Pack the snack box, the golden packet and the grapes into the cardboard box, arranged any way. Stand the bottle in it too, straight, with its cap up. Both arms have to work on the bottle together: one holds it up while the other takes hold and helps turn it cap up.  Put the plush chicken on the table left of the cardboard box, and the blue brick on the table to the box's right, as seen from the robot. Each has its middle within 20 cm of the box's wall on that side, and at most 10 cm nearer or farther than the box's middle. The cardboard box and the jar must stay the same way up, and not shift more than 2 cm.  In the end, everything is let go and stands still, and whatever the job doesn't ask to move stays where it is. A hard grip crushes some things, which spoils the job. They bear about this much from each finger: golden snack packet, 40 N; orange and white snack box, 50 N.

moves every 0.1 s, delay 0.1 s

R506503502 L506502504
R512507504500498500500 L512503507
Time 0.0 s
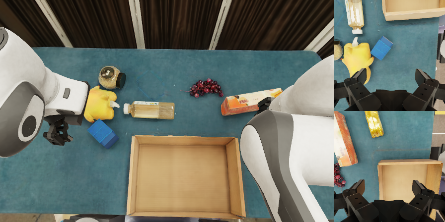C569 R557645288499600501494500400085e550560169 L435645298498600499490498400085e425559181

R527515508500496500500 L529508518500502500500
R541524513500494499500 L545513528500503500500
R557535517499492499500 L563518539500504499500
R566543520498490499500 L575523546499504499500
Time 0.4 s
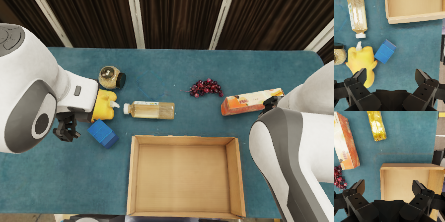C569 R564647290499600502497502400085e551559172 L441646301497600501487500401085e426557185

R573549522498489499500 L583526552498505499500
R578551524497488499500 L587528556497505499500
R580551526497487499500 L587529557497505498500
R581550528497487499500 L586529558497504498500
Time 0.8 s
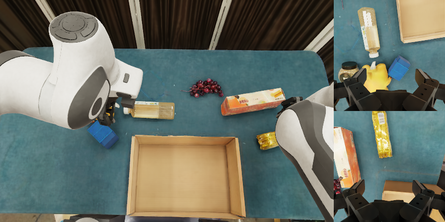C569 R584659295499600503507503400085e554554185 L464652314497600502481501402085e430552204

R572550527497488498500 L584529557497504498500
R563550524497490498500 L582528557498504499500
R544548519497492498500 L581527558498504499500
R530544515497494499500 L581527558499505500500
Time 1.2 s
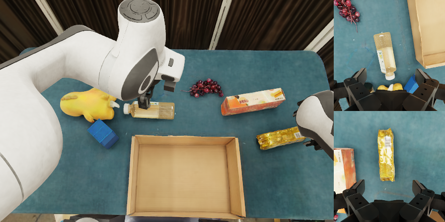C569 R604672300500600502517502401085e559552204 L488659327499600500475500403085e437553228

R517535511498496500500 L581527559499505500500
R509527508 L582528558499505500500
R506517506 L584529559499504500500
R504510504 L586530559498504501500
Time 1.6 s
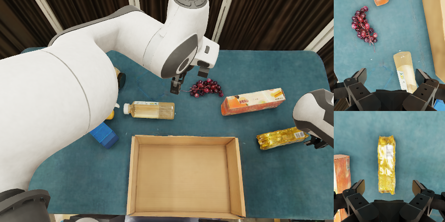C569 R609681302500600500520500402085e562552216 L512665341500600501469501405085e445561250

R503506504 L578532555498504501500
R502504503 L570535551498503501500
R502504503 L550538541
R502504503 L534539532499501501500
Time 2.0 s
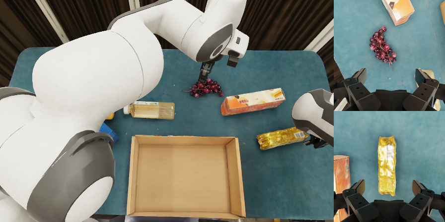C569 R610682303500600500520500402085e562553218 L534673354501600500464501407085e456576267

R502504502 L518532522
R502504502 L508524515
R501503501 L502513510
L500505507
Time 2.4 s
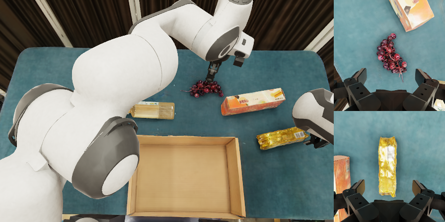C569 R610683303500600500521500402085e562553219 L541683359502600499463499407085e462586274

L499501505
L499501503
R499499501 L499502502
R499499500 L499503501
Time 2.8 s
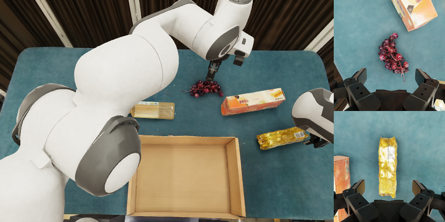C569 R610683303500600500521500402085e563553220 L541683360502600499463500407085e462588274

L499503501
L500502501
hold
hold
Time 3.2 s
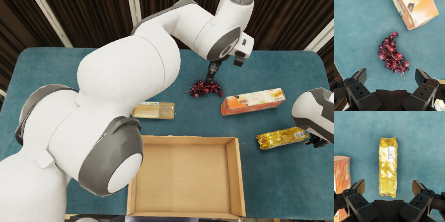C569 R610683304500600500521500402085e563553220 L541683360500600499463500407085e463588274

hold
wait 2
R499504500 L500505499
R500509500 L500510500
R500525501 L500525500500499500500
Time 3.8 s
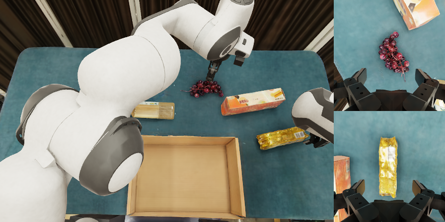C569 R610683304500600500521500402085e563553220 L541684361500600499463499407085e463589275

R501540501 L501539501
R501556500499500499500 L502553502
R501566499 L503562502
R501565499 L503561502
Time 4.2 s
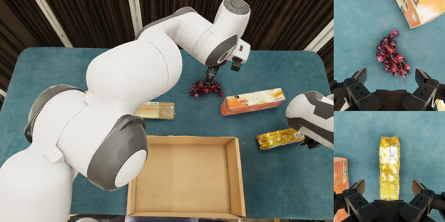C569 R610692304500600501520501402085e564555227 L540694360499600498464498407085e465593277

R500560500 L503555502
R500548500 L503541502
R500537502 L503529503
R502524503 L503516504
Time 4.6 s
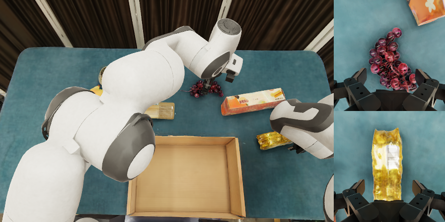C569 R610708303501600500520500402085e565560240 L540711360499600498464497407085e467600280

R503515504 L503508505
R503508504 L503503505
R502505503 L503501505
R501504503501500501464 L503500504502500499460
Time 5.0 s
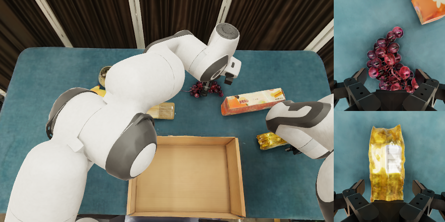C569 R610712303501600499520499402085e566562245 L540714360499600498464497407085e468602280

R500504503501500501464 L503501504502500499460
R500504502500500501466 L503501504502500499460
R500504502500499501475 L503501503502499499460
R501503502500499500484 L501503502501500499460
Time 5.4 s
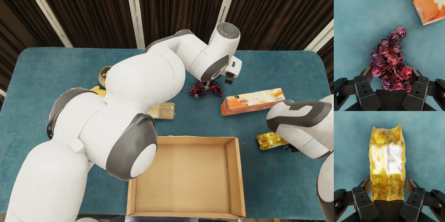C569 R610713304500600500520500402060e566562245 L541713361499600499464499407060e468602280

R501503501500500500493 L500505500500500499460
R501502501 L499507499500500499460
R501502500 L499506499500500499460
R501502500 L499506499500500499460
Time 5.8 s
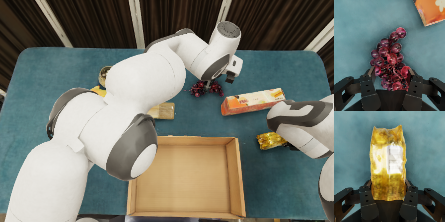C569 R610713304500600500520500402049e567562245 L541712361499600500464499407051e468602280

R501502500 L499506498
R501502500 L499506498
R501502500 L499506498
R501502500 L499506498
R500495500 L499501498
R500488500 L499496498
R500469500 L498482498
R500451500 L498469498
R498426498500501500494 L498446498
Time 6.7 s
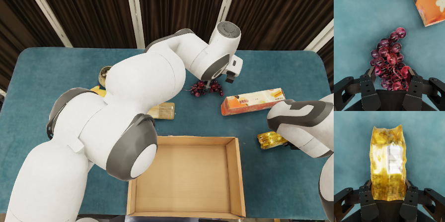C569 R611711305501600500521500402049e567562243 L541712361500600500464500407051e468601280

R495406496500501501494 L498424497
R491401493500502502460 L497410495
R490403490501502502460 L497405492
R489423487500502502460 L497414489497500500490
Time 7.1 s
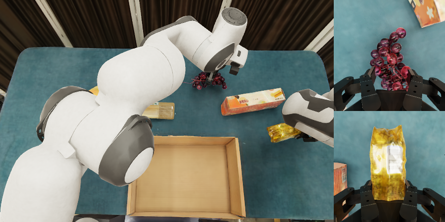C569 R613691307502600500522500402046e564556230 L542696364499600503465502406051e466596277

R490442485499502501460 L497426488496501499490
R491465485 L498445487496501499490
R493480486 L499460488495501499490
R494489487 L499475489495502499490
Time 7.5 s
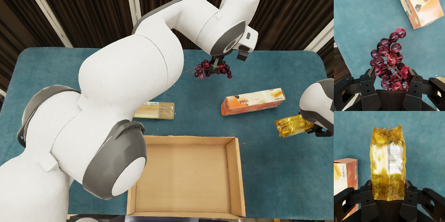C569 R612676307501600502521502402046e562552217 L541677364499600504466503406051e464588273

R494492488 L500483489495502499490
R494491488 L500487490496502498490
R494491488 L501488490496502498490
R495491490 L501488490496502498490
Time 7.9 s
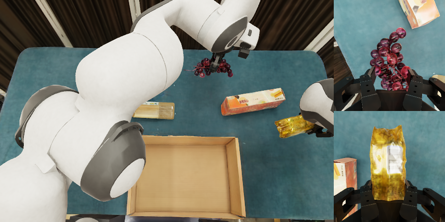C569 R612676306501600500521499402046e562552216 L541675363498600503466502406051e464587273

R496492493 L501488490496502498490
R496494495 L500488492497502499490
R497498496 L498489494
R498501497 L498492497
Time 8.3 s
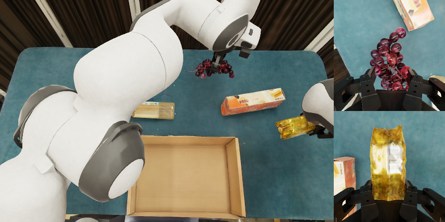C569 R611673304501600499520499402046e562552214 L542673361499600500464500407051e464586273

R499503499 L498497498
R500503500 L499501499
R501502502 L499504499
R501501503 L500504499
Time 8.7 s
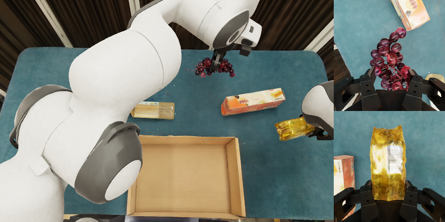C569 R610673303500600499520499402046e561552212 L541671361500600500464500407051e463586272

R502501503 L500504499
R502501503 L500503500
R502501503
R502501503
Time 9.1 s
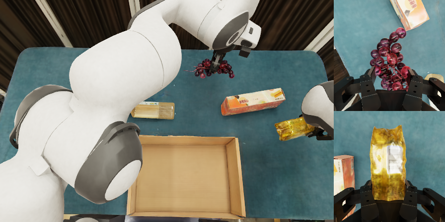C569 R610673303500600499520499402046e561552212 L541672360499600499464499407051e463586272

R502501503 L501500502
R502501503 L501500502
R502501502 L501500502
R502501502 L501500502
R501501501
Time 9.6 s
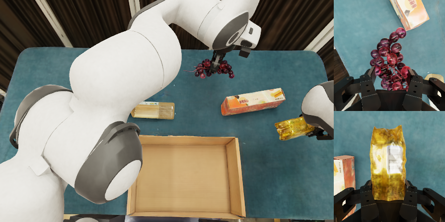C569 R610673304501600500520500402046e561552212 L541672361499600499464499407051e463586272

hold
hold
hold
hold
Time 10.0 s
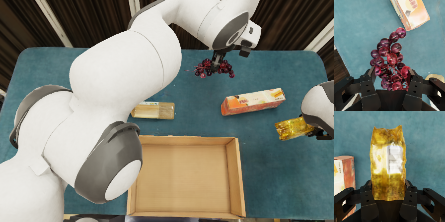C569 R610674304501600500520499402046e561552213 L541672361500600500464500407051e463585272

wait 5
L499500493500498500490
L498500486500496500490
L496500465500491500490
L493497446500487500490
L490494426500484500490
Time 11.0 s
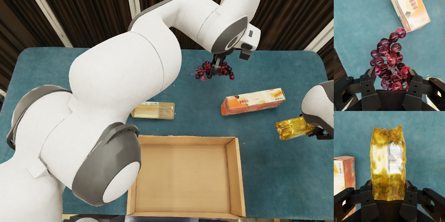C569 R610674304501600500520499402046e561552213 L541674358500600500469500405051e463583270

L487491413500481501490
L482490403500479501490
L479491398500478501490
L477492396501477501490
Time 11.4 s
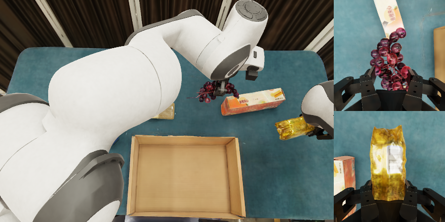C569 R610674304501600500520499402046e561552213 L541674336500600499487499401051e459571259

L476493396501476501490
L477493397501476500490
L478493399501476500490
L479493401502477500490
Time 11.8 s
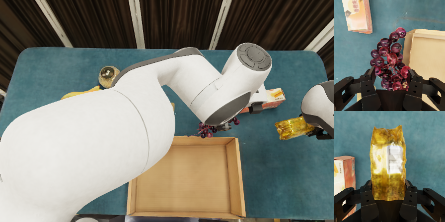C569 R610673304501600500520499402046e561552213 L538674307500600498510498401051e452560242

L479492403502477500490
L482494413502479499490
L483495422503482499490
L486503440503486499490
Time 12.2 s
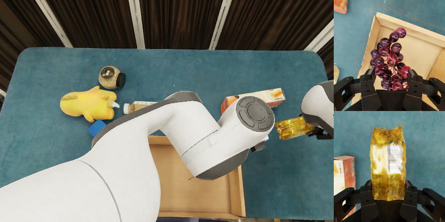C569 R610673304501600500520499402046e561552213 L533674279499600498531498405051e445554226

L489510454502490499490
L494521471501494499490
L498530483500496499490
L502537489
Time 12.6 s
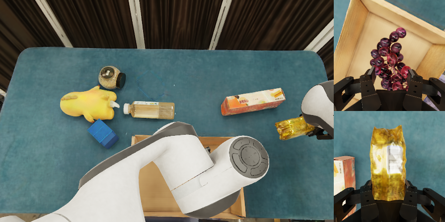C569 R610673304501600500520499402046e561552213 L529679265499600500541500409051e442552220

L507542492
L511545492
L514547491
L514546491
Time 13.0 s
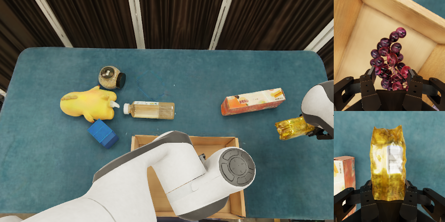C569 R610673304501600500520499402046e561552213 L529689263500600500542500409051e446554224

L514545492
L512540494
L511535497
L510528500
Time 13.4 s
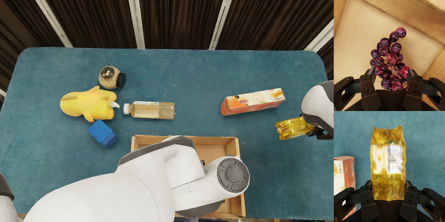C569 R610674304501600500520499402046e561552213 L530703260500600499542499409051e454558233

L510522503
L510515504
L510510504
L510506504501501500518
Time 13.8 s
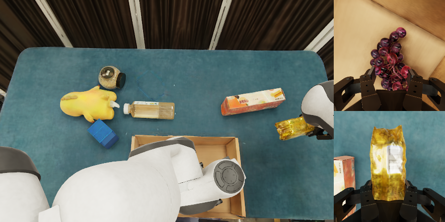C569 R610674304501600499520499402046e561552213 L530709260500600499542499409051e458560238

L510503504501501500518
L510502504501501500518
L509501504501501500512
L509501503
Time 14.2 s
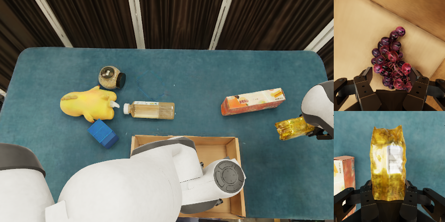C569 R610674304501600499520499402046e561552213 L531709260500600499542499409069e459561238

L508502503
L507502502
L505502502
L502501501
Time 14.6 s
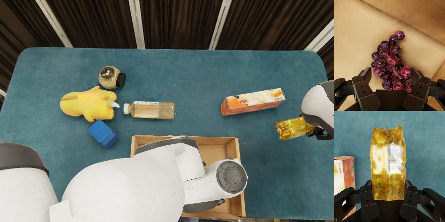C569 R610674304501600499520499402046e561552213 L532709260500600500541500409068e459561239

hold
hold
L498499500
L498499500
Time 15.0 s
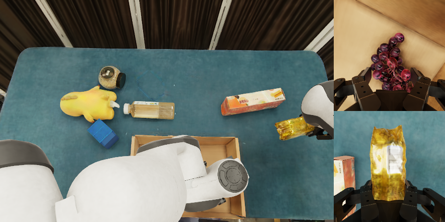C569 R610674304501600499520499402046e561552213 L533710261500600499541499409068e460561239

L498499500
L498499500
L498499500
hold
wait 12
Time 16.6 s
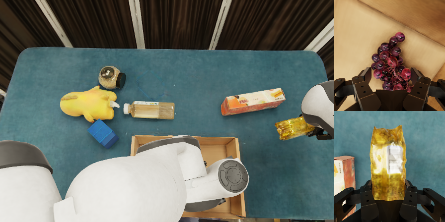C569 R610674304501600499520499402046e561552213 L533710261500600500541500409068e460561239

hold
L499494499
L499488499
L500471499
L500456498
R493500499 L500440498
R486500497 L499430498
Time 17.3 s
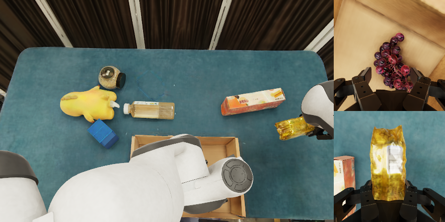C569 R610674304501600499520499402046e561552213 L533703261499600500542500409068e456559234

R467500492501502500490 L491429503
R449500486501504500490 L484432507500503498500
R428499478501505500490 L466448517500505498509
R415498472502506500490 L451462525499506498509
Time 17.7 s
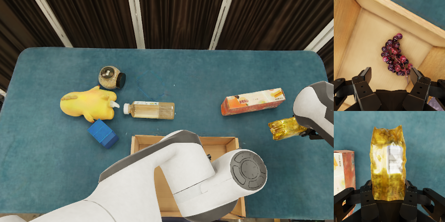C569 R600674303500600498519498402046e559552209 L530681264499600501541501409071e443553220

R408496467502506499490 L434479534499507499512
R407496463502507499490 L424489539498508499506
R406496458503507499490 L422494540498509498506
R406497456503508499490 L424495538498509498500
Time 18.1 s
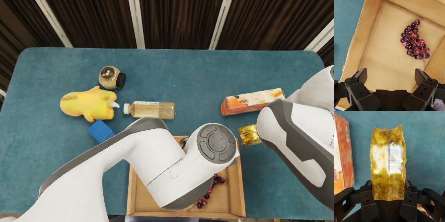C569 R574674297500600497515497401046e555552197 L510675277498600501535502406084e433551211

R408497454503508500490 L425495538499509497500
R410498454503508501490 L425494538499510497500
R414498453503508501490 L424494540500511498500
R417499453503508501490 L422494542500511499500
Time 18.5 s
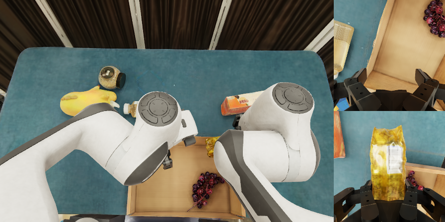C569 R549674287501600497510497401046e553554185 L490674288499600500529500404085e427552207

R419499452503508500490 L422494543500511499500
R421499451503508500490 L423494544500511499500
R425500452503508500490 L426495543500511499500
R428502452503508500490 L429495543500511499500
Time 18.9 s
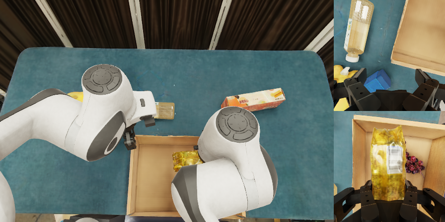C569 R523673275501600498505497400046e555557175 L466672301500600500521500402085e424552206

R440507459503507501490 L429494546500511500500
R450512465502507501490 L427495550499511500500
R468522478502506501490 L425496553499511501500
R479531488502505501490 L423498555498511501500
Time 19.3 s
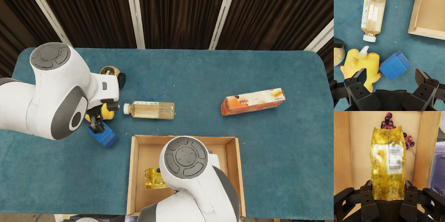C569 R504674263501600498502498400046e558559172 L443669313501600502513502401085e422552209

R487542496502504501490 L422500556498511501500
R491549499501504501490 L422501557498511501500
R490554499500503501490 L424501556498510501500
R488556500500503501490 L427502555498510501500
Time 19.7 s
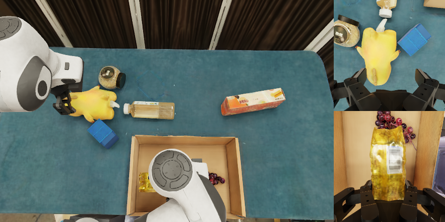C569 R500683261502600500501500400046e554556179 L420667327500600502504502400085e422551219

R488555500500503502490 L434502553498509500500
R490554501500504502490 L439503550498509499500
R494549501500504501490 L454504542498508499500
R497545501500503501490 L466505535498506499500
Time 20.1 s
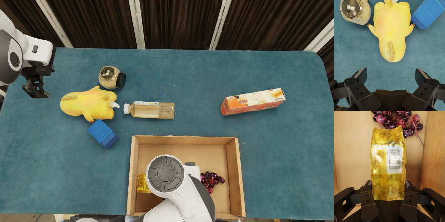C569 R497699261501600500500500400046e545552198 L397665340499600501496501400085e423553233

R498537501 L482506525498505499500
R497530501 L493506518499504499500
R496521501 L499506512499503498500
R495515502501503502490 L501505509
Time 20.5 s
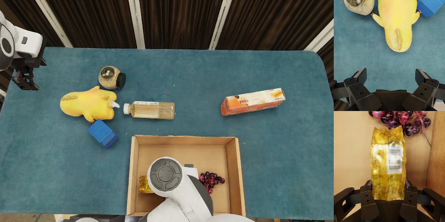C569 R498708261502600499500499400046e539552212 L392666345498600500494500400085e423555239

R495509502501503502515 L502504508
R495505502502502502515 L501504508
R496503501502502501515 L500504507
R496502501502502501510 L499504505
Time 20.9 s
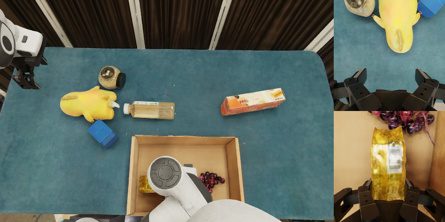C569 R497710261501600498499498400056e538553216 L393666346500600500492500400085e423555240

R497502500502502501500 L499503503
R498503500
R499503500
R500503499 L501498499
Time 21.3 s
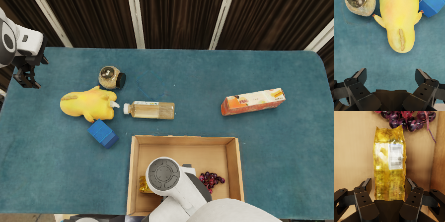C569 R496709262501600500499500400061e538553217 L393667347500600499492499400085e424556243

R502502498 L501498499
R502501498 L501498499
R502500499 L502499498
R502500499 L502499498
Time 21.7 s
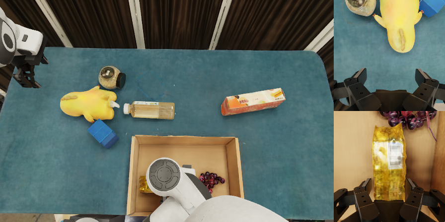C569 R496710261500600500498500400061e538553218 L392667347500600499492499400085e424556243

L502499498
L501499498
L501499498
L501499498
L501499498
L501499498
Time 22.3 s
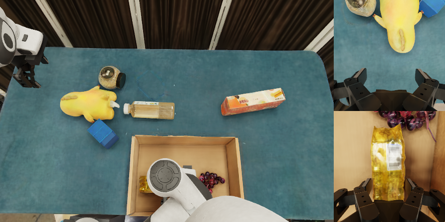C569 R496710261500600500498500400061e538553218 L393667347500600499492499400085e424556243

hold
hold
hold
hold
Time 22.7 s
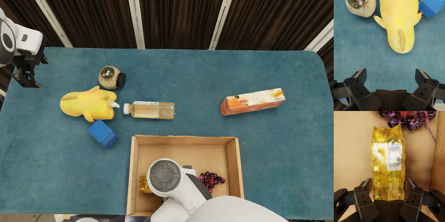C569 R496710261500600500498500400061e538553218 L393667347501600500492500400085e424556242

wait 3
R500492501
R500486501
R501472500
R501459498
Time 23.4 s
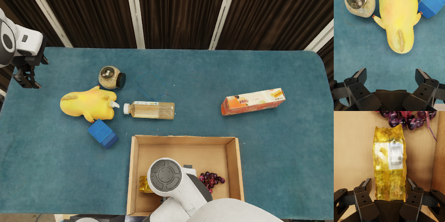C569 R496709262500600500496500400061e539553215 L393667347501600499492499400085e424556242

R501440497
R500424498
R493422502500500501500
R486425505500501502500
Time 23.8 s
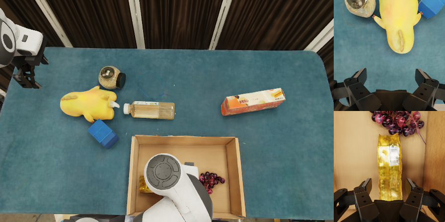C569 R497696262502600500495500400061e544552197 L393667347501600499492499400085e424556242

R471441514499506503512
R457456522497511503512
R441475534496517502519
R431488544494521501510
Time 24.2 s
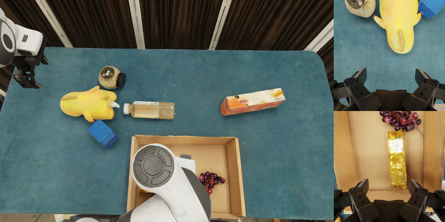C569 R489676270500600507486507401073e548554185 L393667347501600499492499400085e424556242

R424499549492523501512
R421505551491523502500
R417508554490523502500
R415508556490524503500
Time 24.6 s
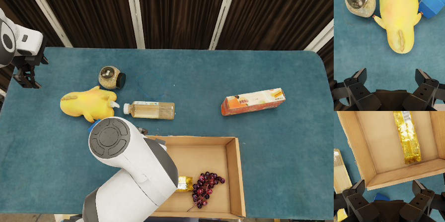C569 R470673284502600508464508407085e540553204 L393667347501600500492500400085e424556242

R416507555491524503500
R419507554491524503500
R427514549491522502500
R434520544492520501500
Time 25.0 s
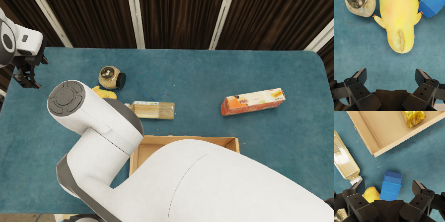C569 R452672298500600507446505416085e536556228 L393667347500600500492500400085e424556242

R451528533492515499500
R465534524493510498500
R479533514494506498500
R488529509495503498500
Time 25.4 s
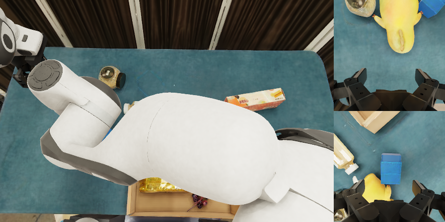C569 R438678308498600503433501425085e530565245 L393667347500600500492500400085e424556242

R494520505496502498500
R496512504498501498500
R496508504
R497506504
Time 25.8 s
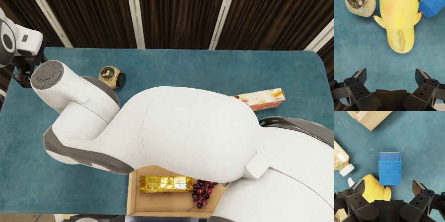C569 R437681308498600501432500426085e528568249 L393667347500600500492500400085e424556242

R497507504
R498507504
R498507503498500498500
R499506501498500498500
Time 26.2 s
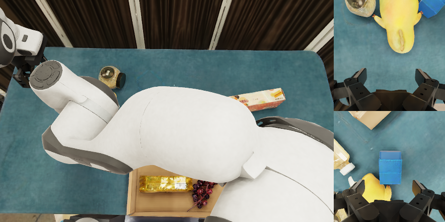C569 R436682309499600501432500427085e527568249 L393667347500600500492500400085e424556242

R499504500
hold
hold
R501498500
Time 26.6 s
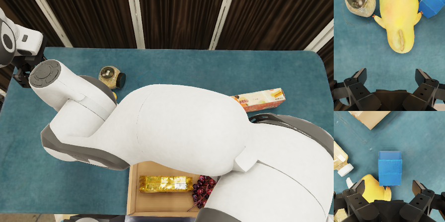C569 R436684309500600500432500427085e526570250 L393667347500600500492500400085e424556242

R501498500
R501498500
R501499499
R501499499
R501499499
R501499499
R502499499
R501504499
R500509499
R499523498500499500500
R498536498
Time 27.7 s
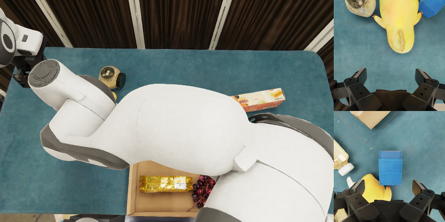C569 R436684309501600500432501426085e526570251 L393667347500600500492500400085e424556242

R497552498
R495563499
R494563500
R494558500499501503500e479524514
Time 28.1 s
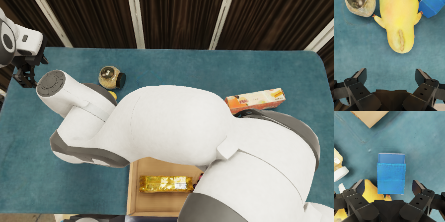C569 R437696309503600500434502425085e523574254 L393667347500600500492500400085e424556242

R494545501500501503500e481518508
R493532501500501503500
R492518501500501504500
R491510502500501504500
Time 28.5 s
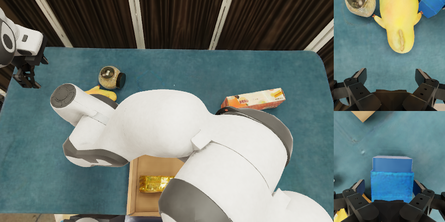C569 R437709308504600500434502425085e518580257 L393667347500600500492500400085e424556242

R492506503500501504500
R493504503500502504500e494502498
R493504502500501504460e495502498
R493504501499501504460
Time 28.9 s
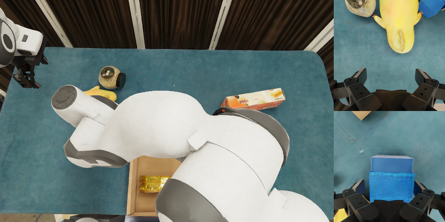C569 R437711308503600500434502425084e517580257 L393667347500600500492500400085e424556242

R493502501499501504460
R495502501499500503460
R497503501499500502460
R499503501500500501460
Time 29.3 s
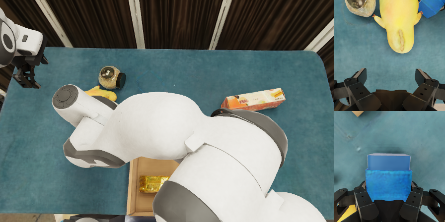C569 R435711309501600500433500426061e517580257 L393667347500600500492500400085e424556242

R499503500500500501460
R499503500500500500460
R499503499
R500503499
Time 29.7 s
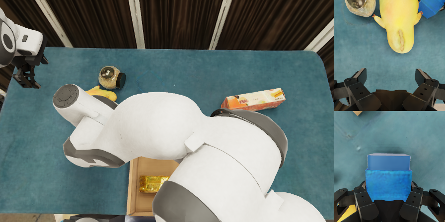C569 R435711309500600500433500426061e517580257 L393667347500600500492500400085e424556242

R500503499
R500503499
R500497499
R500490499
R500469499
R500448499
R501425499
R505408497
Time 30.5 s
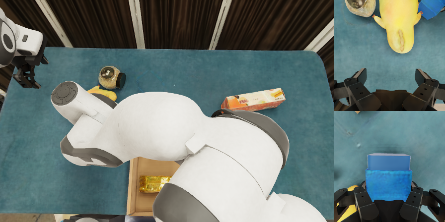C569 R433706310498600500433499426061e517578255 L393667347500600500492500400085e424556242

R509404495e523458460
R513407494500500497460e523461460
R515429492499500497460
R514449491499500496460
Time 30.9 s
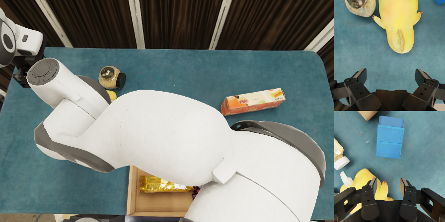C569 R432681311497600500433498426040e522570248 L393667347500600500492500400085e424556242

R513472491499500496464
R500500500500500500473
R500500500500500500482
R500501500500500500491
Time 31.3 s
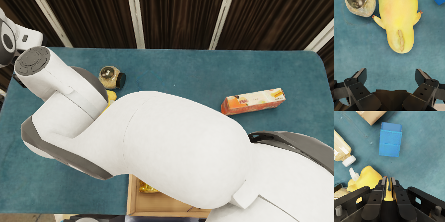C569 R432673311497600501433499426006e524566244 L393667347500600500492500400085e424556242

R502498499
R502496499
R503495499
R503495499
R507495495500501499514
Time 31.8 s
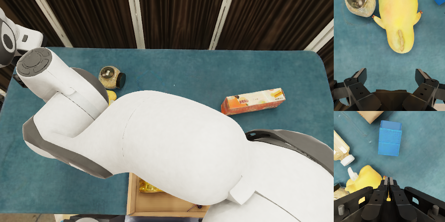C569 R432674311496600501433498426002e524567244 L393667347500600500492500400085e424556242

R511495491500502498512
R522496480499504497540
R533497470499506496535
R542502462499508496540
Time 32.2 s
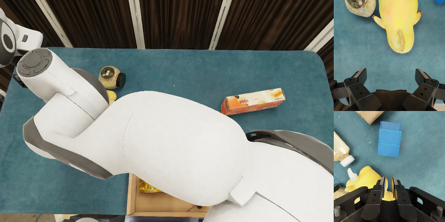C569 R433675310496600500432498426018e524566243 L393667347500600500492500400085e424556242

R547507458500509495540
R541512465500508496540
R534517472501507497540
R524515481501505499539
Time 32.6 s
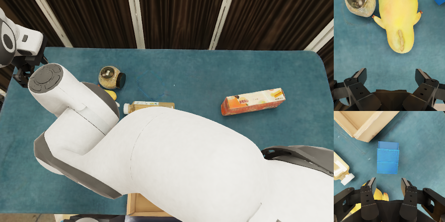C569 R441678301500600499429499430050e527562238 L393667347500600500492500400085e424556242

R517513488501504499531
R513506493501504499522
R510501495501503499514
R508499496502503499506
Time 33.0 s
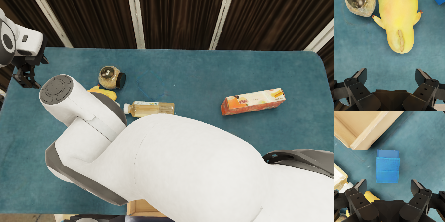C569 R444682298501600498428499431082e528562237 L393667347500600500492500400085e424556242

R508498496502503499500
R508498496502503499500
R508498496
R508498496
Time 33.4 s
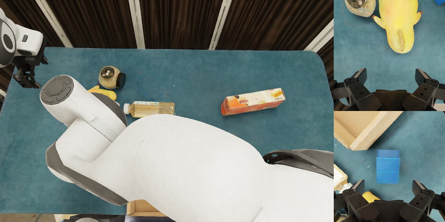C569 R445683298500600498426499432085e528561237 L393667347500600500492500400085e424556242

R507497497
R505497499
R503498500
hold
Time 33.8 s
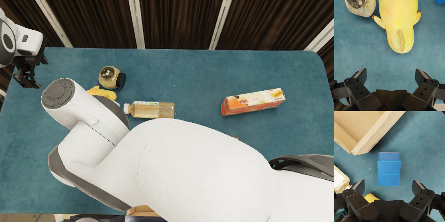C569 R446682297501600500426501433085e529560235 L393667347500600500492500400085e424556242

hold
R498502501
R498502501
R498502501
R498502501
R498502501
R498502501
R498502501
R497506501
R496511501499499501500
R494527502
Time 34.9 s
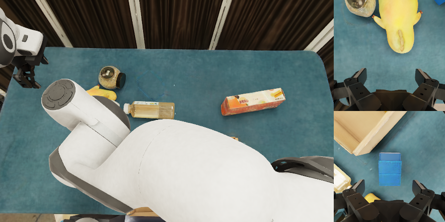C569 R446682297501600500426501433085e528561236 L393667347500600500492500400085e424556242

R493540502
R495554502498500501500
R496562502
R498560502
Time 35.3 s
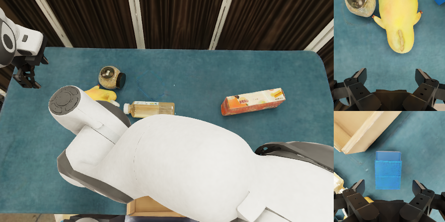C569 R445694297500600499426499432085e525565242 L393667347500600500492500400085e424556242

R498555502e473524520
R497543502e475519511
R496532502
R495518502
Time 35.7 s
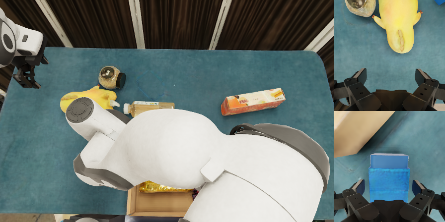C569 R446708297500600498426499433085e521570248 L393667347500600500492500400085e424556242

R495509504
R495503505
R496501506e491502496
R496500505500501500460
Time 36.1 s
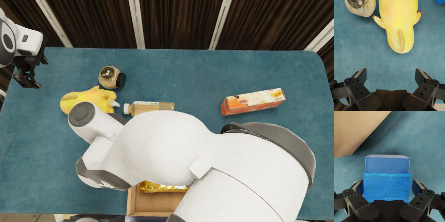C569 R446712296500600499426499432085e518572249 L393667347500600500492500400085e424556242

R496500504500500500460
R496500503500500500460
R496500503500500500460
R497500503500499500460
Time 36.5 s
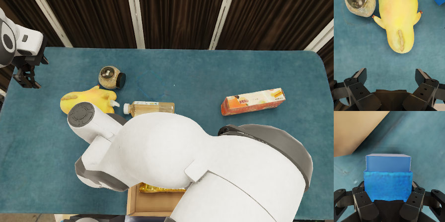C569 R445712297500600499426499433063e517572248 L393667347500600500492500400085e424556242

R498500502499499500460
R499501502499499500460
R500501501500500500460
hold
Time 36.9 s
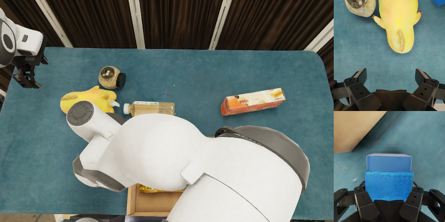C569 R444712297499600499426499433061e517572247 L393667347500600500492500400085e424556242

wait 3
R501494499
R501487499
R501466499
R501446499
R502424498
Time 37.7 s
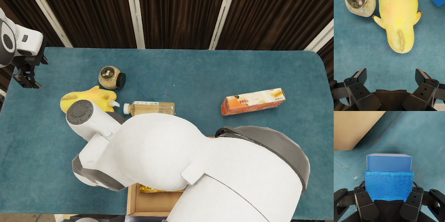C569 R444710298499600499426499433061e517571246 L393667347500600500492500400085e424556242

R504409497
R507406496
R510410495
R512431495
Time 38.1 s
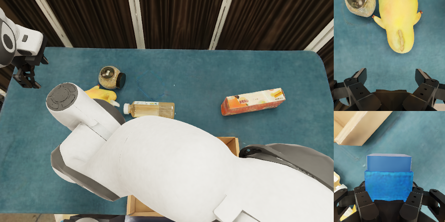C569 R442684299499600500426499433061e524563237 L393667347500600500492500400085e424556242

R512451494
R511474494
R510488495
R509495496
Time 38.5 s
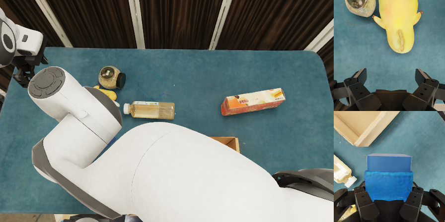C569 R442673299498600500426499433061e528559232 L393667347500600500492500400085e424556242

R509497496
R508496496
R508496496
R507496496
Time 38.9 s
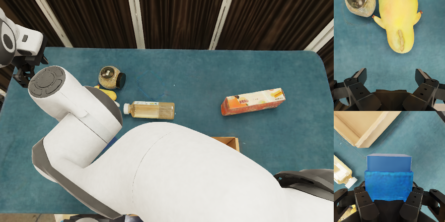C569 R443673299499600500426499433061e528559232 L393667347500600500492500400085e424556242

R505496497
R504496497
R503497498
R502499498
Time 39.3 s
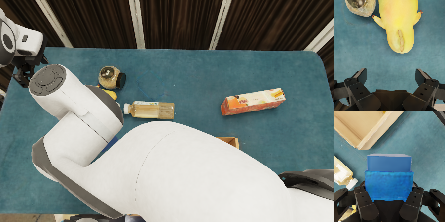C569 R444672298500600499426499433061e529559231 L393667347500600500492500400085e424556242

R502500499
hold
hold
hold
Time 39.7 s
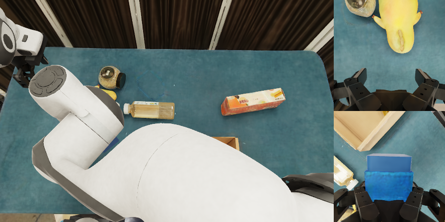C569 R445672298500600499426499433061e530558231 L393667347500600500492500400085e424556242

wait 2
R506500501
R513500501
R533500502
R550500502
R570499502
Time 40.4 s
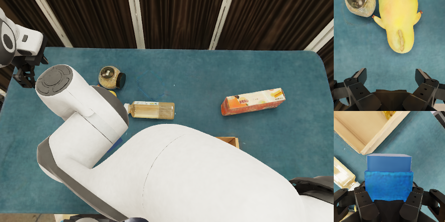C569 R449673298500600498426499433061e531557229 L393667347500600500492500400085e424556242

R583498502
R590497500
R593497497
R589497494503499502490
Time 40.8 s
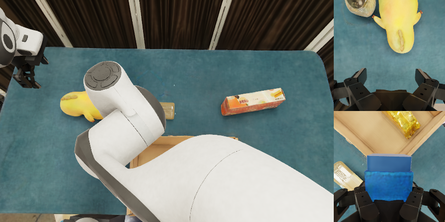C569 R473673299501600496426498433061e540554221 L393667347500600500492500400085e424556242

R585497493503499502490
R584497491503499502490
R585497491503499502490
R586497490503500502490
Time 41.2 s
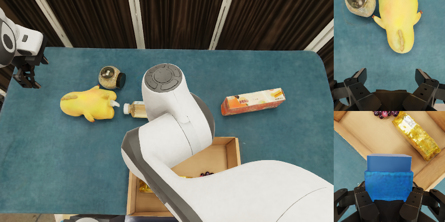C569 R500673297501600496426498433061e549551209 L393667347500600500492500400085e424556242

R587497490504500501490
R588497489504499501490
R588497488504498500490
R588496486504498500490
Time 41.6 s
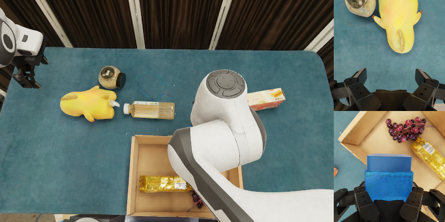C569 R526673294499600496425497434061e556552197 L393667347500600500492500400085e424556242

R588496485503498499490e508510456
R588496483503499499490e503510459
R589496481
R589496479
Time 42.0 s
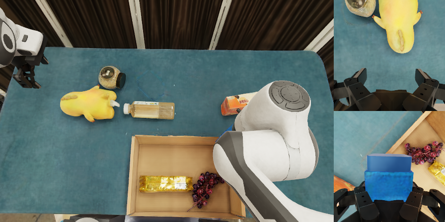C569 R553673289499600498425498433061e558554186 L393667347500600500492500400085e424556242

R588496478
R579502480
R571509482
R552524487
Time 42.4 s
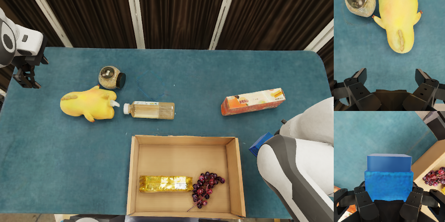C569 R578674282498600499425498434061e558556180 L393667347500600500492500400085e424556242

R538538492
R523552499500498498490
R514561502499498497490
R511566504498498497490
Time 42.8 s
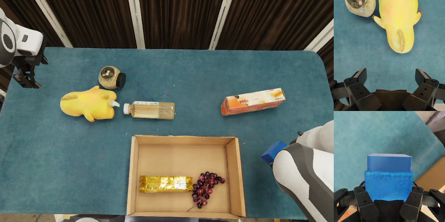C569 R588684278497600501425499434061e559554187 L393667347500600500492500400085e424556242

R509568505497498497490
R509563506497498497490
R508557507498499498490
R509545507498499497490
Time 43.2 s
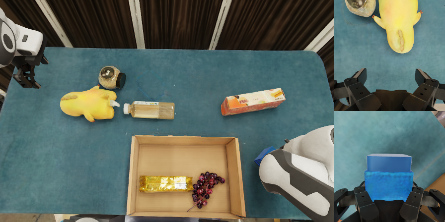C569 R587701278497600500426498433061e562552206 L393667347500600500492500400085e424556242

R510535507498499497490
R511523508499499497490
R511515510500499497490
R511509511500499497524
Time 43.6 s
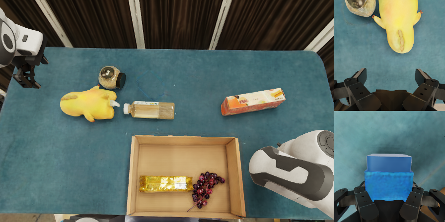C569 R587709277497600499426497433061e562553219 L393667347500600500492500400085e424556242

R510506511500499497524
R509504510500499497524
R508504510500499497519
R508504509500499497510
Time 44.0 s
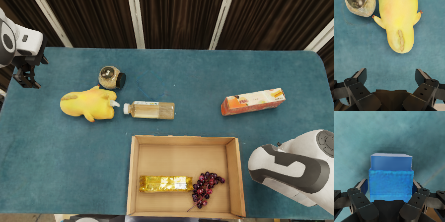C569 R588709277497600499426497433079e562553222 L393667347500600500492500400085e424556242

R508504509500499497500
R507504507
R505504505
R503503502
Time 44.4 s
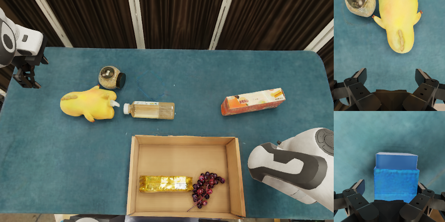C569 R590710279499600499426499433085e562554224 L393667347500600500492500400085e424556242

R502501501
hold
hold
R498498500
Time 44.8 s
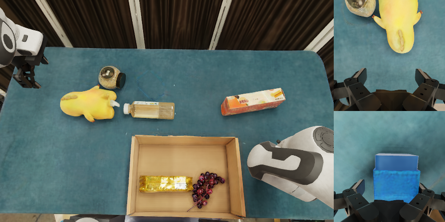C569 R590711280500600498426499432085e562554226 L393667347500600500492500400085e424556242

R498498499
R498498499
R498498499
R498498499
R498498499
R498498499
R498498499
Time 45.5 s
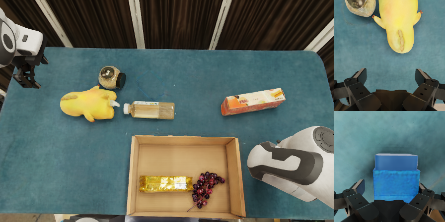C569 R590711280500600498426499433085e562554226 L393667347500600500492500400085e424556242

R498498499
R498499499
R499499498
R499500498
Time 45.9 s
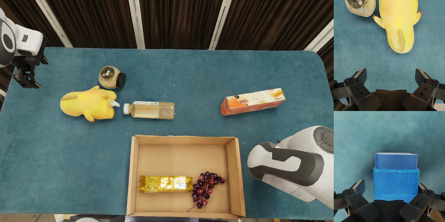C569 R590710280500600499426499433085e562554225 L393667347500600500492500400085e424556242

hold
hold
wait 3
R500496499 L506502495
R499492498 L513504490
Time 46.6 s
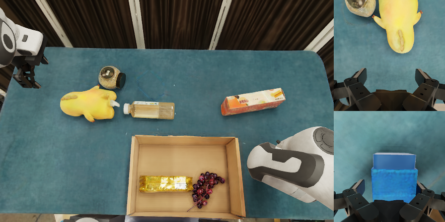C569 R590710279500600499426499433085e562554224 L393667347500600500492500400085e424556242

R498480497 L526513481
R496469496 L536520471
R495450496 L536526470
R495435497 L532528471
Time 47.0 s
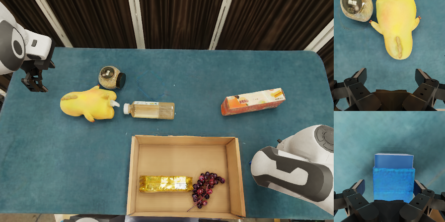C569 R590706279501600498427499432085e563553217 L399671344501600498492498400085e424555241

R494426503502498501500 L520523478
R494422509502496501500 L510519484
R494432524502489500500 L504510489
R494445536501483500500 L502504493
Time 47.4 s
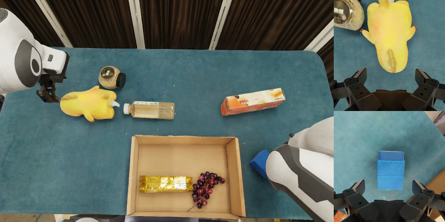C569 R589688280499600499428499431085e562552195 L405679339501600498492498400085e425555240

R492463557499472499500 L502500495
R489478574497464500500 L502499496
R488489585496459500500 L502499495
R491497591495458499500 L502498495
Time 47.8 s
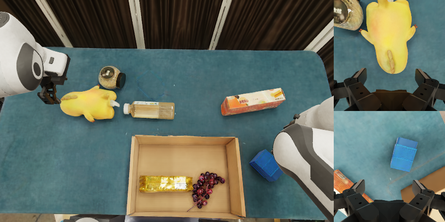C569 R586673297499600504452504412085e563553194 L405680338501600499492499400085e425555240

R494502595494457498500 L500497496
R495504598494456498500 L499497498
R495510591494460498500 L499498499
R495516584495464498500
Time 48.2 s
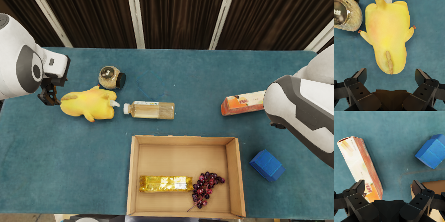C569 R584670319498600504487503401085e561552213 L405679337501600500492500400085e425554239

R496524563495473498500
R497529546496480498500
R496529529496487499500
R495526519497492500500
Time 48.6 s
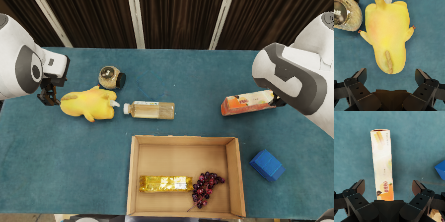C569 R584676335500600501513501401085e556556233 L406679337501600500492500400085e425554238

R494518514498495500500
R494512512499497501500
R494508512
R494506512
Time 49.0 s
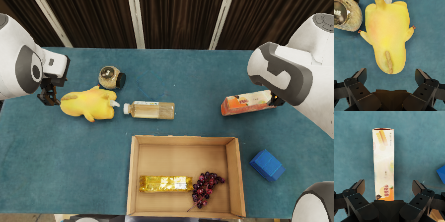C569 R584679336501600499515499401085e554557237 L406679337501600500492500400085e425554238

R494506511
R494507510
R495507509
R497506507
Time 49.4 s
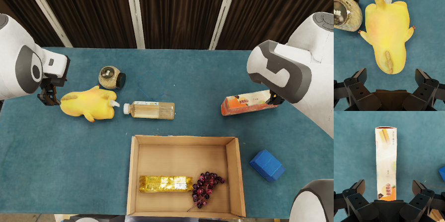C569 R583679337500600499516500401085e554558238 L406679337501600500492500400085e425554238

R499504504
R501502502
hold
R501498499
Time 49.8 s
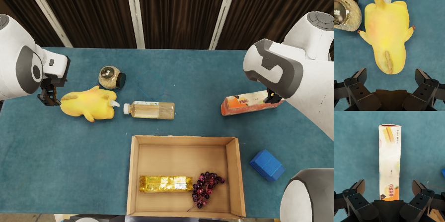C569 R582681339500600499517499402085e553559241 L405680337500600500492500400085e425554238

R500497498
R499497498
R498498498
R498498498
R498498498
R499498498
R499498498
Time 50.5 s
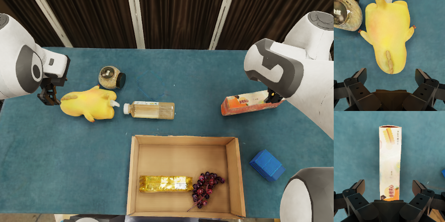C569 R583681339500600499517499401085e553559241 L405679337500600500492500400085e425554239

R499502498 L500505500
R500507497 L500510500500499500500
R500519497 L500522501
R501530496 L501532501501498500500
R503544498501499499500 L502545501
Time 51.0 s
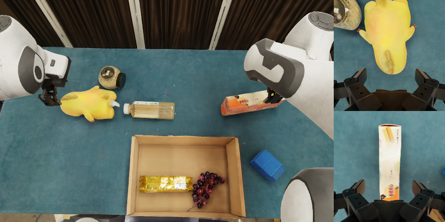C569 R582682339499600499517499401085e553559241 L405682338499600499492499400085e425555241

R504555499 L503555500
R505555500 L504554499
R505551501 L503550499
R505539503 L501537499
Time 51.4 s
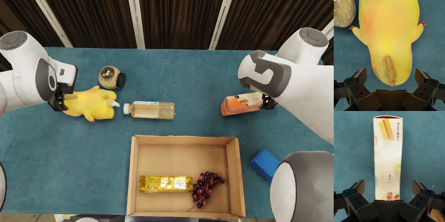C569 R582693338499600499517500402085e552562247 L405696338499600499494499400085e427559250

R504528504 L500525500
R504519504 L500514501
R504513504 L501507501
R504509505 L502504501
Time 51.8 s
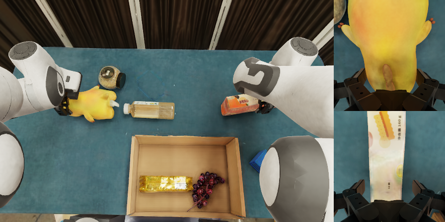C569 R582701337499600499517499402085e552565251 L405704337498600499495499400085e428562256

R504508504 L502503501
R503508504500500499460 L502502501501500498460
R503508504500500499460 L501502501501500498460
R503508504500500499460 L501502501501500499460
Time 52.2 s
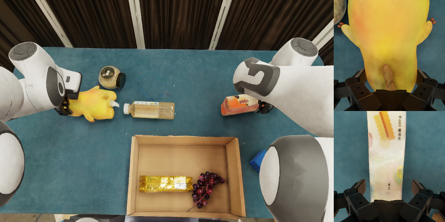C569 R582701337499600499517499402074e552565252 L405704338499600500495500400075e428562257

R503507505500499499460 L502503500500501499460
R503505504500499499460 L502503500500501500460
R502503504500500499460 L501503499500500500460
R501502501500500499460 L501503499
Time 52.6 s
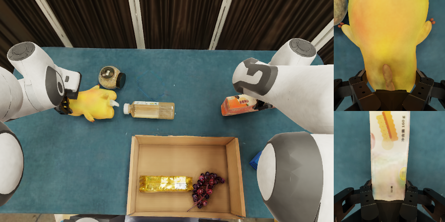C569 R583702338500600499518500402045e552566253 L405704338500600500494500400075e428562257

R501503500500500499460 L501503499
R501503500500500499460 L501503499
R501503500500500499460 L501503499
R501503500 L501503499
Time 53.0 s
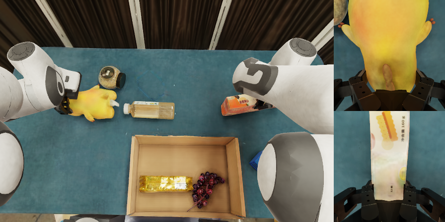C569 R583702338499600500518500402043e552566253 L405704338500600500494500400075e428562256

R501503500 L501503499
R501503500 L501503499
R501503500 L501503499
R501496500 L500497497
R501489500 L500491496
R501470500 L499474492
R501452501 L498458489
R501426499 L497442484
R498406495 L496431480
R496399491 L496436480
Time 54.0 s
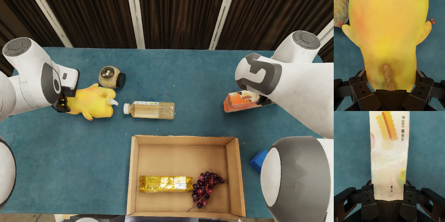C569 R584694341502600500519500402043e552564249 L405698338500600500493500400075e427560252

R495402488499502502490 L498447479
R495422485498502502490 L499465481
R496441484498502501490 L500479483
R498463484497502500490 L499487486
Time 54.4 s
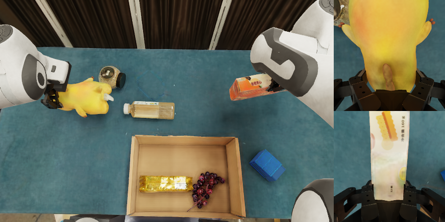C569 R584668342500600502520502402043e555557237 L404685336501600501493502400075e425555241

R498478485497502500490 L498490487
R499486485497502500490 L498490489
R499488486497502500490 L498489490
R499488486497502500490 L498489491
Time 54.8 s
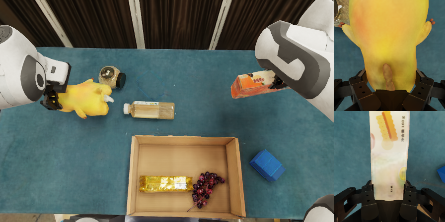C569 R583666342500600502520502402043e556556234 L404685335500600500494500400075e425555240

R499488487497502500490 L499491493
R499488489 L500494496
R499489492 L500498498
R499492495
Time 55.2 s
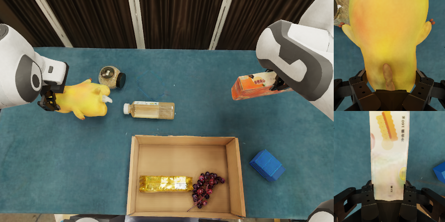C569 R584664340500600499518499402043e556556233 L404682333500600500495500400075e424554237

R499497497 L500503501
R499501498 L500503502
R499504499 L499502502
R500505499 L499502503
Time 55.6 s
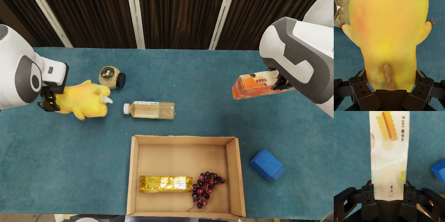C569 R583662339500600499518499402043e556555231 L404682332500600500495500400074e424554236

R500504500 L499502503
R501502501 L499502503
R501501502 L499502503
R501501503 L499501503
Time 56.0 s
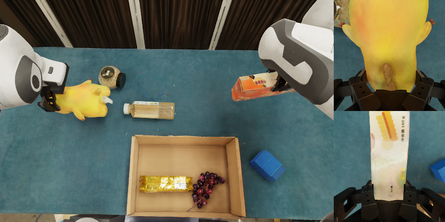C569 R583663338499600498518499402043e556555231 L404682332500600500495500400074e424554236

R501501503 L499501503
R501501503 L499500503
R501501503 L499500503
R501501503 L499500502
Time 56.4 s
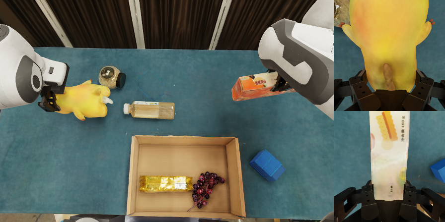C569 R583663338499600499518499402043e556555231 L404683332500600499495499400074e424554237

R501501502 L500500502
hold
hold
hold
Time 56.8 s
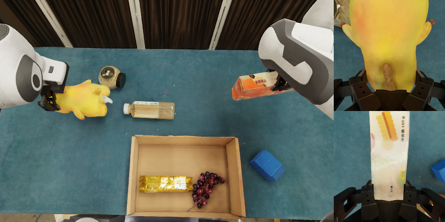C569 R583663338500600499518499402043e556555231 L404682333500600500495500400074e424554237

hold
R495501495 L502500496500502500490
R490500490500501500490 L503500493500504500490
R475500476500503500490 L505500488500507500490
R460498464501504500490 L507500482500510499490
R443495448501505501490 L511499473501514499490
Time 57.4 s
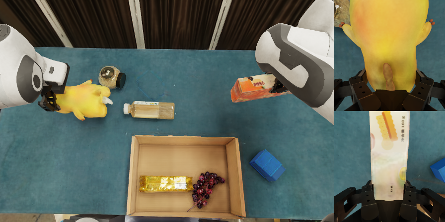C569 R581665336501600498516498401043e556555229 L404683332499600499492499400074e424554237

R432492436502506501490 L514497466501517499490
R429490430502506502490 L517495458501521499490
R431490428503506502490 L519494453501523499490
R433490426503506502490 L521494449502525498490
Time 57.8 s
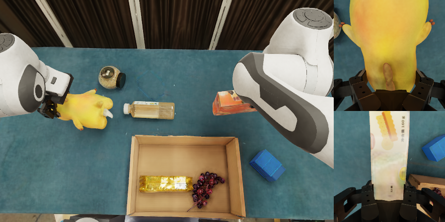C569 R563665322502600497511497401043e558552216 L406684325498600498477498403074e423553232

R434491426503507501490 L522494447502526498490
R434492426503507501490 L523495446502527498490
R434493425503507501490 L524496445502527498490
R439495429502507501490 L523498447503526498490
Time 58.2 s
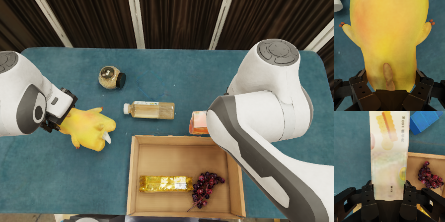C569 R542664304501600498505498400043e561552198 L411684313498600498455497411074e421552220

R443497433502507501490 L522500450503525498490
R456504445501506502490 L520505456503522498490
R467511455500505502490 L517509462502520498490
R481521470500504502490 L514515470502516498490
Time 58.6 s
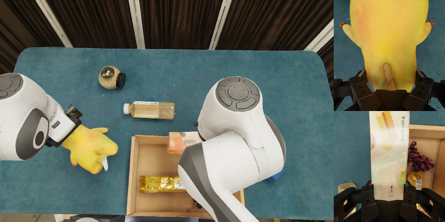C569 R525665287502600500501500400043e564554186 L416685301499600498436498423074e419552208

R489529482500503502490 L510520477502512498490
R495537490 L507525483502509499490
R498542494 L505528487501507499490
R500545496 L502528490500505499490
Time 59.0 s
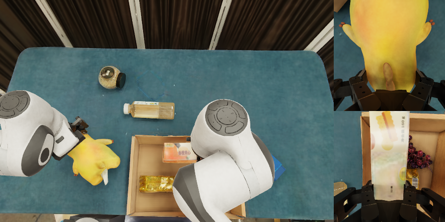C569 R523674282501600501500501400043e564555185 L419690295499600500428500430074e419552206

R502547498 L500528493499504499490
R503545500 L500525495499503500490
R504543501 L500523497
R504539502 L500519497
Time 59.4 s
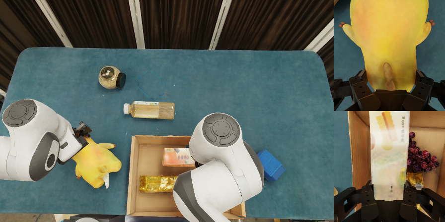C569 R523686281501600501499501400043e560552195 L419697294499600501427500432074e420552213

R504536502 L500516497
R503529502 L500512497
R502524502 L500509497
R502517502 L501506497
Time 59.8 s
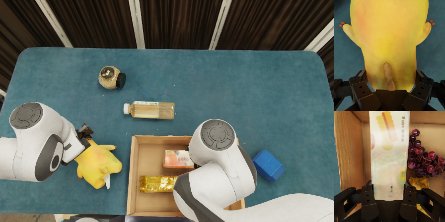C569 R523696281501600500499500400043e555551205 L419701294499600500426499432074e421552220

R502511503 L501505498
R502506503499501501515 L501503498500501498514
R501503503499501501515 L501503498500501498511
R501501503500501501515 L501502498500501498511
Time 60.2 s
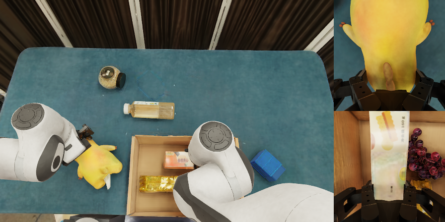C569 R524700280501600500499500400048e553551210 L419702294499600500426499432079e421552221

R500500503500500501510 L501502498500501499506
R501501502 L501502497
R501501502 L501502497
R501501501 L501501497
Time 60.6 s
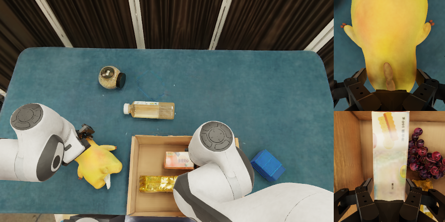C569 R523700281500600500498500400058e553551210 L419703294499600500426500433085e421552221

L501501497
L500501498
hold
hold
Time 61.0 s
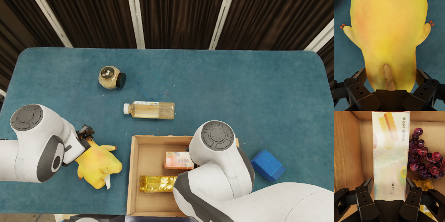C569 R524700281500600500498500400058e553551210 L419703293500600500426500433085e421552222

hold
hold
hold
hold
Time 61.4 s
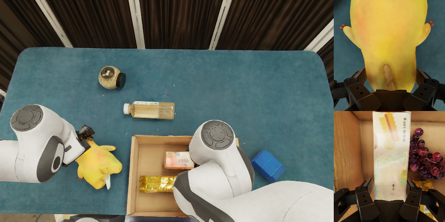C569 R524700281500600500499500400058e553551210 L419703293500600500426500433085e421552221

hold
R500494500 L500493500
R500487500 L500487500
R500473500 L500472500
R500459498 L500457499
R497443502 L501437502499499499500
R494433506 L501421504499498499500
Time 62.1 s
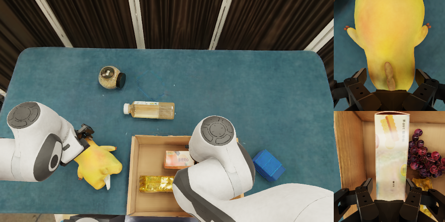C569 R523694283500600499498499400058e555551205 L420697293501600498426500433085e419552212

R483438519501501500513 L506414509497493497500
R473448528501501500513 L512413512496489494500
R462467540499502499520 L522415519491482489500
R453483549498503498512 L531417525487478485500
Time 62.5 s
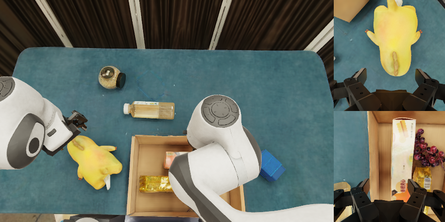C569 R519678290499600502499502400070e558552198 L422677296507600496430502429085e416554196

R445495558496503498514 L537418532484475482500
R440503564495503497508 L538419537483474481500
R437506569495504497505 L536424538483474480500
R436506571495504497500 L534428538484474480500
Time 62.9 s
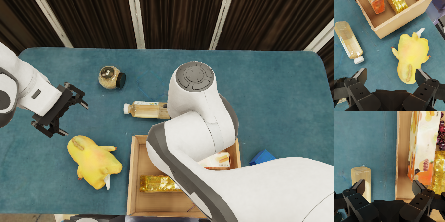C569 R506674307498600503498503400085e550552212 L434652304530595489449506414085e414555196

R441510565496504498500 L533428539485474479500
R447514558496504498500 L535425539486474478500
R461519541497504498500 L531430534489476479500
R472522527497504498500 L528437530491479481500
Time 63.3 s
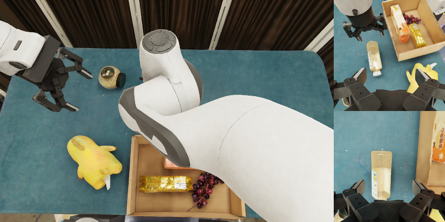C569 R491677326499600502497502400085e539556231 L446632315555583490475505403085e415553204

R483519513497503498500 L521452520492485486500
R489514504498503498500 L516464513493489490500
R492505500 L509477506494494494500
R493499498 L505486501495497497500
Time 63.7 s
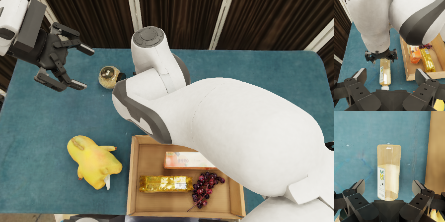C569 R487684332500600499496499400085e534561241 L452618323568573497492504400085e415553206

R493495498 L502491498496499499500
R493494498 L502493497496500500500
R493494498 L502493497496500500500
R493494498 L502493497496500500500
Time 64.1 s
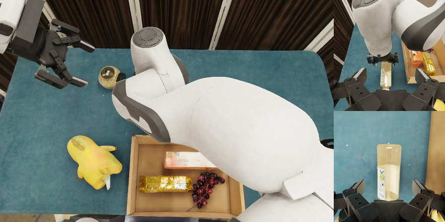C569 R487685332500600499495499400085e534562241 L453617323570572498493503400085e415553206

R495495497 L501494498
R498496497 L500497499
R501497498
R503498498
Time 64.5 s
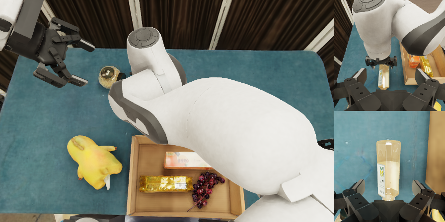C569 R484684332500600500493500400085e533562241 L453615323570571496494500400085e415553207

R504498499
R504498499
R503498500
R503498500
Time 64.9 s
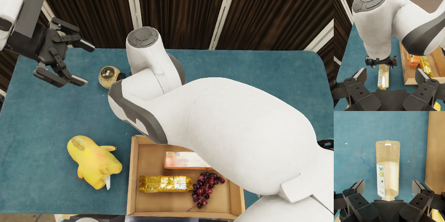C569 R484684331500600499493499400085e533562241 L453615323570571495494500400085e415553207

R502498500
R502498500
hold
hold
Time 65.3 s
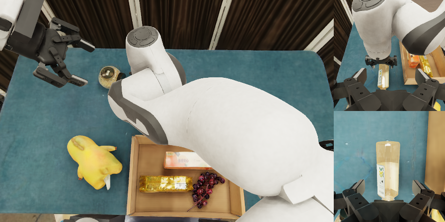C569 R485683331501600500494500400085e534561241 L453615323570571495494500400085e415553207

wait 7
R500505499
R500509499
R499520500
R498531501
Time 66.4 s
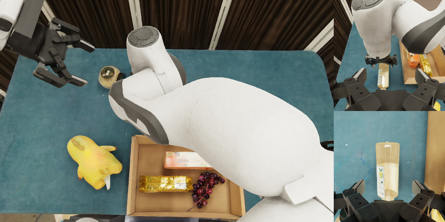C569 R485684331501600499493499400085e534562241 L453616323570572495493500400085e415553207

R497546504
R496558506
R495565507
R495567507
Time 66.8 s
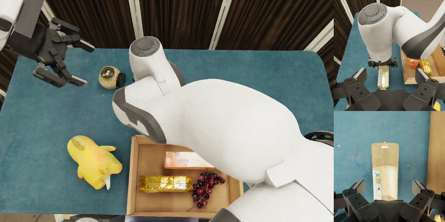C569 R486694330502600498493498400085e532564245 L453615323570572495493500400085e415553207

R495559508
R494550508
R494536509
R493526510502500502500
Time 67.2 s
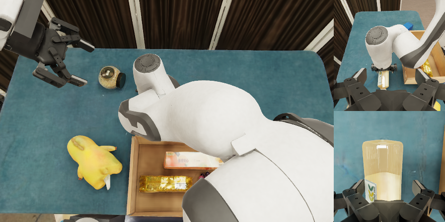C569 R486709329502600497493498400085e528570252 L453615323570572495493500400085e415553207

R493517510
R493513510
R493510510502500502500
R493509510502500502500
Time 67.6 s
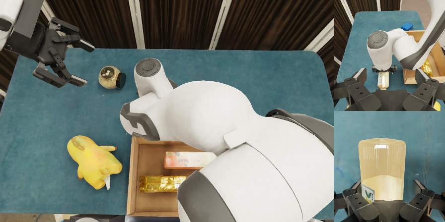C569 R487713329502600497494498400085e526572254 L453615323570572495493500400085e415553207

R493508510502500502460
R493508510502500502460
R494507509502500502460
R495506505501500501460
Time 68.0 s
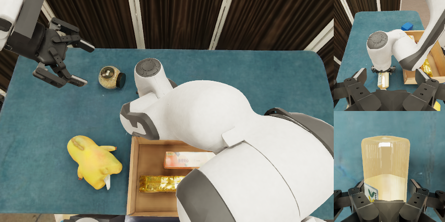C569 R486714331501600499493499400065e526573255 L453615323570572495493500400085e415553207

R497505501500500501460
R497504500500499500460
R497501501500500500460
R498496502501500500460
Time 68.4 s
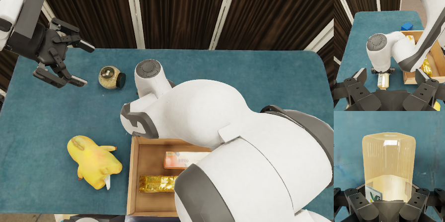C569 R485717331501600499493499400052e526575257 L453616323570572495493500400085e415553207

R499493503501500500460
R500493502501500500460
R501493501501500500460
R501494500
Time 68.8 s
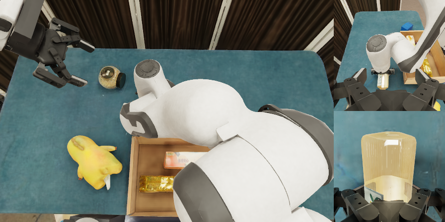C569 R484717332500600499494499400051e525575257 L453615323570572495493500400085e415553207

R502494499
R502495498
R502495498
R502489498 L500503500500500498500
R502484498 L500506500500500497500
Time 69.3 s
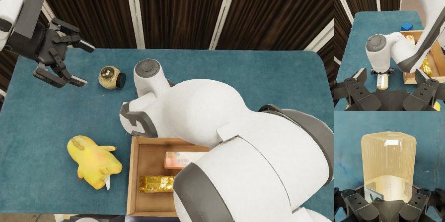C569 R484716332500600500494500400051e526575257 L453616323570572495493500400085e415553207

R503471497 L501510500500500494500
R504460495 L502513501500499492500
R505442492 L504518503500499488500
R506428491 L505523504499499486500
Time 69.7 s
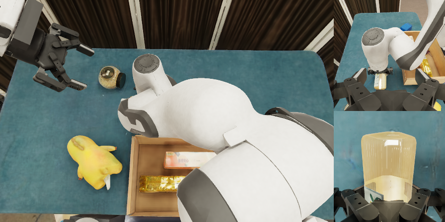C569 R483709334499600501494501400051e527572254 L452618322572569495493500400085e415553207

R508419488498500500490 L506529505499499483500
R509415485498500502490 L506535507499499481500
R515420477498500508490 L505537507499499480500
R521427468498500514490 L505538507498500479500
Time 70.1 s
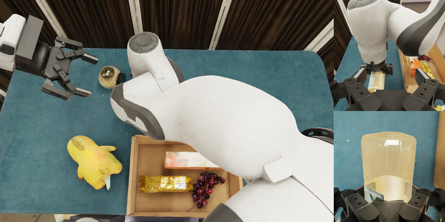C569 R484683334498600503493502400051e534562241 L453628321583555495493501400085e415552213

R526442461498499519490 L504534507498500480500
R529454457498499521490 L504531508498500482500
R525468460498498518490 L503525509499500485500
R519478465499498515490 L503520509499500487500
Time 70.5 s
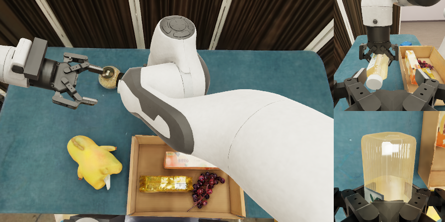C569 R490667326479598502492501400051e543555227 L454639321592540494493500400085e417552223

R511488475499498509490 L502514509499500489500
R504494483499499506490 L501510509500500491500
R501498490499499504490 L500505509500500493500
R499500494499499503490 L500500509500500495500
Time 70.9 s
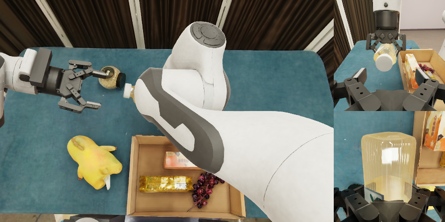C569 R493664321473596502493501400051e547552220 L455643320594533493493500400085e419553230

R499500496 L499497509500500496500
R498499497 L499495510500500497500
R499499497 L499495510500499497500
R500498498 L499496510500499497500
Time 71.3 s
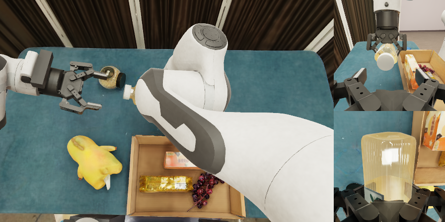C569 R493664321471596502494500400051e547552219 L455644321595531493493500400085e420553232

R501498498 L499498508
R501499499 L498500506
L498501503
hold
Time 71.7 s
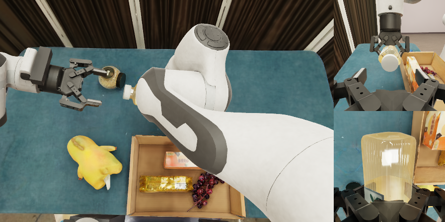C569 R493664320471596502494500400051e547552219 L455643323595530494493500400085e421553234

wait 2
L501498499
L501498499
L502498499
L502498499
L502498499
L501498499
L501498499
hold
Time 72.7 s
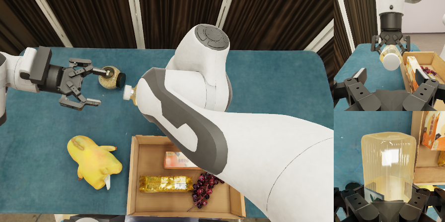C569 R493664320471596501494500400051e547552219 L454643323595529494493500400085e421554235

hold
hold
hold
L500502499
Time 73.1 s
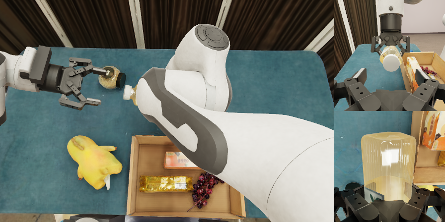C569 R493664320471596501494500400051e547552219 L455643323595529494493500400085e421554234

L500502499
L503503499
L507503499
L515505499500500500493
L522507499500500501493
L531510499500499501489
L538512499500499501494
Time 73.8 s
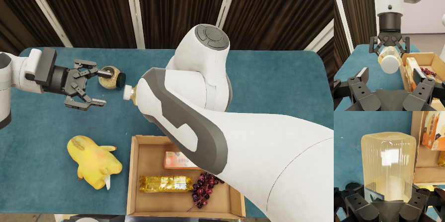C569 R493664320471596501494500400050e547552219 L458644322595529493493500400077e422554234

L537511499500499501494
L533510499
L524507500
L517505500
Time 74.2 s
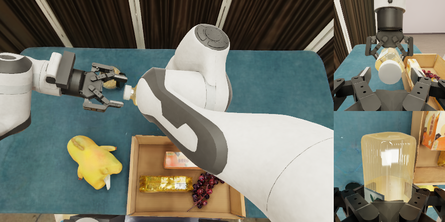C569 R493664320471596501494500400050e547552219 L469647321595529492492499400070e423553234

L511504501
L507503501
L505502502
L503501502
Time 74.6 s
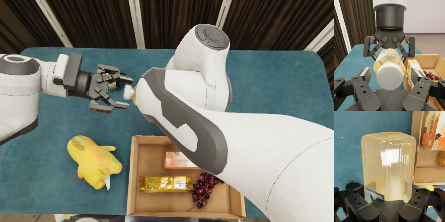C569 R493664320471596501494500400050e547552219 L472648321595529493492499400070e424553234

L503501502501499500460
L503501502501499500460
L503501502501499500460
L502501501501500501460
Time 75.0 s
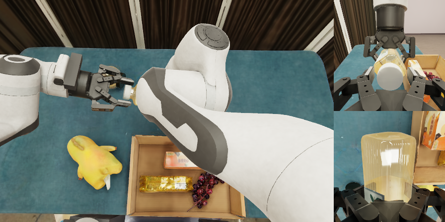C569 R493664320471596501494500400050e547552219 L472648321595529493493499400054e424553234

L501501500501500501460
L500500500501500500460
L500500499501500500461
L499500499501500500461
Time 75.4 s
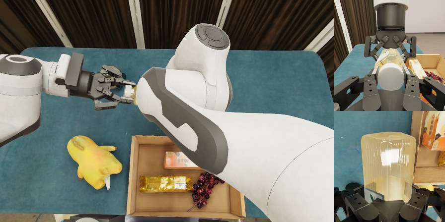C569 R493664320471596501494499400050e547552219 L473648322595530494493500400039e424553234

L500500499501500500461
hold
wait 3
R499499500500500501490 L500499499500501501490
R498499499500500503490 L500498498500500503490
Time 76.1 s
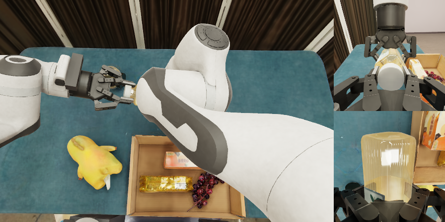C569 R493664320471596501494499400050e547552219 L473648322595530494494501400039e423553233

R496498497500500507490 L500495496500500506490
R494498495501500510490 L500492493500501510490
R491497491501501516490 L501488489500501516490
R490496487502501519490 L502485485500501520490
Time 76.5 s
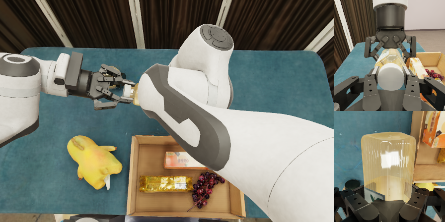C569 R492664320465594501494499400050e548552219 L472647321594535495494501400039e422553229

R489494484503501523490 L504481482500501524490
R489492482503501524490 L505479479500500525490
R488490480504502526490 L507478477500500527490
R487489477503502527490 L507478474500499528490
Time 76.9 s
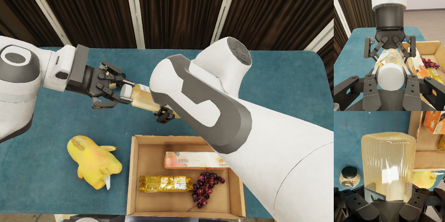C569 R488663317445583501495498400050e549552217 L473642318583555495493502400039e417552215

R486488476503501528490 L508479473500499529490
R486488476502501529490 L509480473500498529490
R487488477502501528490 L509482474500498529490
R487489478502502527490 L509484476499498528490
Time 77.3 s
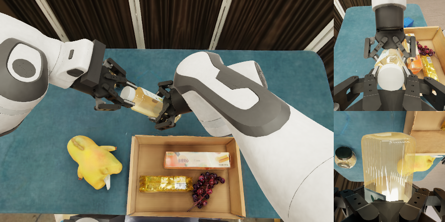C569 R483660312424564503495499400050e551552216 L475636313565576496492502400039e415553202

R487489478501502528490 L509486476499498529490
R487488479501502528490 L510487477499498529490
R487487480500502528490 L510488478499498529490
R487487482500502528490 L509489480498498529490
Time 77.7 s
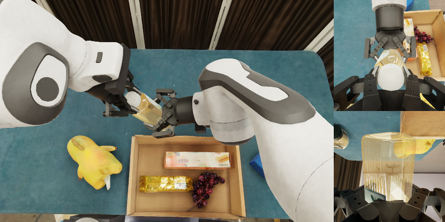C569 R480657306409541505495501400050e552552216 L479631306542591499492503400039e417555194

R487488484500502527490 L508492482498497528490
R488489485499502526490 L508494484498497527490
R491491488499502522490 L507496487498497523490
R493493491498502519490 L506498490498497520490
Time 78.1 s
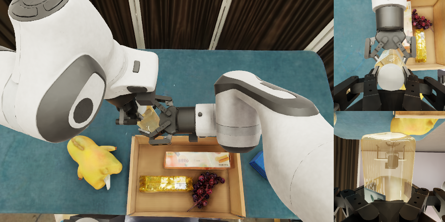C569 R476653301401516505496502400050e551552221 L481628301517598502491503400039e420555190

R495495494498502514490 L504499494497497515490
R497496497497502510490 L503500497497497512490
R499498499497502507490 L502501499496497509490
R501499500497502505490 L502501500496497506490
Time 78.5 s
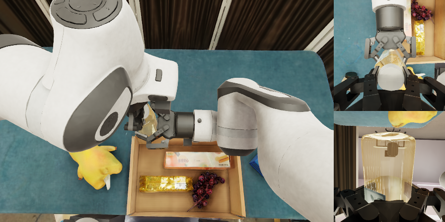C569 R474652299400504504496502400050e550553225 L483627298505600503491504400039e423555190

R501499500497502503490 L501501500496497505490
R502500501497502503490 L501501501497497504490
R502499501497502502490 L501501501497497504490
R502500501497502502490 L500501500497497504490
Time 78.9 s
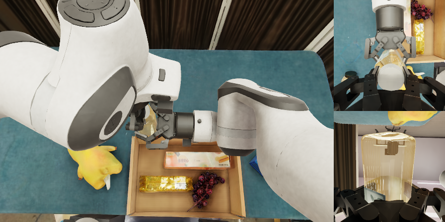C569 R474651299400502504496502400050e550554226 L483627298504600503491503400039e423555191

R502500501498502502490 L500502500497497504490
L499502500498498503490
L498501500
L497501500
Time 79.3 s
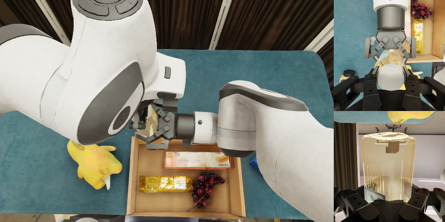C569 R474651299400500506494500400049e549554227 L484627298501600501492501400039e425554193

L496500499
L496500499
L497500499
L497500499
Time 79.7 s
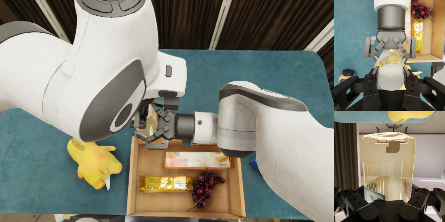C569 R474651299400499506494500400049e549554227 L484627298500600500493500400039e425554194

L497500499
R501500500500500499536 L497500499
R501500500500500499536 L497500499
R501500500500500499536 L497500499
R500500500500500499530
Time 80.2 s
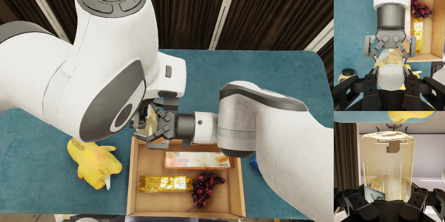C569 R474651299400499506494500400060e549554227 L483628298499600500493500400039e425554194

R499501499500500499521 L501499499
R499503497500499499513 L502497500
R499506496 L504494501
R499508495 L504493502
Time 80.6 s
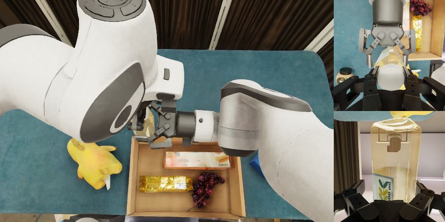C569 R475649300400499507493500400085e550554226 L482629298498600499494498400039e425554193

R499508495 L504494502
R499508495 L504495502
R499508495 L504497503
R499508496 L504499503
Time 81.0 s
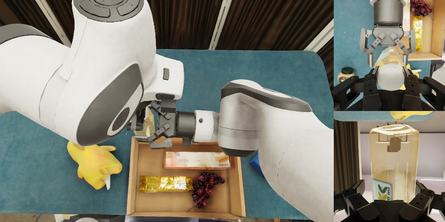C569 R475650300400499507493499400085e550554226 L482628298499600500493500400039e425555192

R499507497 L504500503
R499505498 L504500503
R504503499 L503500503
R509501499 L502501503
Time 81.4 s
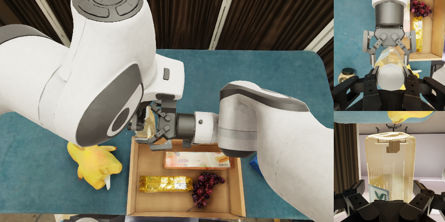C569 R474651299400500506494498400085e550554226 L482627298500600500493500400039e425555192

R522500500 L502501502
R535498500 L501501502
R553495500 L501501502
R565491499501502502500
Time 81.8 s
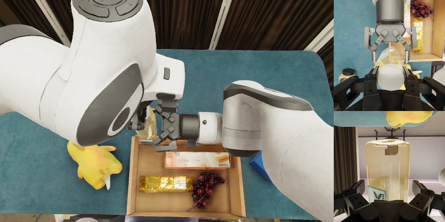C569 R479653298400503504496499400085e551554226 L483627298500600501493501400039e425555192

R577486496501502503500 L500500498500504500490
R584483494501502504500 L500500495500508500490
R580481493501502504500 L500502488500517500490
R573480493501502504500 L499503482500524500490
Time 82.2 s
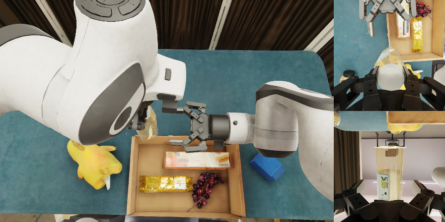C569 R501654298400504505495499400085e556554226 L484628298500600500488500401039e425554193

R553482495501501504500 L497505474500534500490
R536483498501499503500 L494507467500540500490
R518486499501499503500 L491511465501541501490
R507488500501498503500 L489515465501539501490
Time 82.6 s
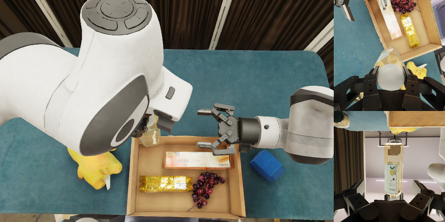C569 R518652296400503508492500400085e560554224 L486629293501600499456500410039e422555192

R503489500500498503500 L487522471502530501490
R502490500500499503500 L487529479502522501490
R502491500 L487537488503513501490
R503491500 L488542494503507501490
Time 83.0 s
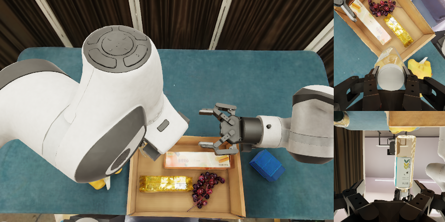C569 R519651296400502507493500400085e561554224 L486634285501600498431499428039e417557189

R503492501 L489546496502503502490
R503494501 L490549497502502502490
R503497501 L492553498
R502499500 L493557498
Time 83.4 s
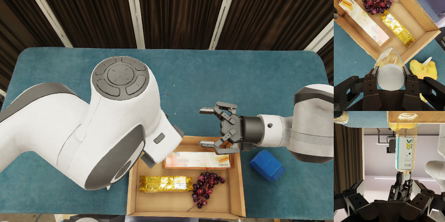C569 R519649296400500506494500400085e561554224 L484649284501600499428500430039e417556190

L494556498
L494553498
L495543497
L496534497
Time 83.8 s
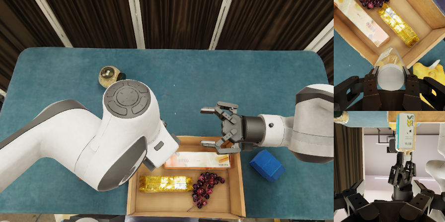C569 R519649296400500507493500400085e561554224 L484662285501600499428500430039e419554194

L496524497
L497517498
L496512497
L496509497
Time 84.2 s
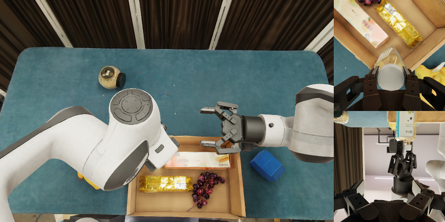C569 R519649296400500507493500400085e561554224 L484669285501600499428500431039e422553198

L496507496
L496505496
L496504496
L496504496
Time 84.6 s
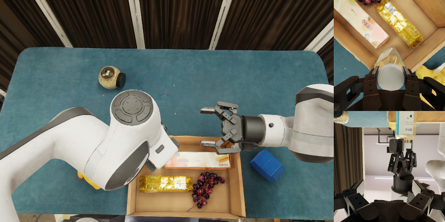C569 R519649296400500507493500400085e561554224 L484671285501600499428500431039e422553199

L495504496
L495503497
L496501498
L497499499
L497498500
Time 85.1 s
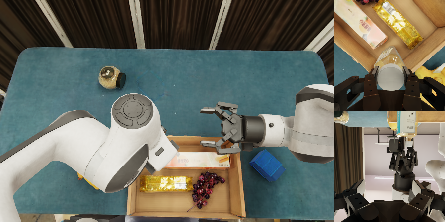C569 R519649296400500507493500400085e561554224 L484672284500600499428499431039e422553199

L497498500
L498498501
L498498501
L499499501
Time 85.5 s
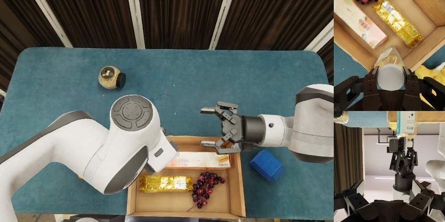C569 R519649296400500507493500400085e561554224 L483671284500600500427500432039e422553198

hold
hold
hold
L500501500500499500540
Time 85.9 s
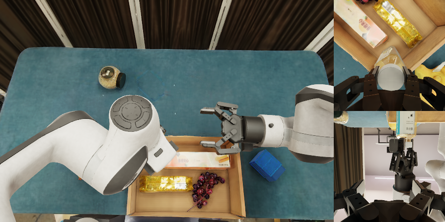C569 R519649296400500507493500400085e561554224 L483671284500600500427500431039e422553198

L500500500500499500540
L500500500500500500540
L500501500499500500539
L500503499499500501530
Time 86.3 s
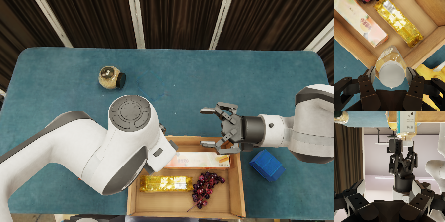C569 R519649296400500507493500400085e561554224 L483670284500600501428501431059e421554197

L499505498498500501522
L499505498498500501514
L499505498498500501505
L500504498
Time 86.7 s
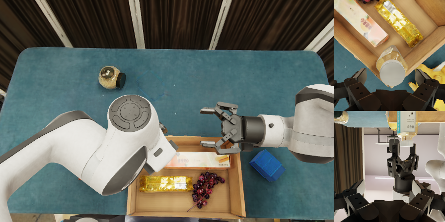C569 R519649296400500507493500400085e561554224 L483671284500600501428501431085e421554197

L500503499
hold
hold
hold
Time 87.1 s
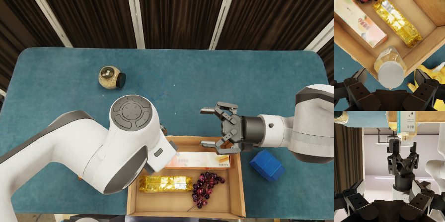C569 R519649296400500507493500400085e561554224 L483672284500600500428500431085e422553198

L501498501
L501498501
L501493500
L500488500
L500473500
L499459500
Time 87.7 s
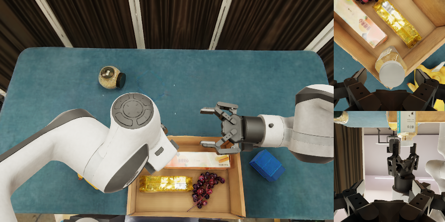C569 R519649296400500507493500400085e561554224 L483670284499600499428499431085e422553198

L490447502
L481442505
L465447508
L454455511
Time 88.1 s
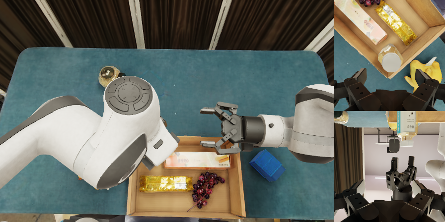C569 R519649296400500507493500400085e561554224 L480655286498600499429498430085e418556191

L457469509
L465480506501502498500
L480491502501503498500
L491497499500503498500
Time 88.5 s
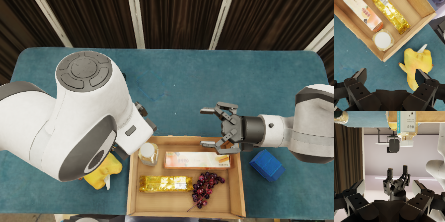C569 R519649296400500507493500400085e561554224 L469646289499600500429499429085e415558185

L497500497500503499500
L498501497
L498501497
L498501497
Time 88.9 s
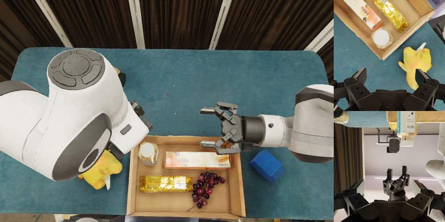C569 R519649296400500507493500400085e561554224 L468646289499600500429499429085e415558185

L499501498
L499501498
L499501498
L500501498
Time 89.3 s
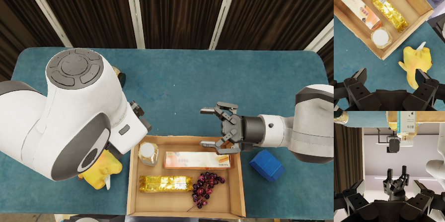C569 R519649296400500507493500400085e561554224 L468646289499600500428499431085e414559184

L501500498
hold
hold
hold
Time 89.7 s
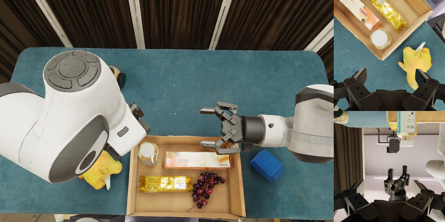C569 R519649296400500507493500400085e561554224 L468646289500600500427500431085e414559184

hold
hold
hold
hold
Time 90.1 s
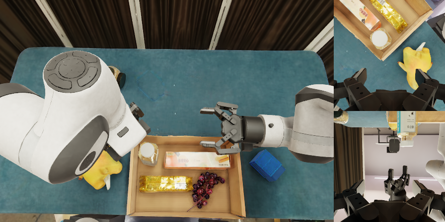C569 R519649296400500507493500400085e561554224 L468646289500600500427500431085e413559184

hold
hold
hold
hold
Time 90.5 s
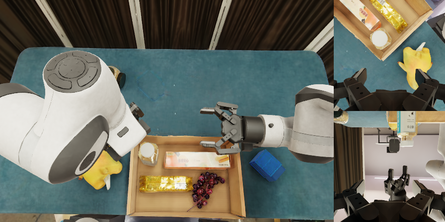C569 R519649296400500507493500400085e561554224 L468646289500600500427500431085e413559184

hold
hold
hold
hold
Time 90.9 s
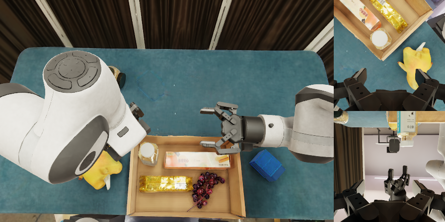C569 R519649296400500507493500400085e561554224 L468646289500600500428500431085e413559184

done
